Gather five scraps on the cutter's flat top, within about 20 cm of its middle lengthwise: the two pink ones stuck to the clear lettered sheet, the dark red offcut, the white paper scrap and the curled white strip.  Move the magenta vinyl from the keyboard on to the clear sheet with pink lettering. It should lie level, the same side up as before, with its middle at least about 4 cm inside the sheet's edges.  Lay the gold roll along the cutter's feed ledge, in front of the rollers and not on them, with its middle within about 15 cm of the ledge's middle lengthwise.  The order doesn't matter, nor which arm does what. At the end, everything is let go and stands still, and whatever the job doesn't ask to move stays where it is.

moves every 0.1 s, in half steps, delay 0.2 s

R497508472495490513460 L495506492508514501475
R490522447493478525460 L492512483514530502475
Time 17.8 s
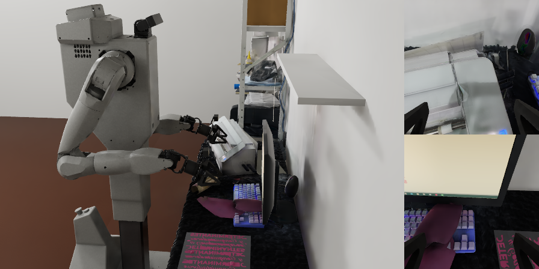C520 R520682625593534487487496401089e363674649 L534686754592537492490503401089e376674766

R489520417487476530461 L490516485521538504486
R490518413485476530482 L491516491522536502500
R492524424489472531500 L492516487522536502500
R490528425490472533500e519460341 L490520483523536504500
R487528415486470536500e523446330 L490520485523538504500
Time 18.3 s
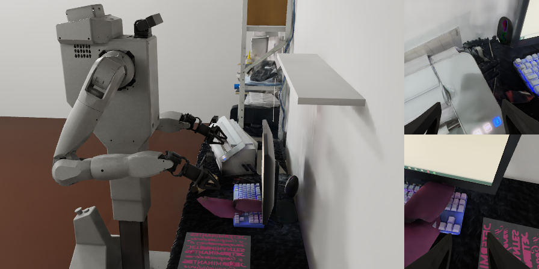C520 R518685614586551500506490401036e365672628 L532688749587541473465514407063e378672783

R485526403484468538500e528430320 L492518487520536502500
R485528399484466540500e535414311 L494516487520536500500
R484528391485464544500e545396304 L496516484520538502500
R483530381483462546500e554378299 L494516487520538502500
R482530371481460550500e564360296 L499512490522536500500
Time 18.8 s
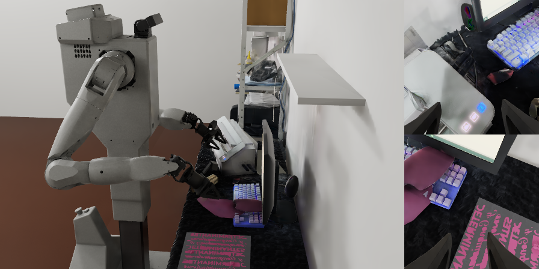C520 R516691603573567512527488405036e368664602 L528693744574550454437525426063e385666804

R481530363480458553500e576342294 L497512490522536500500
R478530356478454557500e590326297 L496514486520536502500
R477530348479452561500e603312303 L497512490520536500500
R474530338477450563500e616302312 L499512490520536500500
R480520353480458553500e601326344 L504506498512522499500
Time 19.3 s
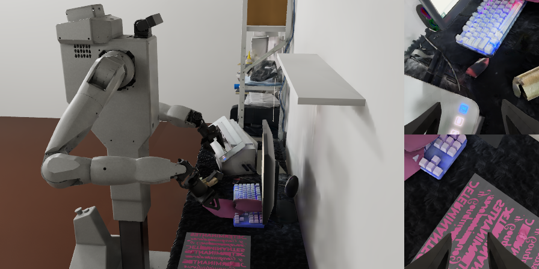C520 R514696590556581518546488412036e375650579 L524697738555560442417533455063e398660820

R478518341478456557500e613322355 L506504497514522498500
R480510359479466547500e596348383 L502504498510514499500
R479508349479464549500e603354396 L495508491512522501500
R483500369480472538500e584382420 L499508492516530500500
R490492392483482528500e562410445 L497512488520536502500
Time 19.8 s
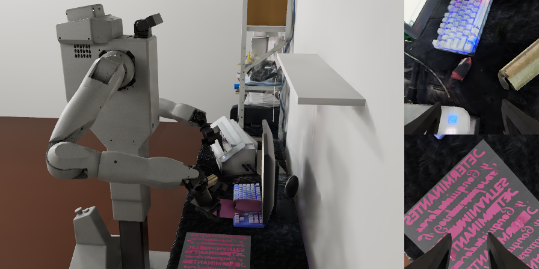C520 R511702579533592523564496423036e386633562 L522700735541567438409535477063e409656827

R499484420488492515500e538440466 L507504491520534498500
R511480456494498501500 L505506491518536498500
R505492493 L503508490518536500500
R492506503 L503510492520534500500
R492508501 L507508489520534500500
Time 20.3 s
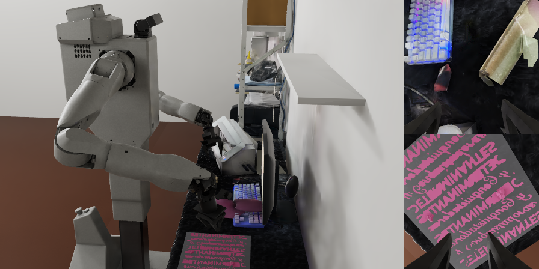C520 R511700563518597517572499431036e396620552 L518703730520577439406533512063e423653831

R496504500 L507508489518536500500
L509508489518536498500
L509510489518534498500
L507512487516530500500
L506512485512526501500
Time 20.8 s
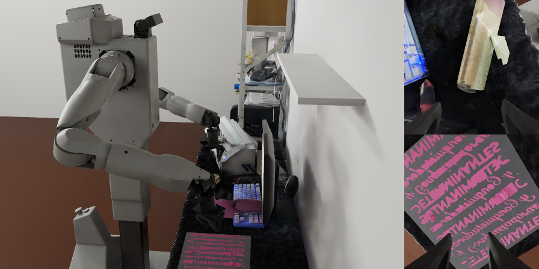C520 R510701563518597518572500431036e396620552 L515708728499587450415526546063e436653829

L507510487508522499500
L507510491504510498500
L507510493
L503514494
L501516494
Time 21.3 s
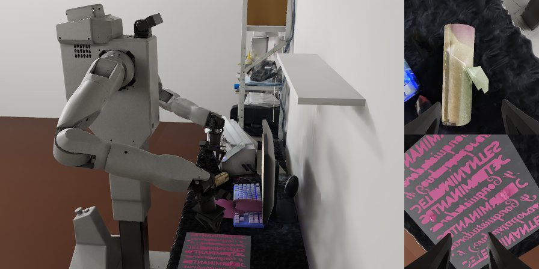C520 R510701563517597518572500431036e396620552 L515710725491590458425521562063e444655825

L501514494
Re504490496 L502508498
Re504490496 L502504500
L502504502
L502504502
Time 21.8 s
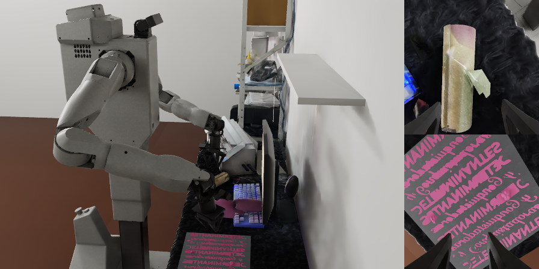C520 R510702564518597519572500431036e396619552 L515713724491590458424521562063e444656823

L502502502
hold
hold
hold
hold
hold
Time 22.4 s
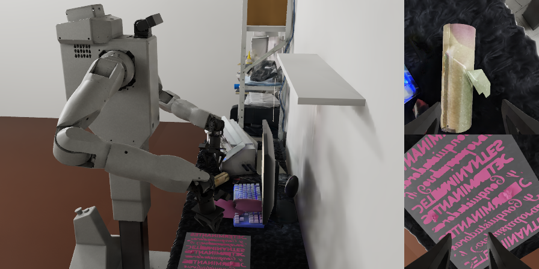C520 R509702564517597519572501431036e396619552 L515713724491590458424521562063e444656823

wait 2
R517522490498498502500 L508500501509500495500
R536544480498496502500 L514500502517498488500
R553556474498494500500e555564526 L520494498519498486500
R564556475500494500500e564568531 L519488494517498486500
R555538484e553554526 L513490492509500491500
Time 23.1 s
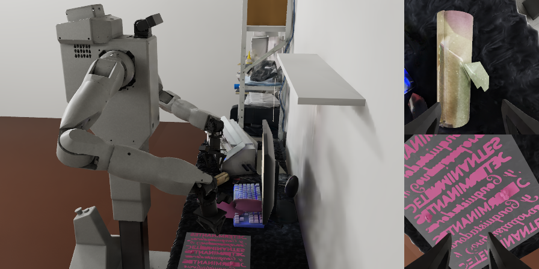C520 R511706562515597517574500432036e399621553 L517715725496594466425519563063e445656823

R562540479500494500500e560552530 L511492495511500491500
R566542477500494498500 L514496498517498488500
R558554479500494500500e566554537 L518492496520498484500
R551566486500494500500 L521490492520498482500
R536556498500496500500 L519490494517498486500
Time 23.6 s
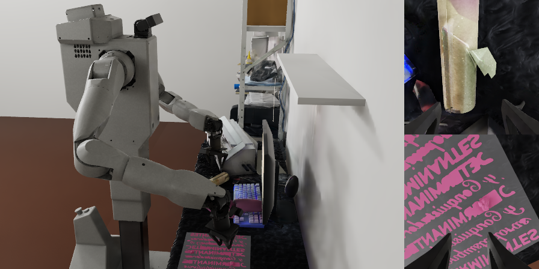C520 R522716556514598516577500436036e410632558 L520715726507598481426518564063e448657821

R519528506 L519500494515498486500
R507508505 L524508495518498484500
L519530494511498491500
R504498500 L517542492
L512540499
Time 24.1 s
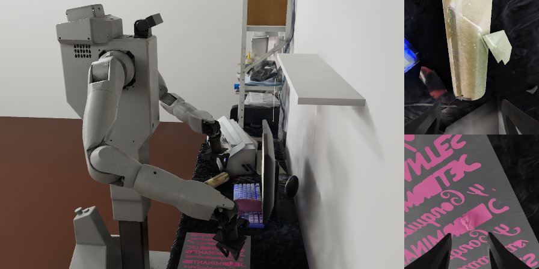C520 R527726555512598517579500438036e419639564 L525716725521598497427518567063e452658817

L504536500
L504530496
L503526494
L502522496
L502518498
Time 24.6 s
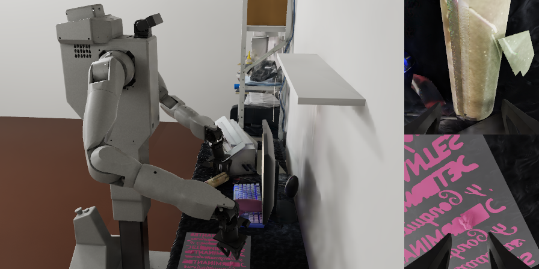C520 R528725555513598516579500438036e419639564 L528724725521598497427518566063e452660813

L500516498
L500516496
L500516496
L500514496
L500508498500500502460
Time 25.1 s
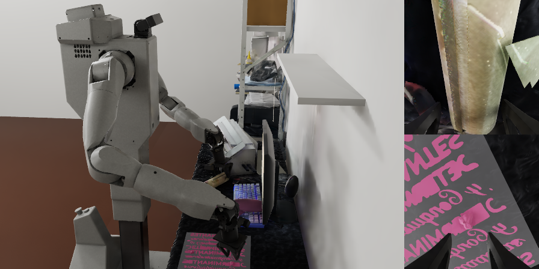C520 R528725555513598516579500438036e419639564 L529728725521598497427518566063e452661812

L498504498500500502460
L498500496500500500460
L500500496500500500460
L500500496500500500460
L498500496500502500460
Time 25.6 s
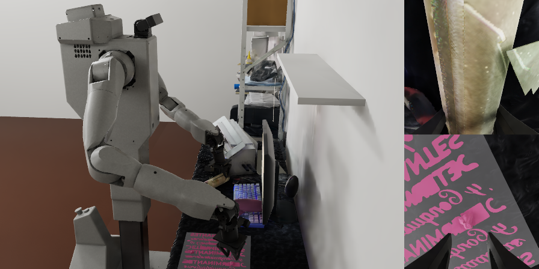C520 R528725555513598516579500438036e419639564 L529730725521598497427518566041e452662811

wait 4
R498504502
R498512504
R498514502
R498516502
R498516502
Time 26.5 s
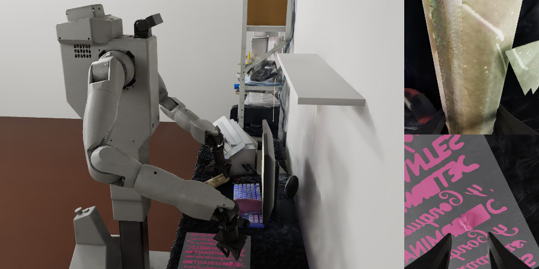C520 R528726555513598517579500438036e419640564 L529730724521598497427518566041e452662811

R498514502
R500514504
R498516504
R500516502
R500514502
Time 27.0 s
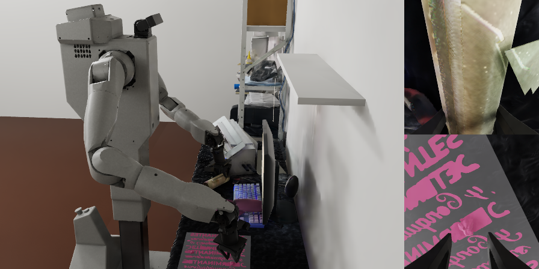C520 R528729555513598517579500438036e419641565 L529730724521598497427518566041e452662811

R502514502
R502514504
R502514504
R502512504
R502510502
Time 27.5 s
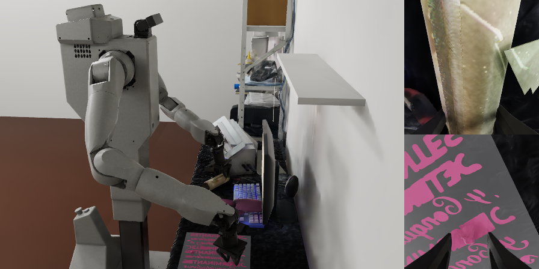C520 R528732556513598517579500438036e420643567 L529730724521598497427518566041e452662811

R502508502
R502508502
R500500500
R500500500
hold
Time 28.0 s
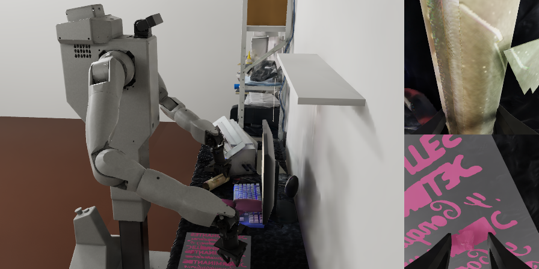C520 R528734556513598517578500438037e421643568 L529730724521598497427518566041e452662811

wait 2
R498500500
R498500500500500500472
R498502500500500500472
R500500498500500500484
R500500498500500500493
R500500500500500500493
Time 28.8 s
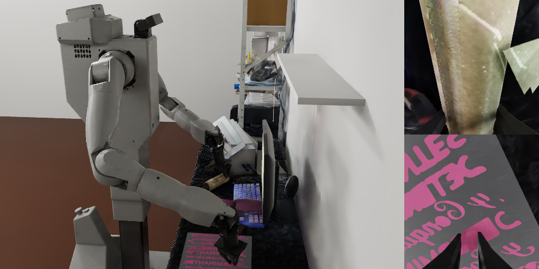C520 R528734556513598517579500438017e421644568 L529730724521598497427518566041e452662811

R500500500500500500492
hold
hold
hold
hold
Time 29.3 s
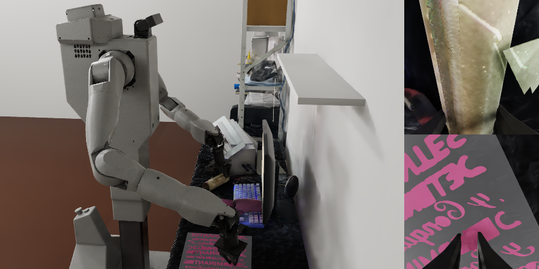C520 R528734556513598517579500438017e422643568 L529730724521598497427518566041e452662811

R498498500505500508490
R500496500509500513490
R504490498512500515490
R510490499514502515490
R512488501514502515490
R514488500511502513490
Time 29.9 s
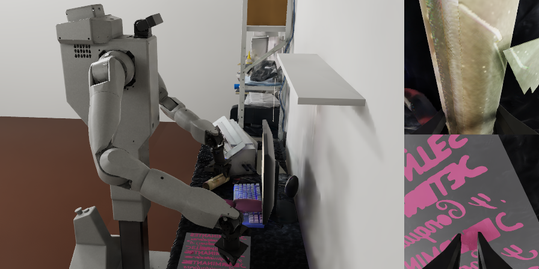C520 R527733556505597522578510439017e425643568 L529730724521598497427518566041e452662811

R514462537509494505490 L463476514
R514438573504488500490 L427454530
R510444587504484496490 L419460547500492498490
R502466574504484498490 L439482567499484494490
R495482567502486500490 L453486568499480492490
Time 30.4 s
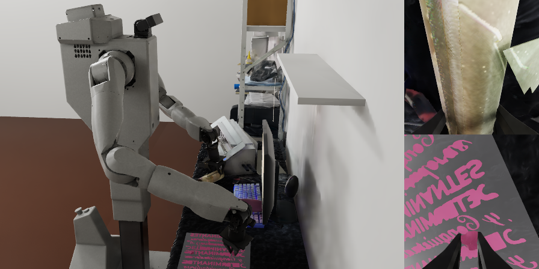C520 R530725565496595529580521444017e430642569 L520724725521598495427519566041e448660816

R497490547500490500490 L465490546499488494490
R500488552502488498490 L473490547499488494490
R503486562502488498490 L481484561497482490490
R502484574502486498490 L480480573497478488490
R500490554502490500490 L477494561501486494490
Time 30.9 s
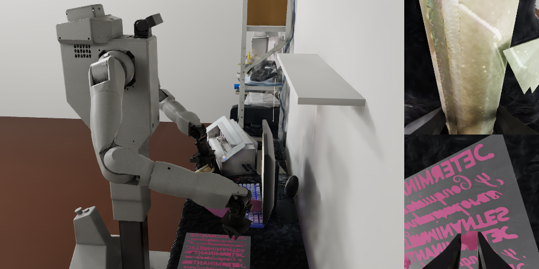C520 R530721580494595530586520453017e428642568 L510722738527596497420524555041e436653829

R502490556504488500490 L482494558500488496490
R505488562502488498490 L493486565497482492490
R506484576502486498490 L498478577497480488490
R509484561504488498490 L491492563501486494490
R510486557504488498490 L491494561502486496490
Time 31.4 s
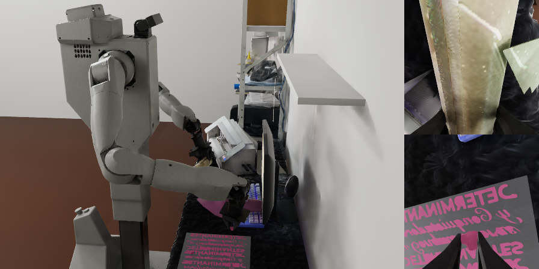C520 R529719594492595530591520463017e429643569 L508717752534594498415532541041e427644839

R509484561502488496490 L501486566499482492490
R508482574502486496490 L506480576497480488490e455456531
R507486562504488498490 L495492563501488494490e460470521
R507486560504488498490 L495494561499486494490e460472519
R509484563502488498490 L495494567497482494490
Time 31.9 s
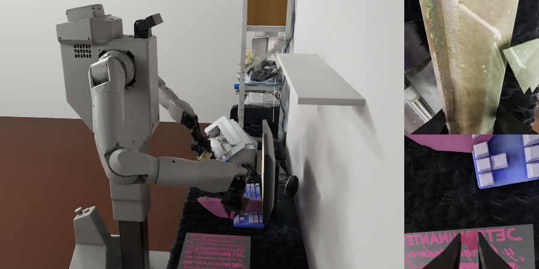C520 R530716610490595531595518474017e431645572 L509714768541591502412539528041e420633847

R508482574502486498490 L500492572497480492490
R511484561504490498490 L500494556499486494490
R509484559504488498490 L500496556500486496490
R507484564502486498490e525498509 L505492564497482494490e456490501
R510482573502486496490e531498511 L515488577499480490490e443494498
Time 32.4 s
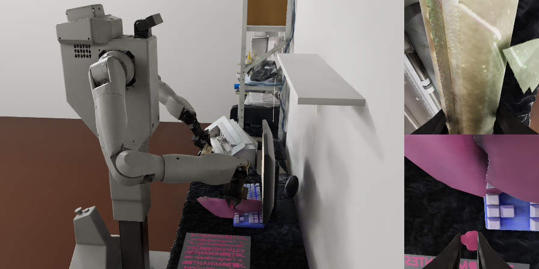C520 R531714624489594531597517483017e435648575 L510712782546589505412545515041e413626851

R513478559504490496490 L502498558499486494490
R512480557504490496490 L496506553496484496490
R511482561504488498490 L503502562495482494490e448512486
R510482573504486498490 L519494576497478488490e443522478
R507486562504488498490 L510500551499484492490
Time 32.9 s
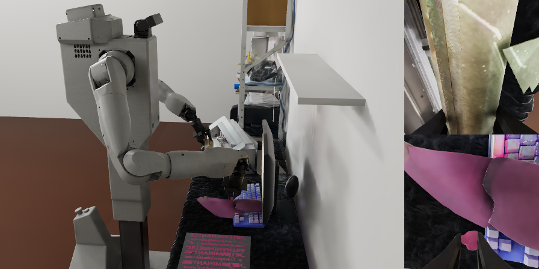C520 R532711638487594531599516494017e441648578 L513709797550586510413550501041e404623851

R507484562502488498490e530496513 L509508545498490498490
R507482564502486498490e536494514 L520510556498492498490
R514474571502486496490 L534504573499490494490e484526482
R514476555504490496490 L526504553502492496490e484528480
R511480559504490496490 L519514524
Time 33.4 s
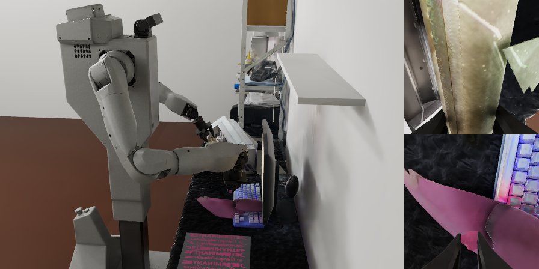C520 R532710653484594530599515506017e447649583 L517709811553584514417554491041e397626849

R505486566502486498490 L519522510
R505484578502484498490e543496527 L528522513
R509482561504488498490e538490518 L524512515
R514476553504490496490 L517502508
R516476557502490496490 L510504503
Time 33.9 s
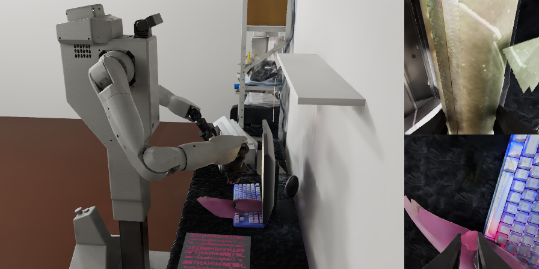C520 R532707669482594529598513518017e455650589 L521715818553584515417554489041e397632846

R512478573502486496490 L508506501
R505484564504488498490 L508502501
R505484560504488500490e537490524 L507498505
R507484562502486498490e543484527 L506494503
R516476569502486496490 L506496501
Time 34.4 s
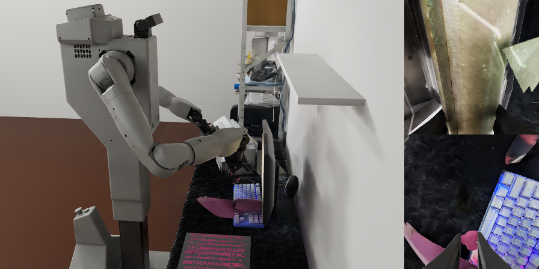C520 R534703684482594530596510527017e463650597 L522716818553584515417555488041e398633845

R515474559504490496490 L506496501
R509478561504488498490 L506496501
R505482564502486498490 L502498502
R508484574502486498490e547482543
R507482560502490498490e540480530
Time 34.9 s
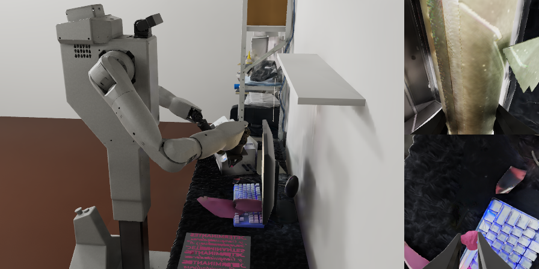C520 R535700697480594529593508537017e471648604 L523716818554583515417555489041e398633845

R512476557502490496490
R517474561504488496490
R512478571504484498490
R503482560502488498490e534482538 Le493508495
R501484562502488498490e536478538 Le493508495
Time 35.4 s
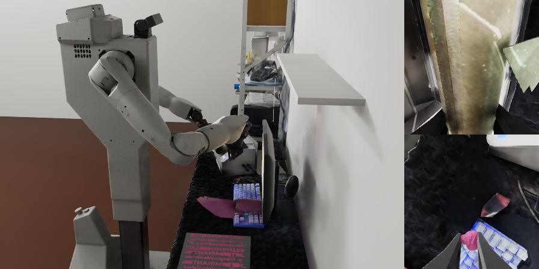C520 R537697712479594528588506547017e479645613 L523716818554583515418555489041e398633845

R509478563502488498490
R516476573502486496490
R509478559502488498490
R503480560502488498490
R503484564502488498490
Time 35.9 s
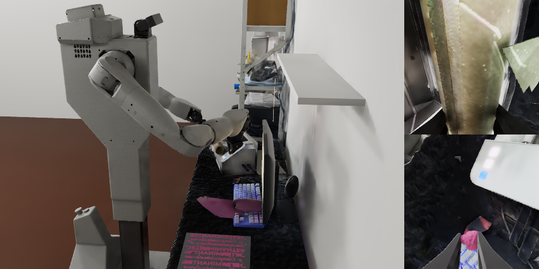C520 R538694727478594526583504556017e486642625 L523716818554583516418556489041e397634844

R508484572502486498490e533472559
R505482560504488498490e531470545
R509476559504488498490
R513478563502488498490
R512482573502486498490
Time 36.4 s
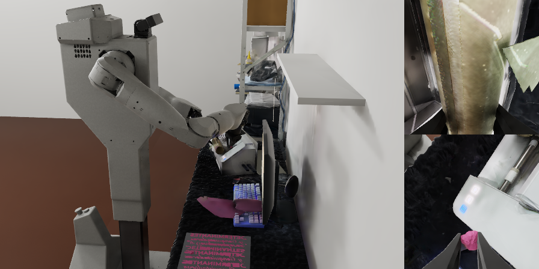C520 R537692741476594525576502565017e492638636 L523716818554583515418556489041e397634844

R501482562502488498490
R497484563
R503488566e515474559
R510488573e516470569
R505480560
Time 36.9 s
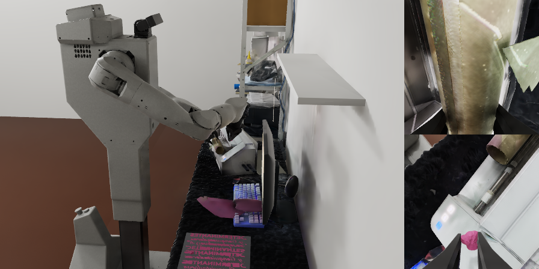C520 R539689756476594524571500571017e495635650 L523716818554583515418556489041e397634844

R504488556
R505502548
R507508544
R500504540
R498502534
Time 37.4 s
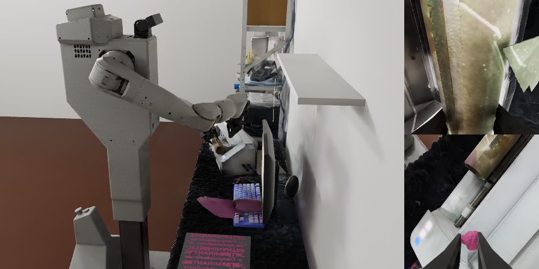C520 R541689768476594524571501571017e497631663 L523716818554583515418556489041e397634844

R499502526e503486524
R500508514e503488512
R503508506
R506506503
R504510502
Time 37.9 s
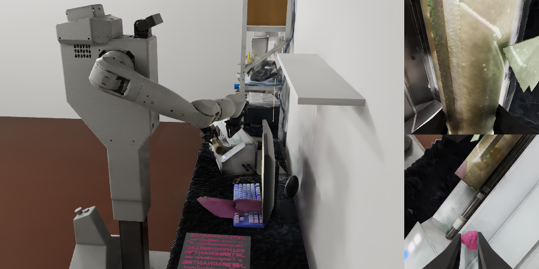C520 R539691774475594523570501571017e497629670 L523716818554583515418556489041e397634844

R500510502
R498506502
R496504502
R496502502
hold
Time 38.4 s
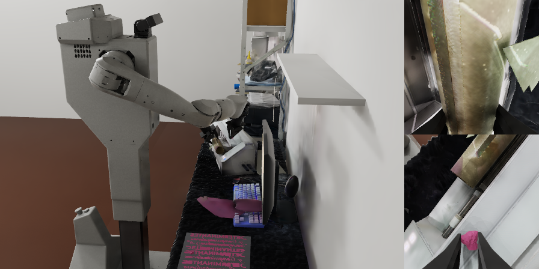C520 R541692774476594524571500571017e496629670 L523716818554583515418556489041e398634844

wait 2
L504500502
L508502501
L508504501
L506504499
L500508498
L500508498
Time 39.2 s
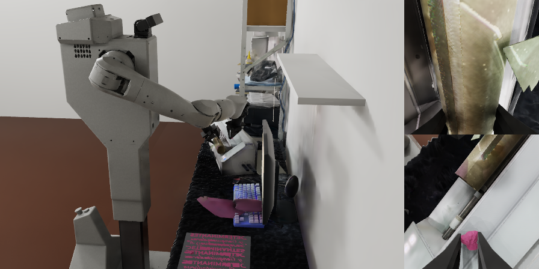C520 R541693774476594524571500571017e496629670 L525716819554583516418556489041e398635844

L500508498
L500510500
L500500500
L500500500
hold
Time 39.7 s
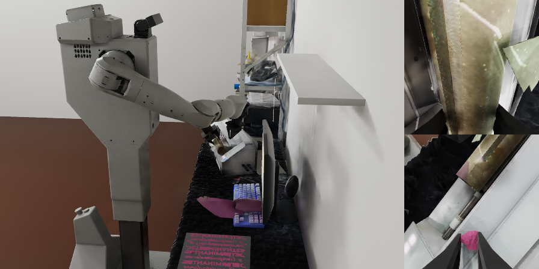C520 R541693774476594524571500571017e496629670 L525717819555582516418556489041e399636844

hold
L494500499
L490500497
L490502497
L492506499
L496504498
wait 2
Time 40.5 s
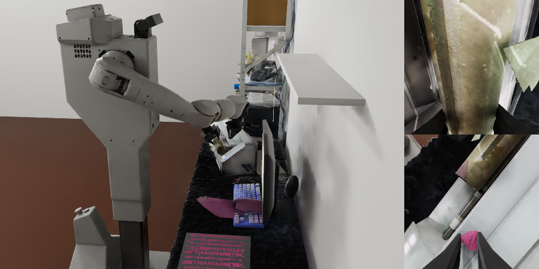C520 R541693774476594524571500571017e496629670 L525717819554582516418556489041e398635844

hold
hold
L498500500500500498517
L498502500500500500517
L496504500500500500516
L502498500500500498505
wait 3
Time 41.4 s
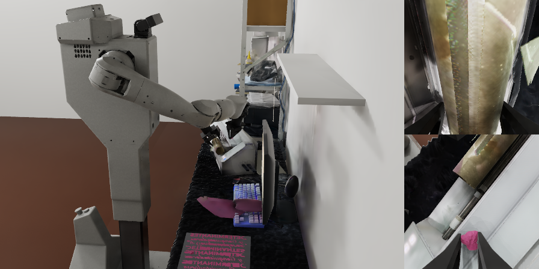C520 R541693774476594524571500571017e496629670 L524717819554583516418556489056e398635844

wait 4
L500500500500500500478
L500500500500500500478
L500500500500500500488
L500500500500500500494
L500500500500500500494
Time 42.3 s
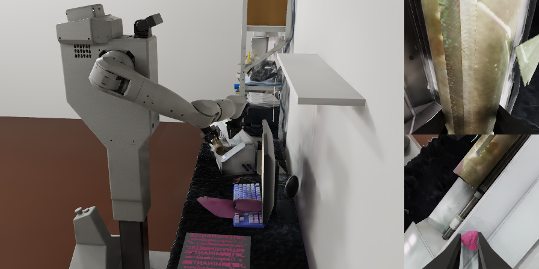C520 R541693774476594524571500571017e496629670 L524717819554582516418556489040e398635843

L500500500500500500494
L500500500500500500504
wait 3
L504498502502500496500
L508498501501500492500
L504500502
L498504500
L500500502500500500518
L502500500500500500518
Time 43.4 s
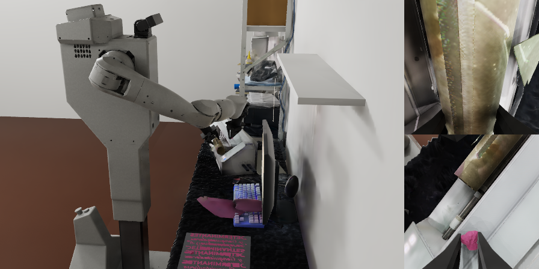C520 R541693774476594524571500571017e496629670 L525717818557580516420559489040e397636843

L502500500500500500513
hold
hold
hold
hold
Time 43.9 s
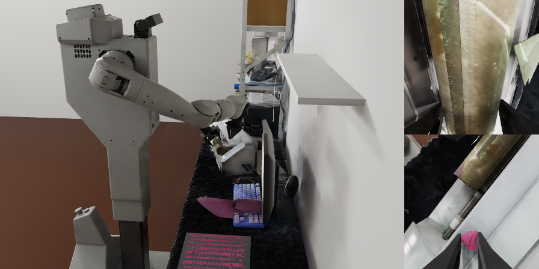C520 R541693774476594524571500571017e496629670 L525717818557581516420559489057e397636843

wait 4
R500500500500500500514 L496494498
R500500500500500500511 L494490499
R500478496500500500530 L490484499
R499456490500500500522 L483484496
R496462460500500500512 L481482494
R501474434 L479482494
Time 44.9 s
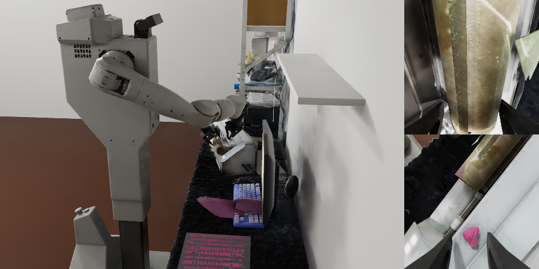C520 R540693774476594524571501571036e496629670 L525715818558580516421560489057e396636843

R498492414 L479480494
R498504410498516498500 L471468493
R494510414498526498500 L463458490
R491512439500520498500 L467468490e461492492
R494514448500520498500 L460468488e452498483
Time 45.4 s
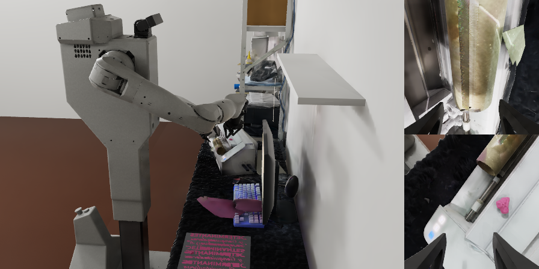C520 R538686760478594525575500567047e498630652 L520708817558580516421560488057e391632844

R495510454500526498500 L460452486
R490510451500526498500 L448448484
R493522436498532498500 L446450482e432498471
R494530426498538498500 L448448484e427510458
R496522448498524500500 L464468488
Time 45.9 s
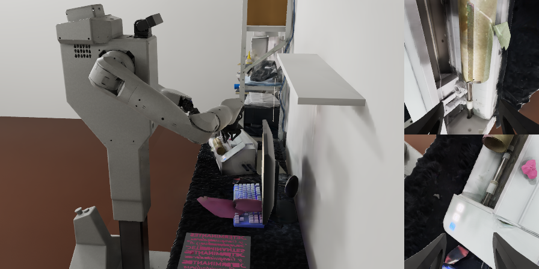C520 R536689749486595529587498549047e494636637 L511696815558580516420559489057e381628842

R496526448498524500500 L483490492
R498528446500534496500 L494506497e480536462
R497534434500540496500 L500500500e479550452
R495552422496542500500 L504498500
R498556428496540500500
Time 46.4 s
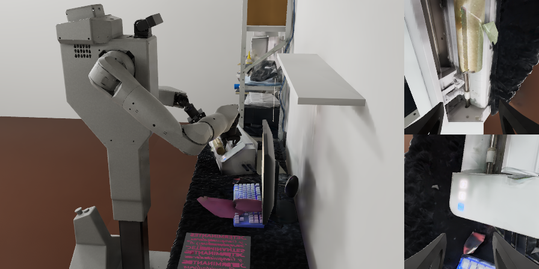C520 R536693736497595532597495523047e486643625 L506690813557580516420559490057e371631836

R499554434498540500500 Le487538459
R501552439500540498500 Le484552443
R500558444500544498500e312658597
R490562449500542502500e320642601
R489576439498548502500e315634611 Le489536457
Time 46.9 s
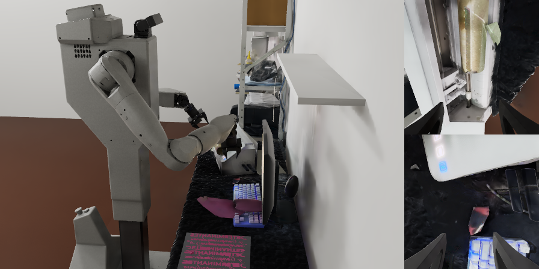C520 R539700723508595530600492497047e471655620 L506690813558580516421560488057e368639827

R490584433498550504500e321620612 Le488546445
R492582432496550504500e335602609
R491580435496546504500e350584603
R486576443497540506500e370568597 Le494530460
R481568458499534506500e389554589 Le492538451
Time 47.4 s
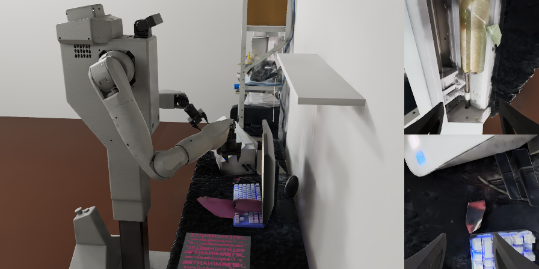C520 R541706719515595528598490481047e454670632 L506690813558580516421560487057e367646820

R481558476499526506500e411538582
R483546492500518504500e434526572
R483532510502510504500 Le496524466
R491518513502506502500 Le497530458
R504506502e484504534
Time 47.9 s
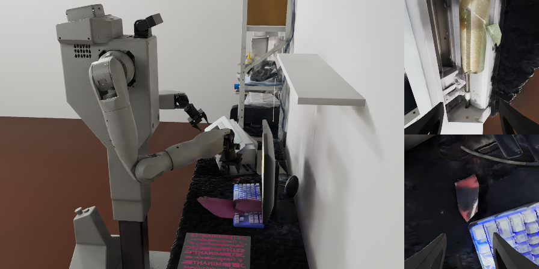C520 R540716711519595523592491462047e436679647 L506690813558580516420559489057e366649815

R504500498e489502527
R496500504
R491502511
R498502500
R500500500
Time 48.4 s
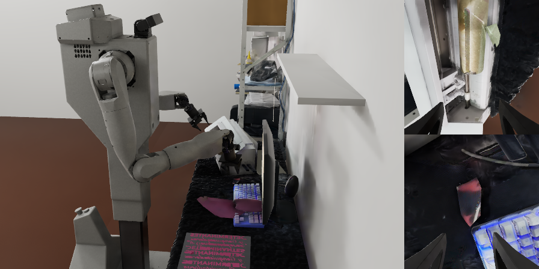C520 R541717712521595523591490459047e433680652 L506690813558580515420559488057e366652811

hold
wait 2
R509522511508490497500
R519536522515482494500
R515542523514484496500
R508538519506494499500e494500533
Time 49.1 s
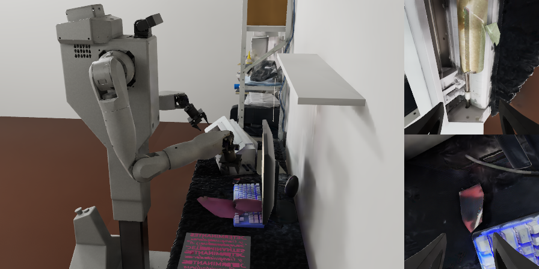C520 R542719714521594528593490464047e433680653 L506690813558580516420559489057e366652811

R506530515e496498533
R504524518
R501520512
R503518508
R503514508
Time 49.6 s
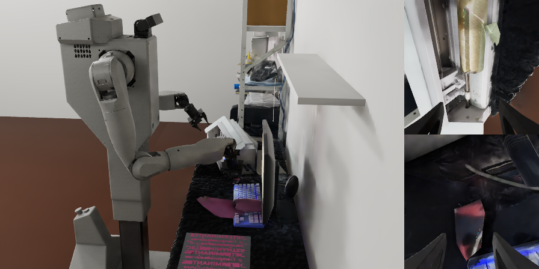C520 R544727717520592533594491467047e432680659 L506690813558580516420559489057e366652811

R503512508
R505512508
R505512506
R502506504500500500461
R502502502500500500461
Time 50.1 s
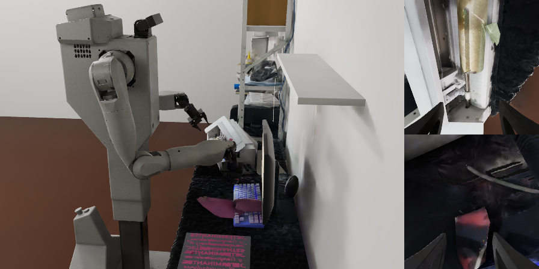C520 R544730719520592533594491468047e433679661 L506690813558580516420559489057e366652811

R504500502500500500475
R502500502500500500489
R502498502500500498489
R504498500500500498489
hold
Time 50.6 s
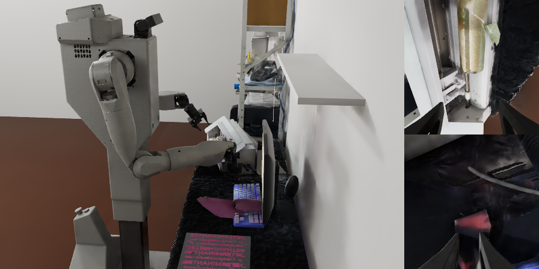C520 R544731719520592533594491468021e433679661 L506690813558580516420559489057e366652811

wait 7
R494460505498494504490
R487422508497488506490
R491400509493478509490
R497404506489472513490
R496410504488468515490
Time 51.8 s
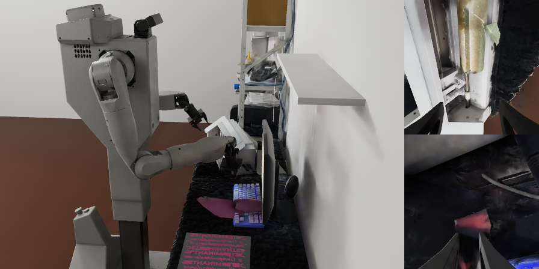C520 R541723722512593533597496474020e436678659 L506690813558580516420559489057e366652811

R494412505485468514490
R489416513486468516490
R488416521488468515490
R491416527488468517490e672382396
R489412523482462522490e694346402
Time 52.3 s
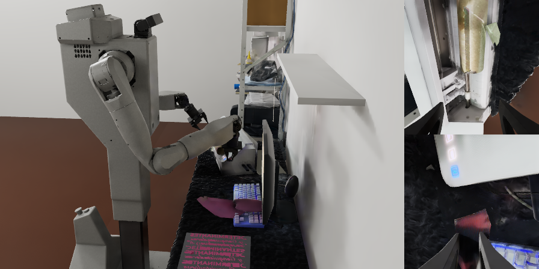C520 R535703727490596524600510501020e455671651 L506690813558580516420559489057e366652811

R490410535479456527490e708318437
R486404556475450531490e717290476
R490412574477456529490e696298510
R498420587479464525490e676310541
R503428598480472520490e654324565
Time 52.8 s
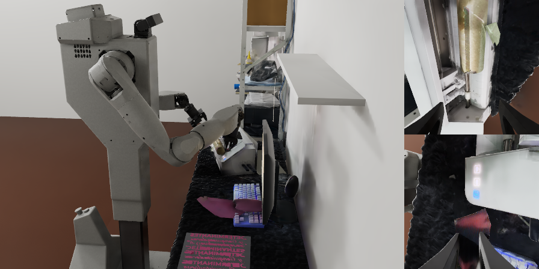C520 R533693734479596519597517518020e475658643 L506690813558580516420559489057e366652811

R512440611489482509490e623350575
R521452620496492498490e591382580
R526464624505500489490e561416580
R526474622512506485490e530454575
R515484599514508484490
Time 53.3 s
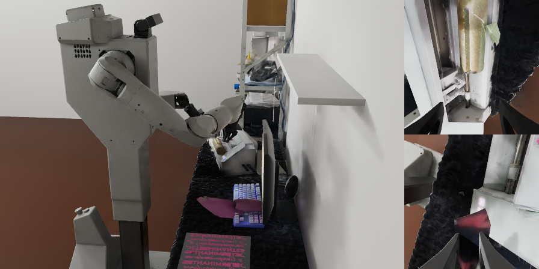C520 R533687751472595514593523527020e491641650 L506690813558580516420559489057e366652811

R504502576515510488490
R502518568515510488490
R498518571515510488490
R492510571515508490490
R491502549509506495490
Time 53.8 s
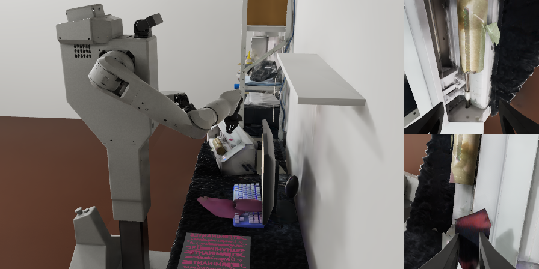C520 R538684773488595528597505522020e491639664 L506690813558580516420559489057e366652811

R494512537506504497490
R500520532504504498490
R501524528504504498490
R493520527
R494514523504500500490
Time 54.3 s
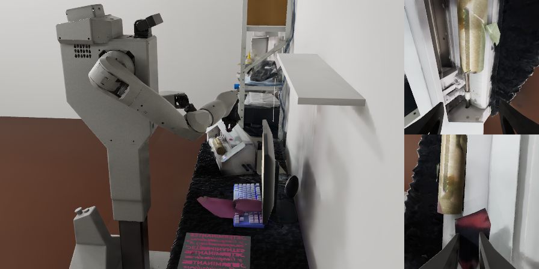C520 R539686785496593536598498518020e486643672 L506690813558580516420559489057e366652811

R498510514
R498514502
R498520496
R499520494
R497520494
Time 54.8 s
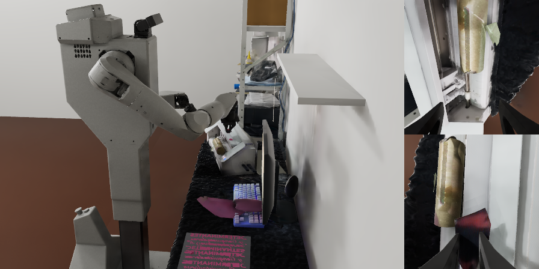C520 R538688789496592538598497518020e484644676 L506690813558580516420559489057e366652811

R499518494
R498514496
R498510496
R500508496
R500506496
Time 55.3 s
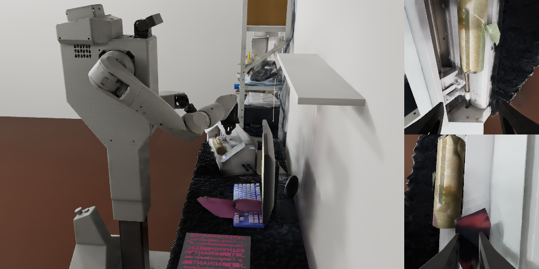C520 R538690789496592538598497518020e483645676 L506690813558580516420559489057e366652811

R500504498
R498502498
R500502498
R504506500
R510508499
R508506501500500500514
R502500502500500500512 Le498510484
R500498502500500500509 Le498510484
R500496504
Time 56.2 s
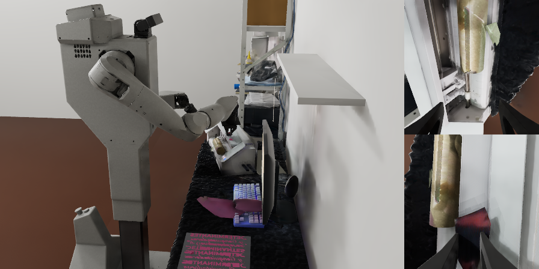C520 R539692788496592538598497517026e483645676 L506690813557580516420559489057e366653811

R500496504
R498496504
R498478502
R500458502
R495458472500500498507
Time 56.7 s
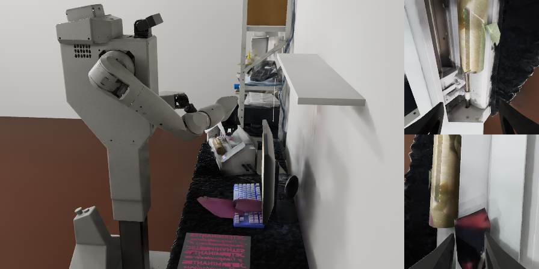C520 R539692788496593538599498517031e483645675 L506690813558580516420559489057e366654809

R494468442500502498507 Le501518472
R493486416 Le500522466
R496508408496508500500
R490516413496512500500
R481516420498512502500
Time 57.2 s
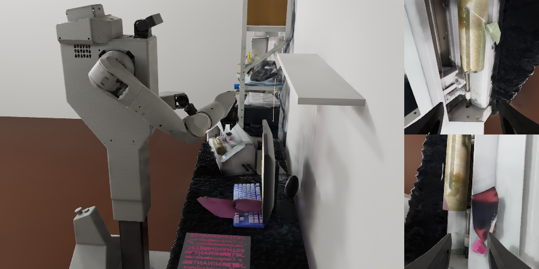C520 R536684779497592538599497516037e485646666 L506690813558580516420560489057e366656805

R486514445500508502500 Le501518470
R486514445500508502500 Le502522464
R483516437498510502500
R470520427500512504500e408578484
R469526441498510504500e430558482
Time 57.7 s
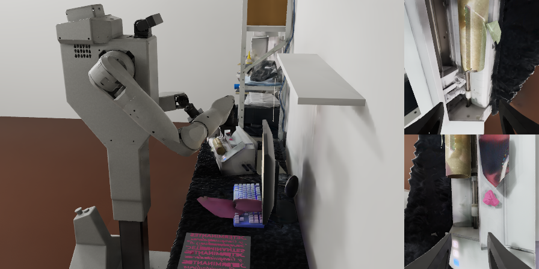C520 R535686763500593536600496508037e479654653 L506690813558580516421560489057e366658802

R471530437498510504500e433550475 Le501514474
R475522434498510504500 Le503516472
R478518426500512504500
R486518445500508502500
R480522448498508502500
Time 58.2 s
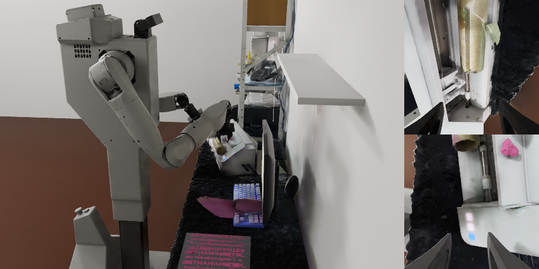C520 R530689748502593536600498500037e463667649 L506690813558580516420560489057e367660799

R479518438498510502500 Le502512480
R476516428500512502500 Le501512476
R482520446498508502500
R482522446496508502500
R481514438498510502500
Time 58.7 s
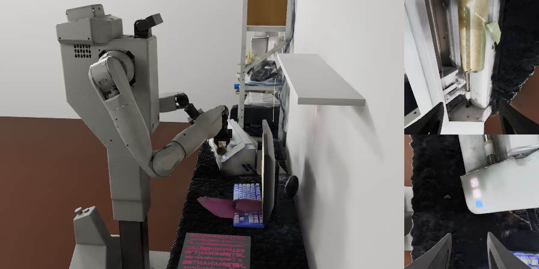C520 R527691735504593536600499492037e452672643 L506690813558580516420560489057e367662796

R478514428500512502500
R482520444498508504500 Le502510480
R482520446496508502500 Le502512478
R483516437498510502500e449512477
R478514428500512502500
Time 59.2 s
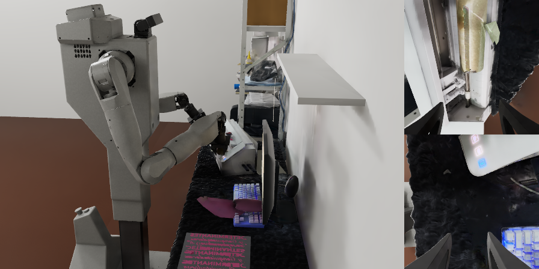C520 R524695720506594533599500484037e441676635 L506690813557580516420559489057e367662795

R480518446498508502500
R480518446496508502500
R483514437498510502500e450510483
R480514426498512502500e438510483 Le502508484
R480518446498508502500 Le502510482
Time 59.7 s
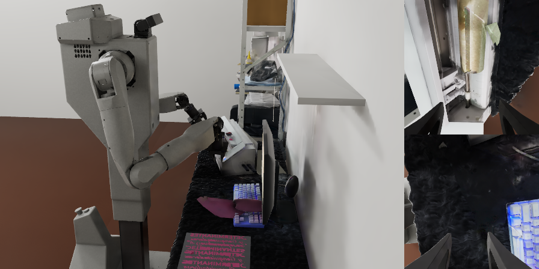C520 R520698706508594532597500476037e432678629 L506690813558580516420559489057e368663793

R477518452498508502500 L502510478490496501477
R479514442500510502500 L501520456483492506477
R480512426498512502500 L502526445479490506487
R485514439496508500500e455504497 L504516461484494502500
R482514448498508500500e452506505 L502518466484492504500
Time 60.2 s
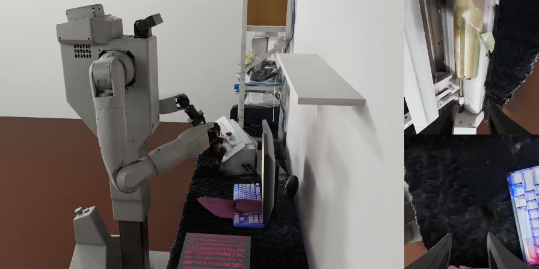C520 R517700694509595531595501468037e422680626 L505692810555582514419557484033e369666790

R475512453502510502500 L503524457481490506500
R471514441500510504500 L504528447477488507500
R482514448498508502500 L506516461484492504500
R486510443498508500500e464502502 L504518465484492504500
R483508439498508502500e458502507 L503524455481492506500
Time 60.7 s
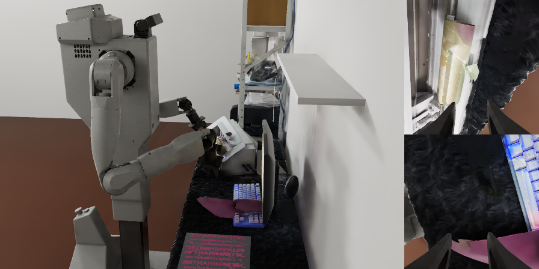C520 R513703676511595528591502459037e410680623 L506698798551586503419549468033e373670781

R475514436498510504500 L504528447477490507500
R481512458500508502500 L506518459484492504500
R481510452498508500500 L504516463484492504500
R481508440498508500500 L503520455483490506500e509508473
R480510426498510502500e461496494 L504526443477490507500e511508469
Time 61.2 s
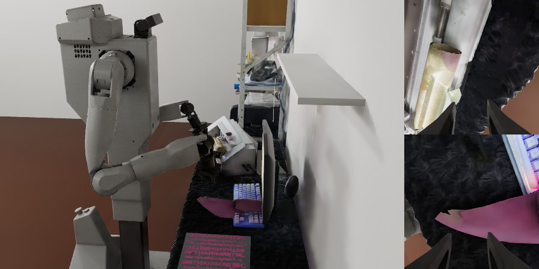C520 R510705662513596526587501451037e402679621 L506703788547588493420539455033e376673773

R484510445498508502500e472498503 L504518459484494504500
R481510456500508502500 L502516464484492504500
R479510452500508502500 L501518456483490506500
R478510430498512502500 L502522443477490507500
R486508445498508500500 L503516457484494504500e503502492
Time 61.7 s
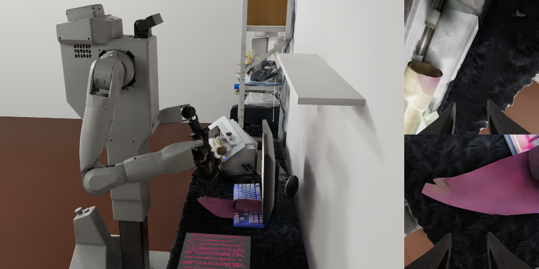C520 R507707648514596524583502445037e395679620 L507708778543589484422528444033e377675768

R485508451498506502500 L502516460484492504500e500500498
R482510444498508502500 L501518458483492506500
R478512430498510502500e471494495 L499524454481490506500
R484508443498508500500e480496498 L502518462484492504500
R483510454500508502500 L505516455484494504500e500500496
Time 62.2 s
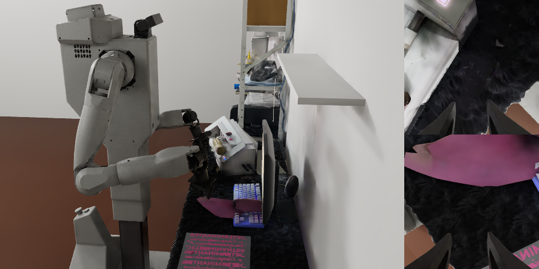C520 R504708633516596522578501438037e389677617 L507713767540587472425514435033e379676763

R480510448500508502500 L507522453484492504500e500500504
R478512428498512502500 L504530449485494506500
R486510445496508502500 L503522470492494503500
R485510451498508502500 L509522471
R484508443500508502500 L512528466e507502507
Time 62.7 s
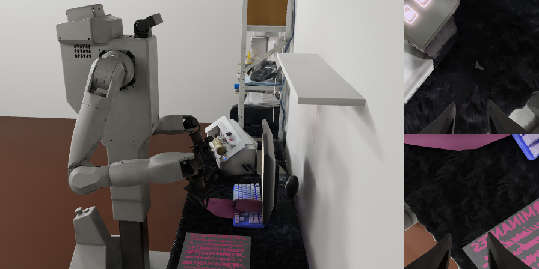C520 R500710617517597519572501431037e385676616 L507719756539584463429501429033e379676759

R479510424498512502500 L518534464e510504515
R484510447498508502500 L508526477
R485510453498508502500 L507510505
R484512443500508502500e488488479 L505500506
R480514428498512502500e485486475 L504496504e502500520
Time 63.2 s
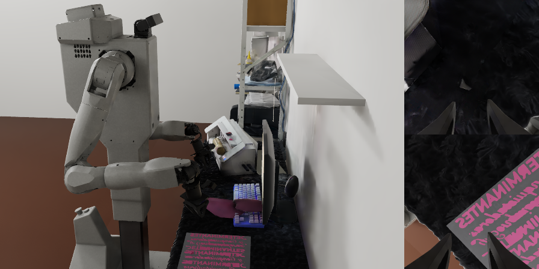C520 R497712603517597517567501426037e382674614 L509726747538584461430499428033e380676758

R483510439496508502500 L504496502e502500522
R486510447498508500500 L503498506
R484516443498508500500
R481520436498512502500
R484516449498508502500
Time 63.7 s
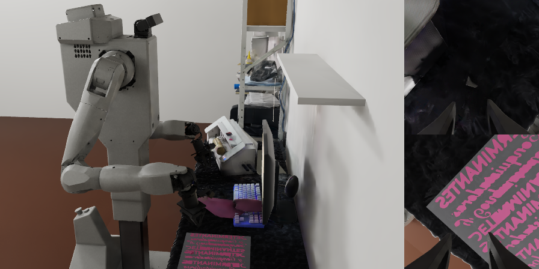C520 R494714590518597514561500421037e380673610 L509726749539584462430500428033e380676760

R490520467500506502500
R493524473500506502500
R493526477500506502500e500498496 Le500500514
R496520482e498498496 Le500500514
R496514484500504500500
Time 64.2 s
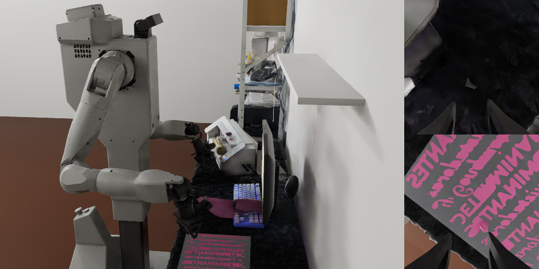C520 R490719579517598512555500417037e380672610 L510726748539584462431500428033e380676760

R498510482
R496508484
R497510488500502500500
R499510490
R499510490500504500500
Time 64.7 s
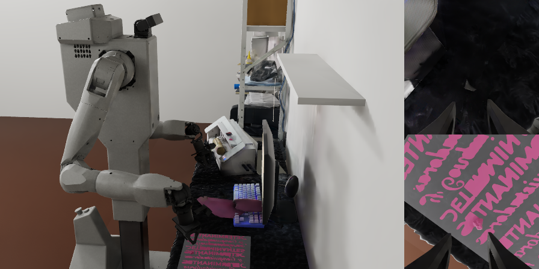C520 R489723575517598511553500415037e380672610 L510725748539584462430500428033e380676762

R501506494
hold
R504498500
R504498500
R504498500
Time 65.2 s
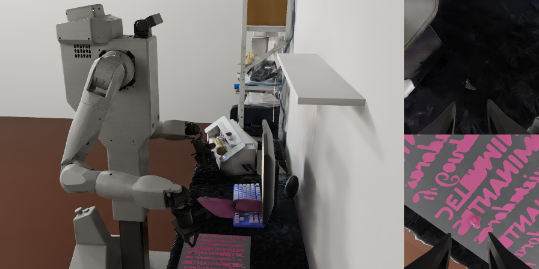C520 R489724574517598511552500415037e380672610 L510725748539584462430500428033e380676762

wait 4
R500506498
R500512498
R500514498
R502512500
R502514502
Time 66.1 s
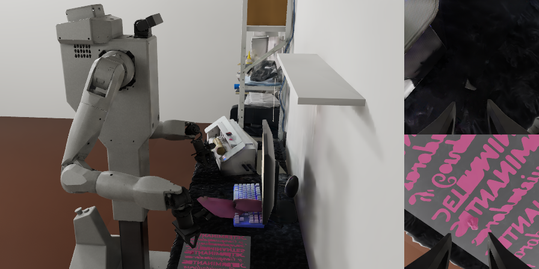C520 R489725573518598511551500414037e381673611 L510725748539584462430500428033e380676762

R502512502
R502514502
R502514502
R502514502
R503514506
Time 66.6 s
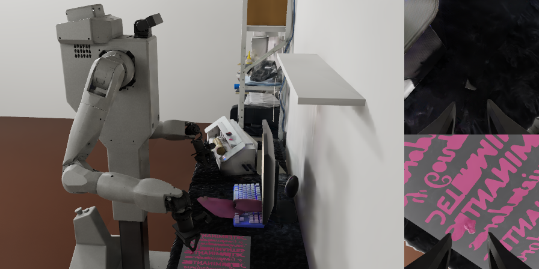C520 R490728572518598510551500414037e381673612 L510725748539584462430500428033e380676762

R503516506
R503514506
R502512504e508508515
R502512504e508508515
R503512506
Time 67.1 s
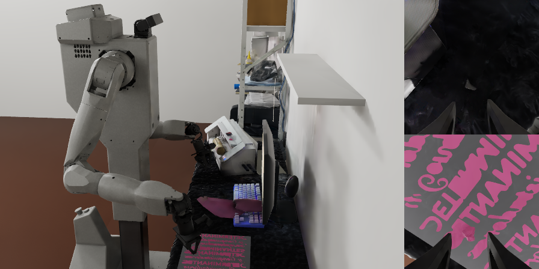C520 R490731572518598510551500414037e382674613 L510725748539584462430500428033e380676762

R502510504
R502508502
R502506502
R500508502
R500508502
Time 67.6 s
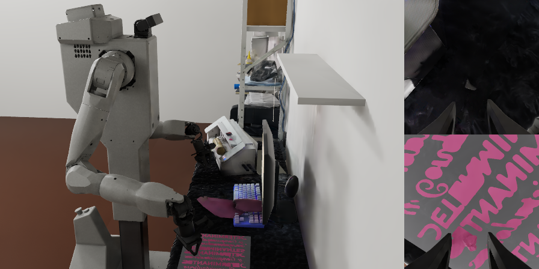C520 R491733573518598511551500414037e384675615 L510725748539584462430500428033e380676762

R500500500
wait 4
R500498500
R500498500500500500472
R500500500500500500472
R500500500500500500484
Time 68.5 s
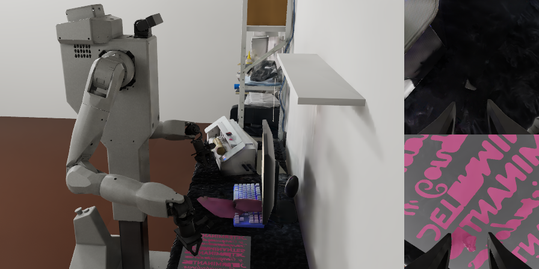C520 R491734573518598511551500414031e384675615 L510725748539584462430500428033e380676762

hold
hold
hold
R500500500500500500504
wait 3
L502506498500492500500
L506510495498484500500
L503512492498484502500
L502512486498484502500
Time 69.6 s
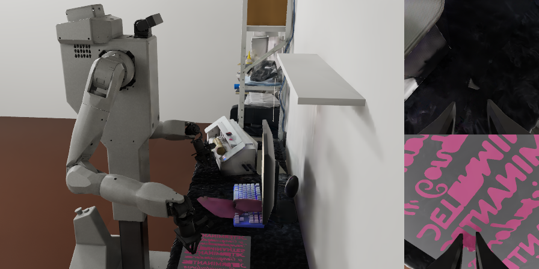C520 R491734573518598511551500414013e384675615 L510726749541584464433501426033e380676761

L505514489498482500500
L505512489498484500500e498498478
L503512488498492500500e500500498
L505514493
L506514499
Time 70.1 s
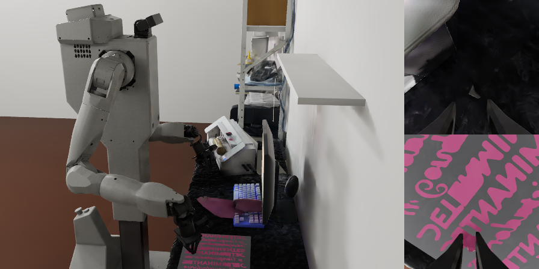C520 R491734573518598511551500414013e384675615 L512728747545583469444500417033e379676752

L506512497
L509510495
L509510495e509504513
L508508495e508504517
L506508497
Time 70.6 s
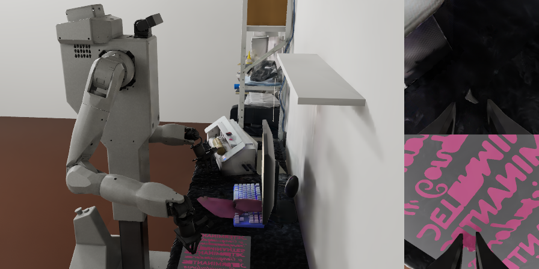C520 R491734573518598511551500414013e384675615 L512731746545584469444500417033e380676753

L506508501
L508506497
L506506497
L506506497
L506506495
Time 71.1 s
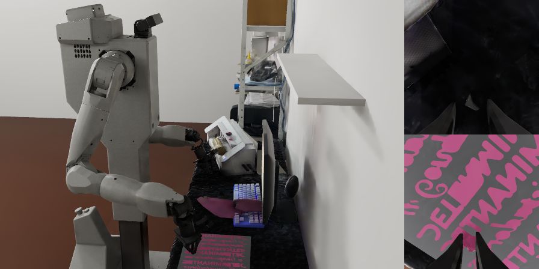C520 R491734573518598511551500414013e384675615 L513733746545584469444500417033e381677755

L508506495e507502511
L508506495e508502513
L504508496
L504510498
L500500500
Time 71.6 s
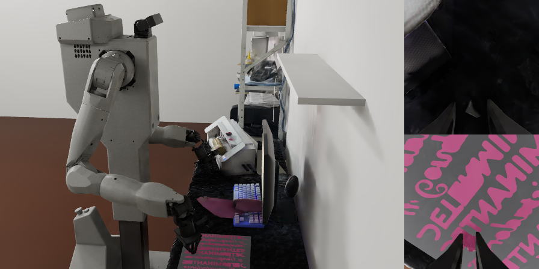C520 R491734573518598511551500414013e384675615 L514734745546583469444500417033e382677756

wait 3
L500498500
L500496500
L500498500500500500476
L500498500500500500476
L500498500500500500487
L500500500500500500495
L500500498500500500495
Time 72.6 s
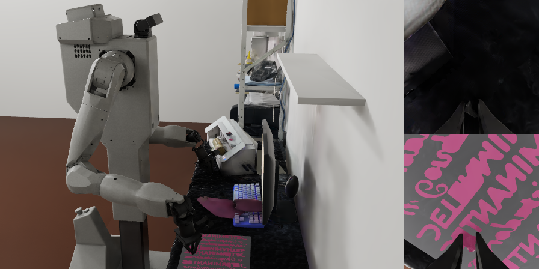C520 R491734573518598511551500414013e384675615 L515734745545584469444500417015e382677757

L502500498500500500495
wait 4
R500500500499500494500 L494476517
R500498500497500488500 L486452534500502500490
R498498502496500486500 L485438544
R493500507499500488500 L491446559502502498504
R492500505499502488500 L496450557
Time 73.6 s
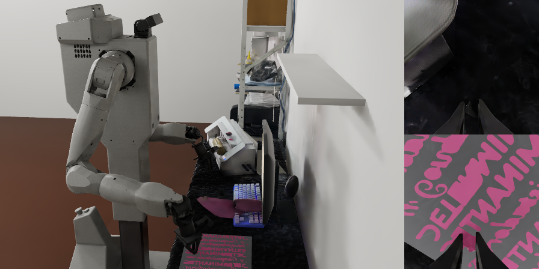C520 R492733573523597509552496414013e383676617 L513728747545584468443499418014e381677759

R494498503497502488500 L500450558500502500490
R494500505497500488500 L505450562e509500527
R494500505498500486500 L509452561502502498504e513502523
R494498503498500486500 L511454561
R502474534499490494500 L517446566500504498490
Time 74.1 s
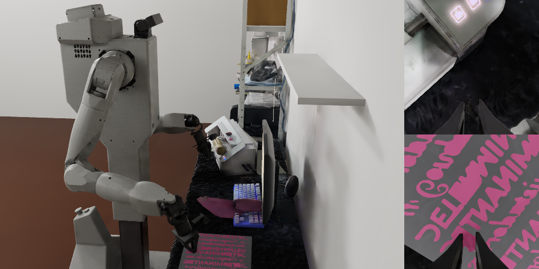C520 R492732573534594507550488415013e379676623 L512716763544584468442499418014e381676770

R511450567500480502500 L519440584
R521450578500474502500 L527444594504502498504e537502546
R519466566498472500500 L524454574e538504530
R515478559498474502500 L525462558502502496490
R513484563498474504500 L520466554
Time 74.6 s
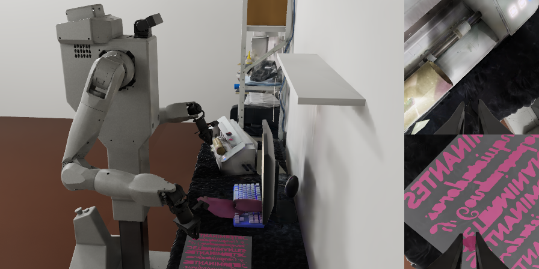C520 R495724586537592512561486422013e376676624 L515703782543584468441500419014e386675782

R515484567498474502500 L522468568502504500504
R519482564498472500500 L527468576e542498538
R521480562498472502500 L530466567500504498490e546500533
R523480562498474502500 L534468567
R525480562498474500500 L529474563500502498504
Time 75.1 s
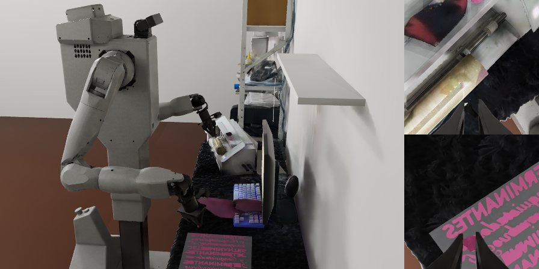C520 R498722603529593520578489438013e377675620 L520696796543584467439499421014e394675790

R523482564500474500500 L530476569
R521484564500474502500 L534474573502502500490
R523482562498474500500 L536476568
R525480564498472500500e536496466 L538482570502504498504
R525482564498472500500e540494459 L538488572e535474561
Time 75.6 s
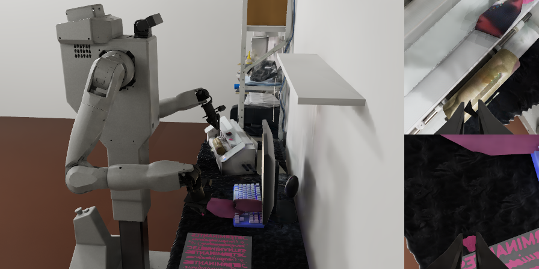C520 R502718621522594526590491458013e383675616 L526691811542584465438498421014e403673799

R525482558498474500500 L536492568500502500490e531470561
R525480558498474500500 L526506555
R525480564500474502500 L520522536502502498504
R525482566500474502500e557492468 L514530521
R527482563498474500500e560490461 L507528509498500500490e499494508
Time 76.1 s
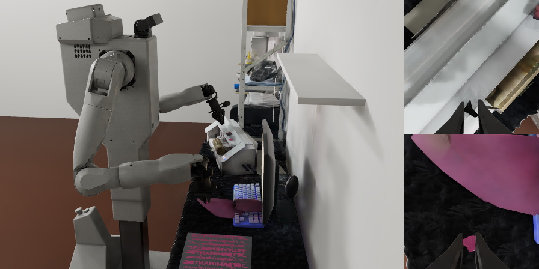C520 R507715638513594530598492481013e392675610 L534690827542584466437500423014e411668811

R526482553496474500500 L502522502e493494511
R530480551498476500500 L498516498500502500504
R529480561500476500500e571492484 L501506506
R526482572500474500500e574488480 L501500506502500500490
R525482562500474502500 L501500506
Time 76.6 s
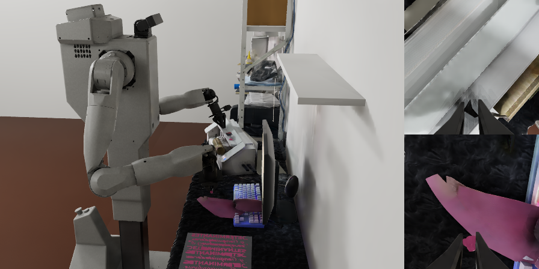C520 R511711656504595532600494505013e407674606 L535696827542583464436499423014e412668811

R534478551498476500500 L501500506502500500504
R533478561500474500500e582486497 L501500506
R527478576502472500500e586482494 L500500504500498498490
R528478569500472500500
R536476554498476498500 L500500500500500500504e495494509
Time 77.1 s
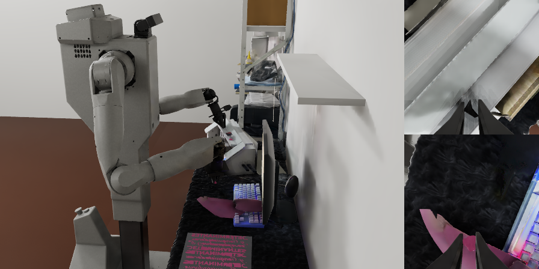C520 R515709671495595532597496525013e422673606 L535696828542583464436499423014e412668811

R535476562500476500500e588478510 Le495492513
R525478576500474502500e593470508 L498500502500500500490
R526478574500472502500e594468512
R538474566500472500500 L502500498500500500504
R540468570500474498500
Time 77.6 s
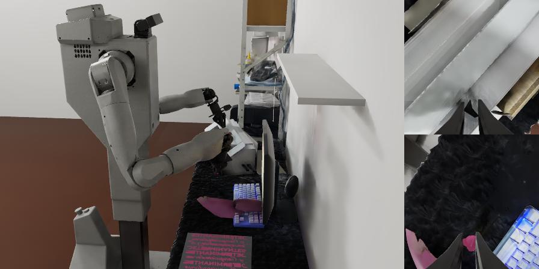C520 R518705690484594529587499550013e442668609 L535696828542584465436500423014e411667813

R531472577502474500500e586468535
R521478578500474502500e587460526 L500500500500500500490
R526476572500482500500e584458529
R542470568500490496500 L500500500500500500504
R538466574502492496500
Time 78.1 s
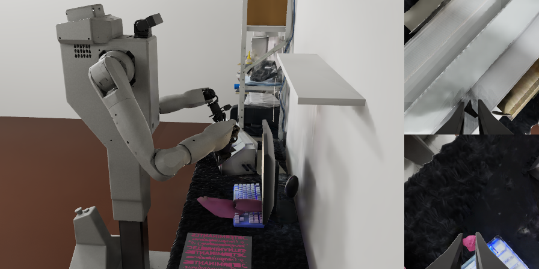C520 R522702707476594525573501568013e460662617 L536695828543583465436500423014e411667813

R523472578e563466543
R517480579e563460537 L500500500500500500490
R524478572
R538468568 L500500500500500500504
R529470575e550464553
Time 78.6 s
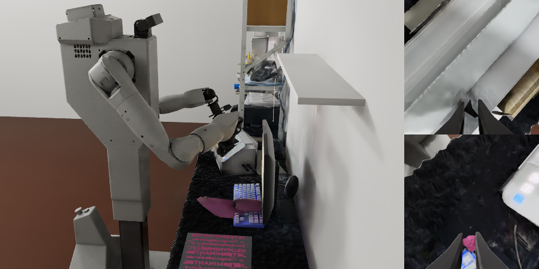C520 R528697724474594523570501572013e475655627 L536695828543583465436500423014e411667813

R519476578e552458551
R524476572 L500500500500500500490
R530472573
R525474576 L500500500500500500504
R519480578e537460562
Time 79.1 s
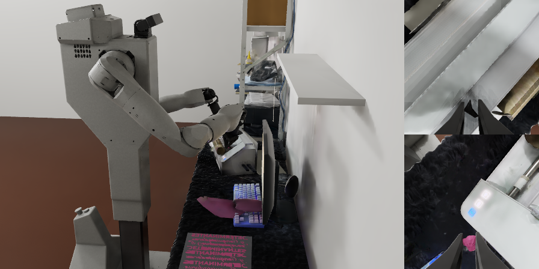C520 R534692741476594523570501571013e485647640 L536695828543583465436500423014e411667813

R519482578e537454562
R524478570 L500500500500500500490
R519480546
R511496541 L500500500500500500504
R510508535e516474532
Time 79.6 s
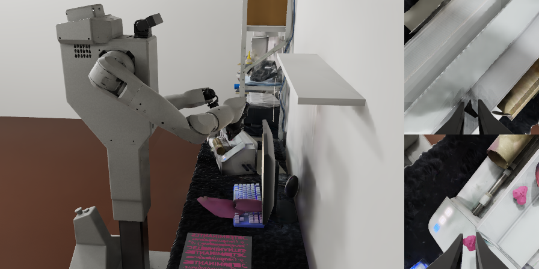C520 R539688758476594523570500571013e492640654 L536695828543583465436500423014e411667813

R512512537e518470532
R511500531 L500500500500500500490
R513494529
R506498521 L500500500500500500504
R503508512
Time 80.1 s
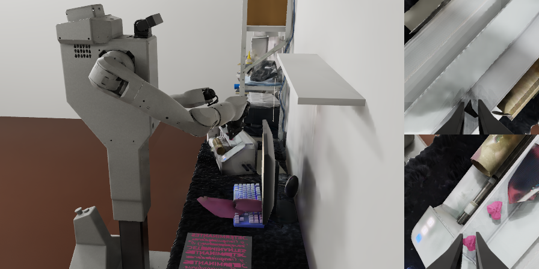C520 R541690766476594523570500571013e494635662 L536695828543583465436500423014e411667813

R500512504e508488501
R500514502e508488497
R504512498 L500500500500500500490
R508510497
R504506500 L500500500500500500504
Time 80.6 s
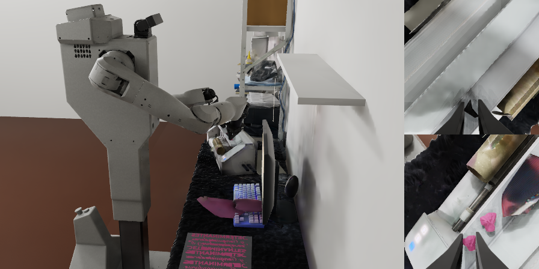C520 R540692768476594524570500572013e495634664 L536695828543583465436500423014e411667813

hold
hold
Re506492497
Re506492497
R504498498 L500500500500500500490
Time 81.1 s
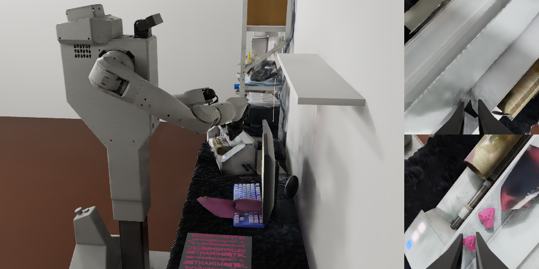C520 R541693768476594524570500571013e495634664 L536695828543583465436500423014e411667813

hold
L500500500500500500504
hold
hold
hold
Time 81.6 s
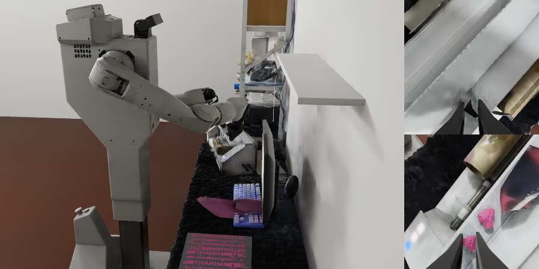C520 R541693768476594524570500571013e495633664 L536695828543583465436500423014e411667813

hold
hold
hold
R500500500500500500514 L500500500500500500514
R500500500500500500513 L500500500500500500513
R500500500500500500510 L500500500500500500509
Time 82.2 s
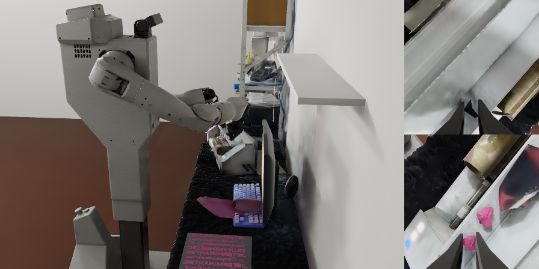C520 R542693768477594524570499571015e496633664 L536695828543583465436500423016e411667813

hold
hold
hold
R498478496500500500540 L502478498500500500521
R497456490500500500540 L503458494500500500521
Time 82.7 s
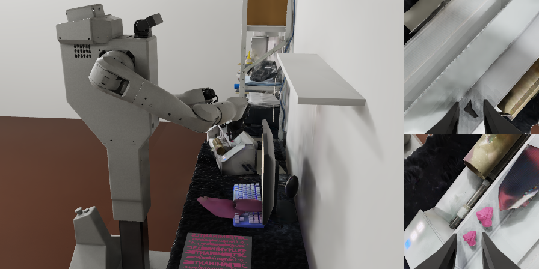C520 R542693768477594524570499571025e496632664 L536695828543583465436500423025e412667813

R490464461500498500540 L513456474502508500512
R489482437500496498531 L524462459504516498500
R485502419498498498519 L527470453506518497500
R485514417498498500507 L527472453508522497500e524480532
R479522418e495504416 L526476459510526497500e524472538
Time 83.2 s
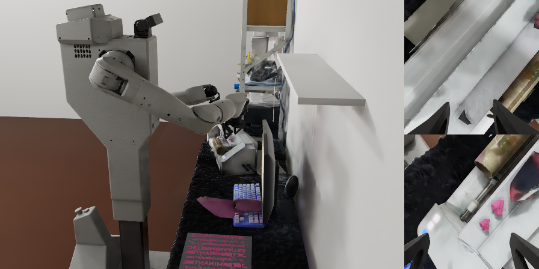C520 R539686761477594524568498573085e497631655 L538689823540584464432500426045e413665816

R473524424498496500500e493502420 L526478463510528497500
R477522424 L528478465508526495500
R483516423500496498500 L528480461508526495500
R484516425500496498500 L526482459508526497500e532470535
R479522424498496498500 L526484459510526497500e534466538
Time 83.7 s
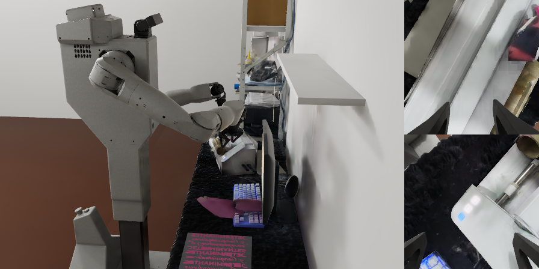C520 R534691743476595522566500575088e495633636 L544685812534586461418507443045e420661822

R477522424 L526480465510526497500
R474524426500496500500 L528480467509526495500
R475524422500496498500 L530480464509526495500
R475522422 L528486461510526497500e545470523
R475520424498496500500 L528484463508524497500e547466525
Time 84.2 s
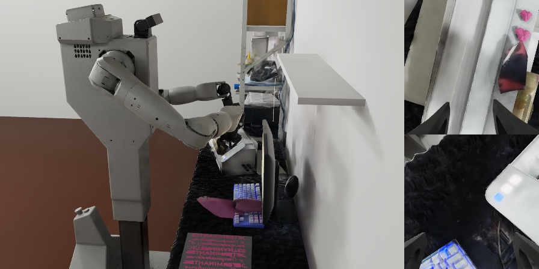C520 R530694726477595521564498577088e491633619 L549683800526588460407512464045e428655828

R477520424 L530480466510524497500
R475518424498496498500 L532480466509526495500
R475516424 L532480462508526495500
R475516422500496500500 L528486461508526497500e551474506
R477514422500496500500 L530486462508526497500e553472508
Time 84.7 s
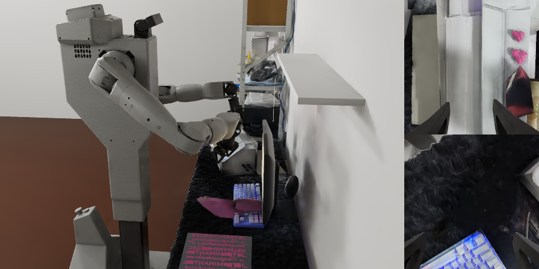C520 R526697708478596520561498579088e484633604 L555681789519590461402515488045e440649832

R477516422498496500500 L532480466509524495500
R475514422498496498500 L536478466507524493500
R475512424 L534482460508526495500
R475512424500496500500 L529488456508526497500e556478494
R477512422 L531488452508524497500e556476494
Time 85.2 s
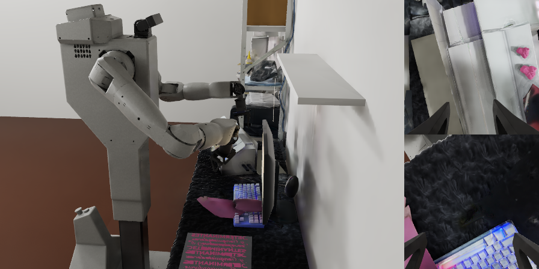C520 R521700690479596518558497582088e476630589 L560680780512593465402517511045e451645831

R475512420498496498500 L532484458508526495500
R475512422 L537478468507524493500
R473516424498496500500e447496454 L536484460506524495500
R473518424e445496456 L528492449506526497500e556482478
R470524427500496500500 L526496443506528497500e554478480
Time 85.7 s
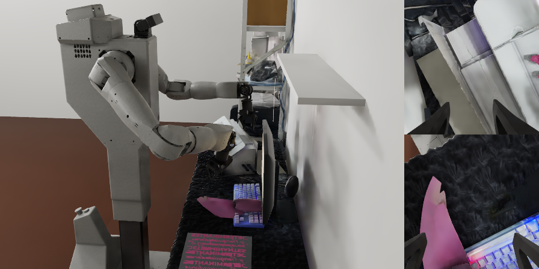C520 R517702672479596517554497584088e466626577 L566679771507595470407517534045e463642828

R473536437 L534490448508530497500
R470552445498496500500 L545482451509530495500
R472546467 L535484454506522495500
R481524488 L528494443506528495500e551478472
R496506498 L529504438510536497500e559472465
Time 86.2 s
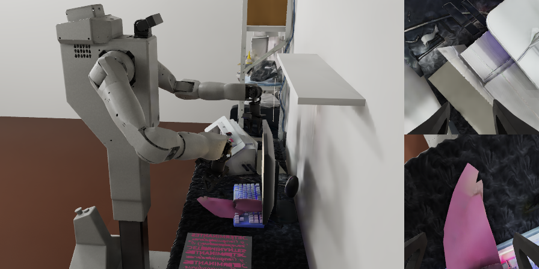C520 R511709657480597516551496586088e456625569 L573679759502597476418515556045e476640820

L541506433512540497500e569474450
L554488428511540493500
L552492422509540493500
L542506423509540495500
L534526430510532497500e554478442
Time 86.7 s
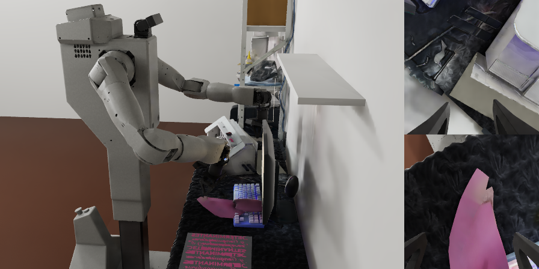C520 R509711656478596516551497586088e454626568 L580682745498599485440510579045e489636810

L527538435508524499500e546478447
L527520455504516498500
L525524469502508498500
L515546472
L508566477
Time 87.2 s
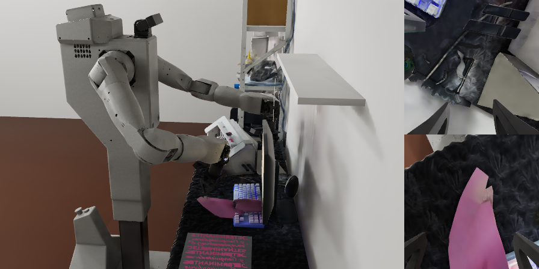C520 R509711656479596516551497586088e454626568 L586690731497600492459506591045e498634797

L496576482e501514476
L492566483e500512482
L497546492
L504532496
L503526494
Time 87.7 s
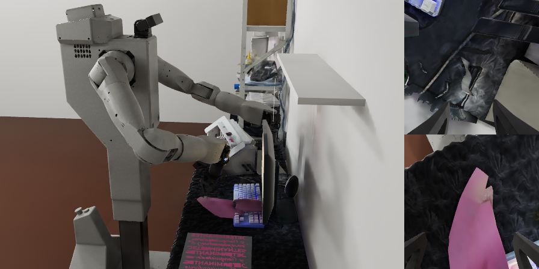C520 R509711656479596516551497586088e454626568 L587706728496600493460505592045e499637791

L499518490
L497516490
L497518492
L497518494
L497518494
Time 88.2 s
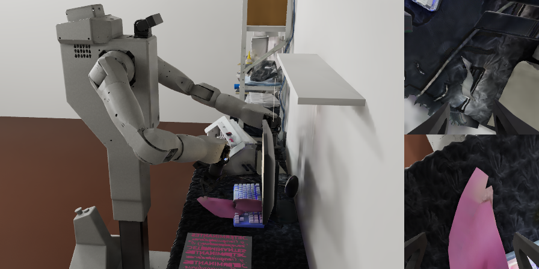C520 R509711656479596516551497586088e454626568 L588710728497600493460506591045e499638789

L497516492
L497516492
L497510492
L499504494
L499500494
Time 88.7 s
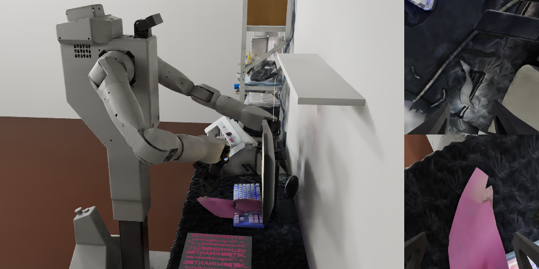C520 R509711656479596516551497586088e454626568 L588714728497600493459506591045e499639787

L499500494
L499500494
L499500494
L500500496
hold
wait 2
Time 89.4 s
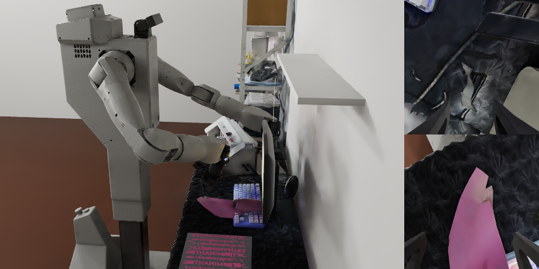C520 R509711656479596516551497586088e455626568 L588714727497600493460506591045e499639786

R499524506500502500500 L508524497502490500500
R499542512 L514542496502484500500
R496548515500504500500 L511546493502484502500
R487542513 L503540490500492502500
R487534508 L501532494
R492528503 L500526498
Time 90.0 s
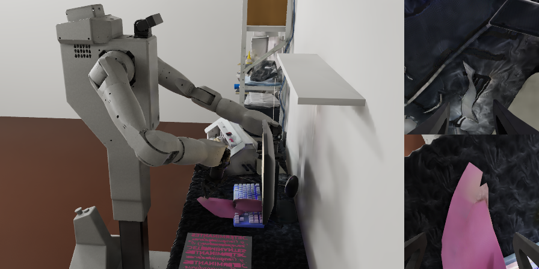C520 R511717658481597517552496585088e455629570 L590721727497600493453505588045e500641782

R494522505 L498524500
R492520505 L498520500
R491518505 L498516498
R490518503 L498514498
R492518505 L498516500
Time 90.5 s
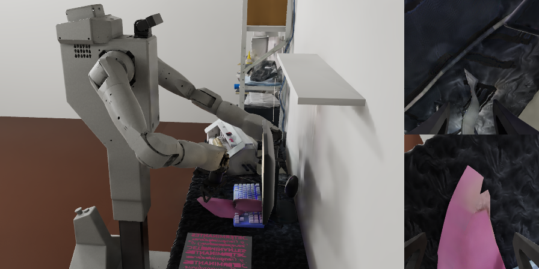C520 R510722659481597517553496585088e455631572 L591727726498600493452505587045e500642778

R492518503 L498516500
R494512503498498502460 L498510500500500502464
R494508501498498502460 L498504498500500502464
R496504502500500500460e494508503 L500500498500500500477
R496502502500500500460 L500500500500500500492
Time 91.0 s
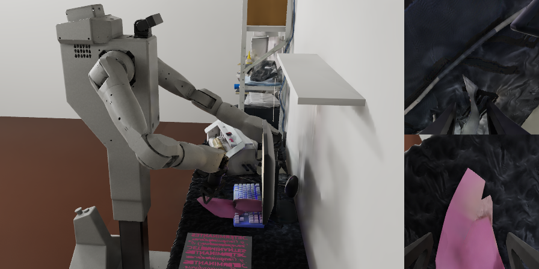C520 R509725660480597517553496585065e455632573 L590730726497600494452504588025e500643776

R492506501500500502462 L500500502500500500492
R496504498500500502477 L500498502500500500492
hold
hold
hold
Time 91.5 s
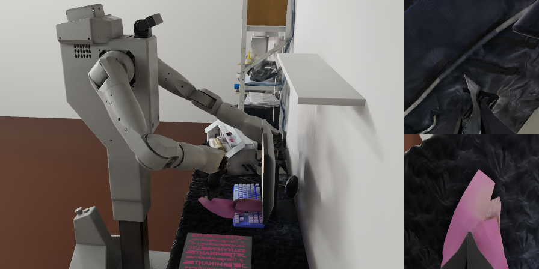C520 R509725660480597517552496585000e455633573 L590730726497600493452504588017e500643776

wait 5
R500492500500500500530
R500484500500500500530
R506486503494502497540
R515490504491506495540
R519492508491508493540
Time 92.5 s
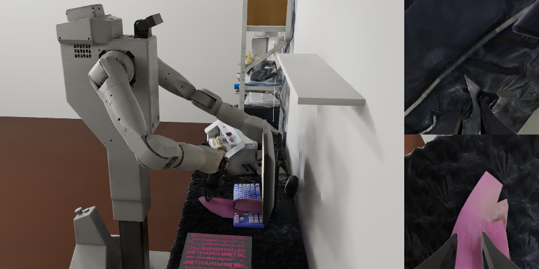C520 R508725659479597516553498585030e455633573 L590730726497600493452504588017e500643776

R515492510493504495536
R509492507498502498521
R507492505500500498509
R504496502
R504494502
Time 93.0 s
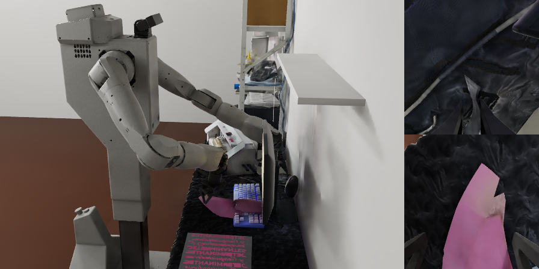C520 R510725660482598511556501583087e456634574 L590730726497600493452504588017e500643776

R504494502
R504496502
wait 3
R498510504500502500500
R497518508500506502500
R495520511
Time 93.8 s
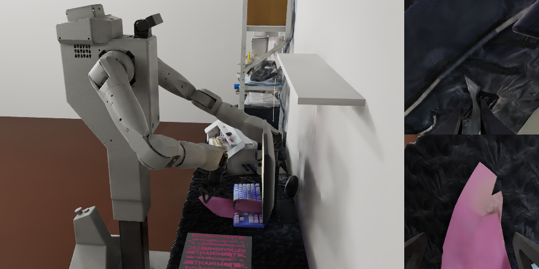C520 R510724660483598511556500583088e456634574 L590730726497600493452504588017e500643776

R493522509500504502500
R493520507
R492520505
R492518505
R492518503
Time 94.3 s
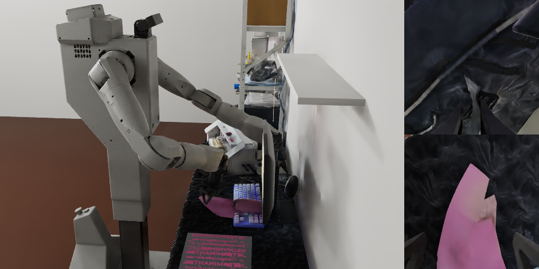C520 R511727662483598512559500581088e456635576 L590730726497600493452504588017e500643776

R492514501500502500460
R494510501500502500460
R494506501500500502460
R494506501500500502460
R494506501500500502460
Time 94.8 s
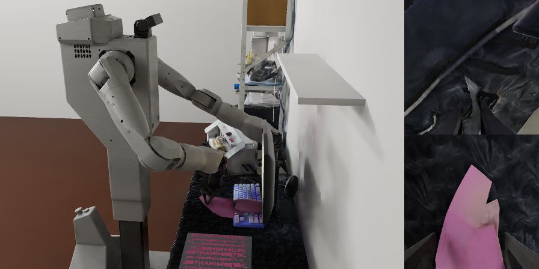C520 R511729663484598512560500580067e456636577 L590730726497600493452504588017e500643776

R494504501500500502460
R494504501500500502460
R496504500
R496504500
R496502500
R496502500
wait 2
R482496500 L500474500
R466490500500502500490 L502448502
R447490498500508500490 L504428500
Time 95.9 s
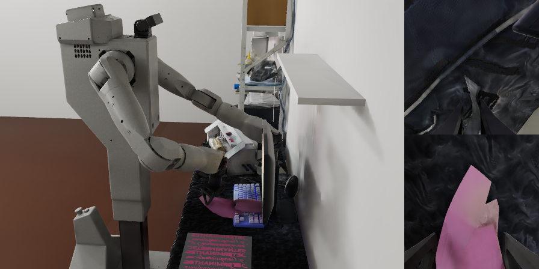C520 R510729663484598512560500580066e456636576 L590730725497600494452504588017e500642777

R445492492500510500490 L512420515
R450490487500512498490 L512420517
R475482475500518498490 L509422511
R494474462502524498490 L505422508
R507472453500528498490 L505422508
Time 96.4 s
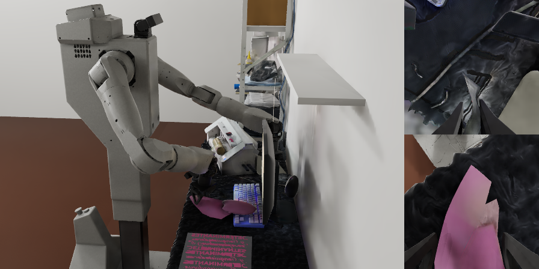C520 R497728662483598513565501576066e449635571 L590714725496600494453504588017e500639783

R520476445500530496490 L504422514
R524484445500528498490 L502422518
R520490447500526498490 L500426520
R524492447500528498490e468490479 L493430529
R526494445500528498490e468490481 L484434538
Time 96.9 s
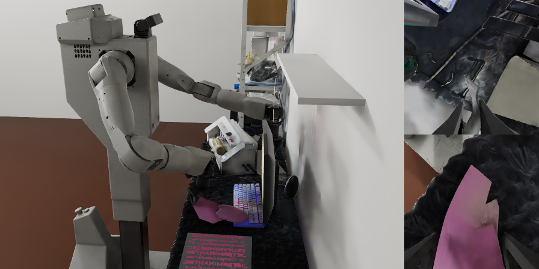C520 R497724652485597518581501559066e441631564 L589695727496600493453504588017e501634791

R524498445500528498490 L481438544e493460565
R522500443498528500490 L476450555502490500490e488456574
R522500445498528500490 L475450565502482498490
R530498444500528496490 L473452565500478496490
R530496442500528496490 L465470568502476500490
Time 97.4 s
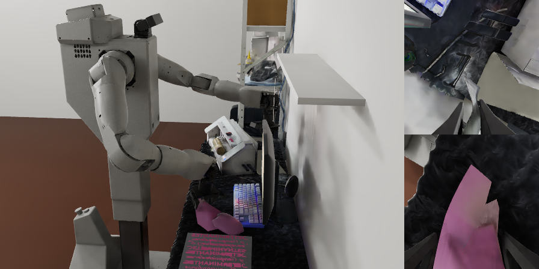C520 R501724641488597522592502538066e435628561 L584681735496600493450504586017e499627804

R524500441498528498490 L457484569502476502490e464470574
R522500443498528500490 L455490567502476502490e462464575
R522498445500528498490 L460484573502474500490
R524498443500528498490 L466480572500474498490
R521500439498528498490 L461486569500474498490
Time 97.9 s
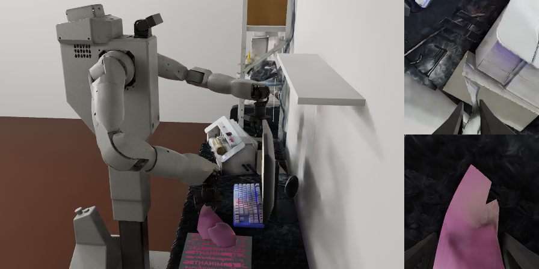C520 R506725629494597525599503515066e430626558 L574675750497600494433503575017e491621820

R524500441498528498490 L453498570500474500490
R522496443498528500490 L451506570500476502490e447468562
R524496443498528500490 L453504570502476502490e448466558
R527496437498522498490 L460496573502474500490
R528498430498516496490 L463492568500474498490
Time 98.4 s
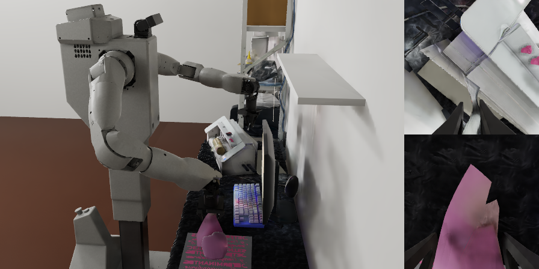C520 R509726617498596527599504491065e426623556 L564673765499600493419503558017e479615835

R530498428498516496490e488498497 L458500571500474500490
R529504434498510498490e494506501 L454510572502474502490
R520516445 L451512570502474502490
R517524452 L455510569502476502490
R513514474 L455510569500476500490
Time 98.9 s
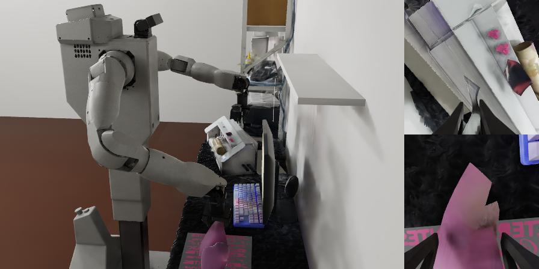C520 R516726602503596527597503478064e424623555 L555672781501600493408504539017e466608846

R511502493 L460510571500474500490
R508496501 L456514571502474502490
R508494503 L457520569502474502490
R506496501 L457524565502474502490
R506498501 L461526565502476502490
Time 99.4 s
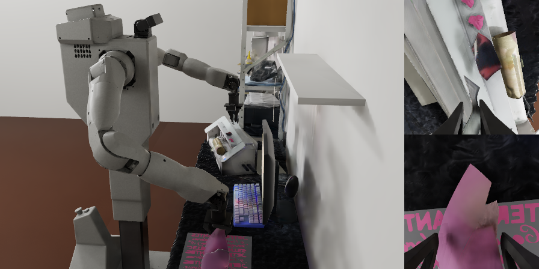C520 R517729597502597526597504477063e425624556 L546675796502600493402504518017e453600854

R504498502 L475518543502486500490
R504496502 L481526528
L488534519
R504498498 L488536517
L486534516
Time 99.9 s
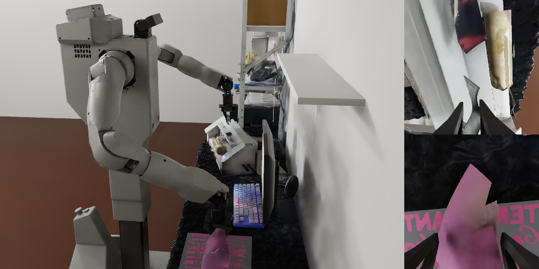C520 R517729597502597526597504478063e425624556 L540680808504600495400505505017e445594858

L492524515500498502490
L495518511
L497512508
L496512502
L498514500
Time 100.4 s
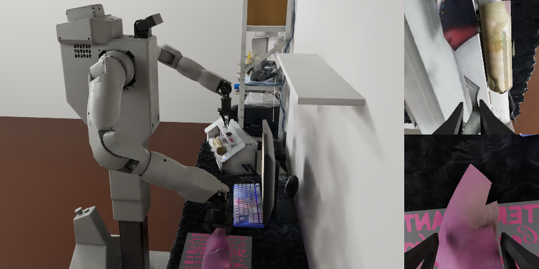C520 R517729597502597526597504478063e425624556 L537687810503600494400504505017e444595858

L500518500
L500518500
L500516498
L500508498
hold
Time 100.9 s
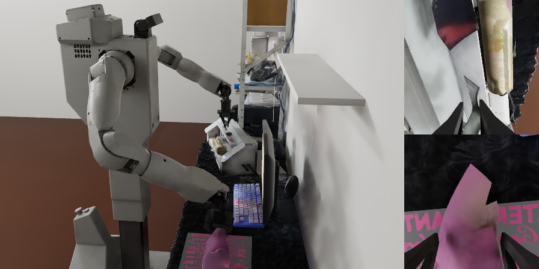C520 R517729597502597526597504478063e425624556 L537690811503600494400503504017e444596858

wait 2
R500506502498500500490
R498512500494500501490
R500518500492500501490
R498520500492500503490
R500512500494500503528 L500502500500500500528
R498504500498500500528 L500500500500500500528
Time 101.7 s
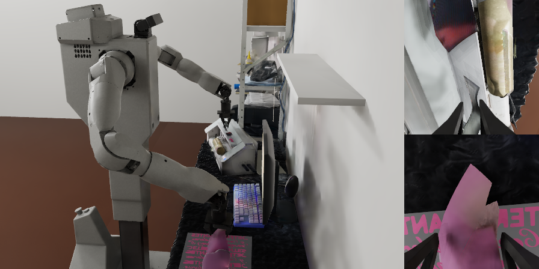C520 R517731597502597522597503478063e425625556 L537690811503600494400503504017e445596858

R498500498500500500525 L500500500500500500522
R494502497500500502506 L500500500500500500505
R494502497
R494502499
R494502499
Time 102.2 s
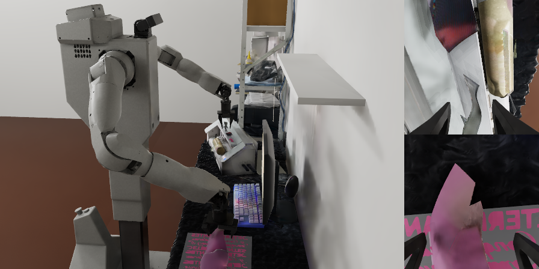C520 R518732597503598521598502478089e426625557 L537690811503600494400503504043e445596858

R496502498
R496502498
R498466500 L498460502
R498430500 L496420504
R504396496 L498390504
R513380489 L510374515
R517410486497502494500 L505420511
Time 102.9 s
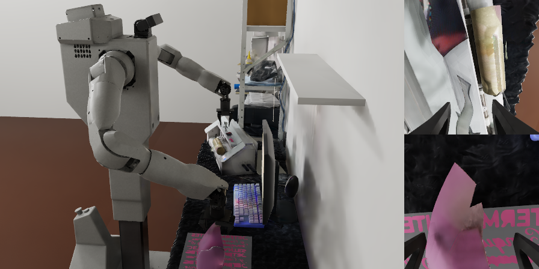C520 R515726599499598522597506479089e425622555 L535683809501600493400501506043e444594859

R513450489 L501468508
R505478493 L494496503
R498486498 L492498497
R502482498 L496494496
R505480493 L498492498
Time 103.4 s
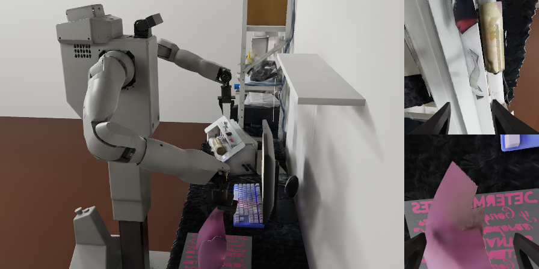C520 R517710597501598522597504477089e422615551 L537669812504600495400504505043e440587860

R507478493 L498492500
R508482495 L498494500
R508488495 L498496500
R507494493
R509494495
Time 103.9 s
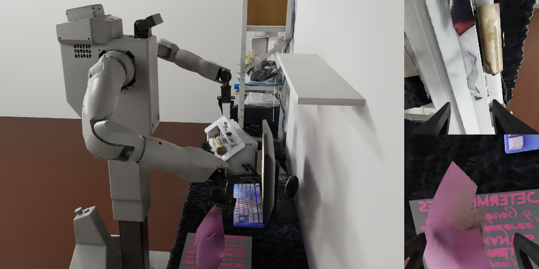C520 R516708598500598522597505478089e422613550 L537669812503600495400503505043e440587860

R509492495
R508494495
R504496498
hold
hold
hold
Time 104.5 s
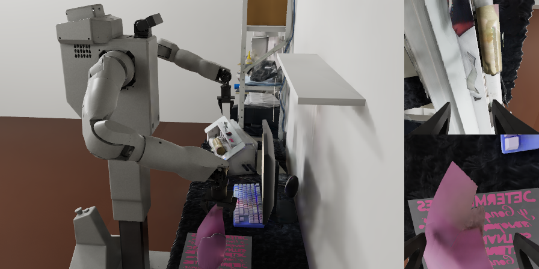C520 R517707597501598521597504477089e422613551 L536669812503600494400503505043e440587860

hold
R502528500
R504558500
R504576502
R493580509
R491556509
R497542506
R500540504
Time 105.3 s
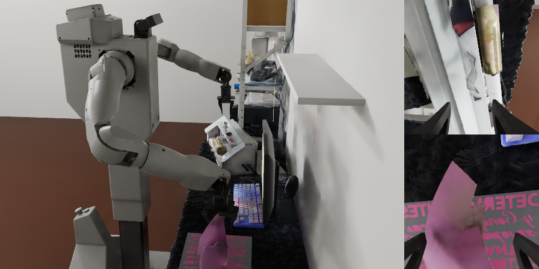C520 R518718597502598521597503477089e424618553 L536669812503600494400503505043e440587860

R500540500
R497536506
R495532507
R492528505
R492520505
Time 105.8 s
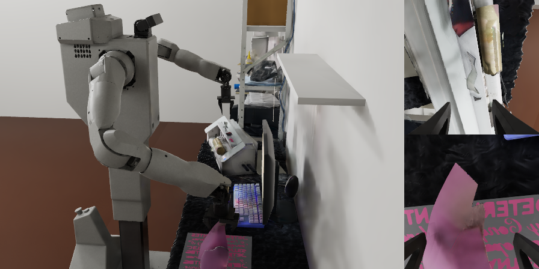C520 R519725597503598521597502477089e426622555 L536669812503600494400503505043e440587860

R492520505
R494522505
R494526505
R492524505
R491518505510498499500
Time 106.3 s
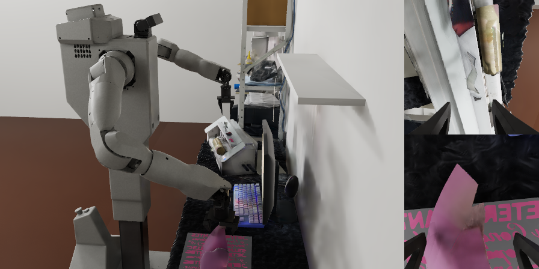C520 R520728597503598521597502477089e426624556 L536669812503600494400503505043e440587860

R493512507520498498500
R490510503524502497500
R492508499524502495500
R490508501524502495500
R490510501524502497500
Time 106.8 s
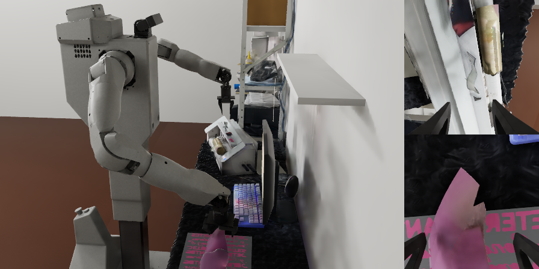C520 R520730598505594533598502478089e425625556 L536669812503600494400503505043e440587860

R488512501524500497500
R490512501524500497500
R488510499514500500500
R490510499e491512505
R496506502e492510505
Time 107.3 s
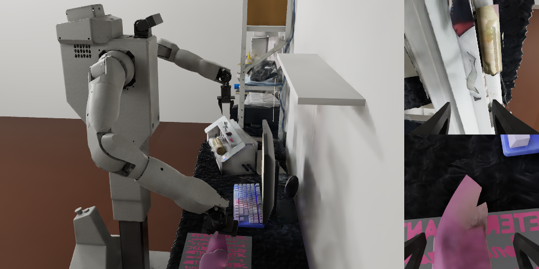C520 R519730598509586551598503478089e423626556 L536669812503600494400503505043e440587860

R495508507
R491510509
R491508507
R496504504
hold
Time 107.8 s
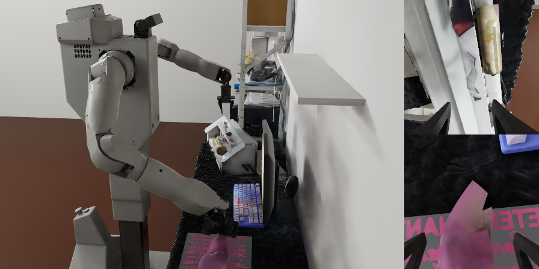C520 R519730597509585552597503478089e422627557 L536669812503600494400503505043e440587860

hold
hold
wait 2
R501472506
R503442512
R505410511490500501500
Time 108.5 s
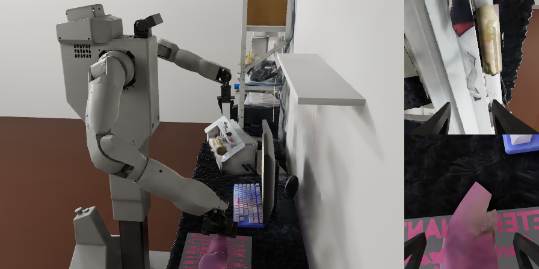C520 R518731598509585552597504478089e422626556 L536669812503600494400503505043e440587860

R510392499480500502500
R514382498476498501500
R516386498476498499500
R508432497486500500500
R506472497
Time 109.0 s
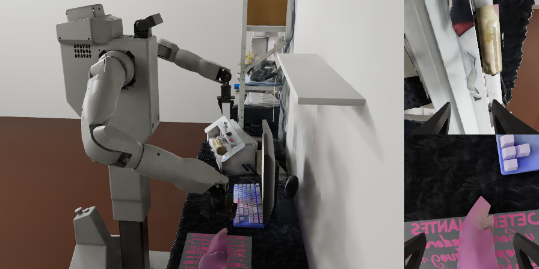C520 R518710601505591541597505477089e420617552 L536669812503600494400503505043e440587860

R501498494
R498504496
R502500496
R502500496
hold
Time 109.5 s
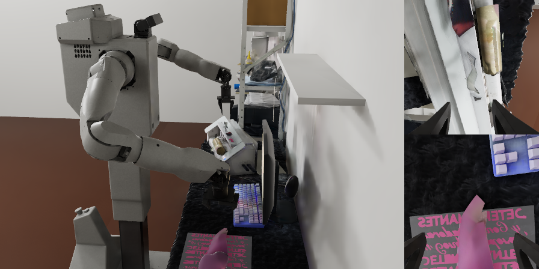C520 R519703601506593537597503478089e420614550 L536669812503600494400503505043e440587860

hold
hold
hold
hold
hold
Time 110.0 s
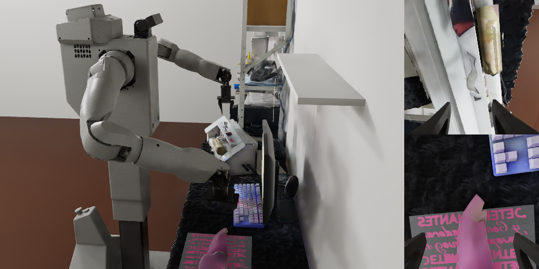C520 R519704601506593537597503478089e420614550 L536669812503600494400503505043e440587860

hold
hold
hold
hold
hold
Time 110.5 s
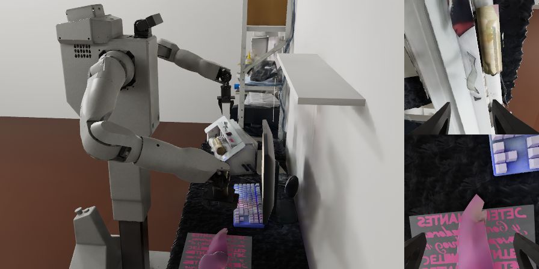C520 R519704601506593537597503478089e420614550 L536669812503600494400503505043e440587860

done
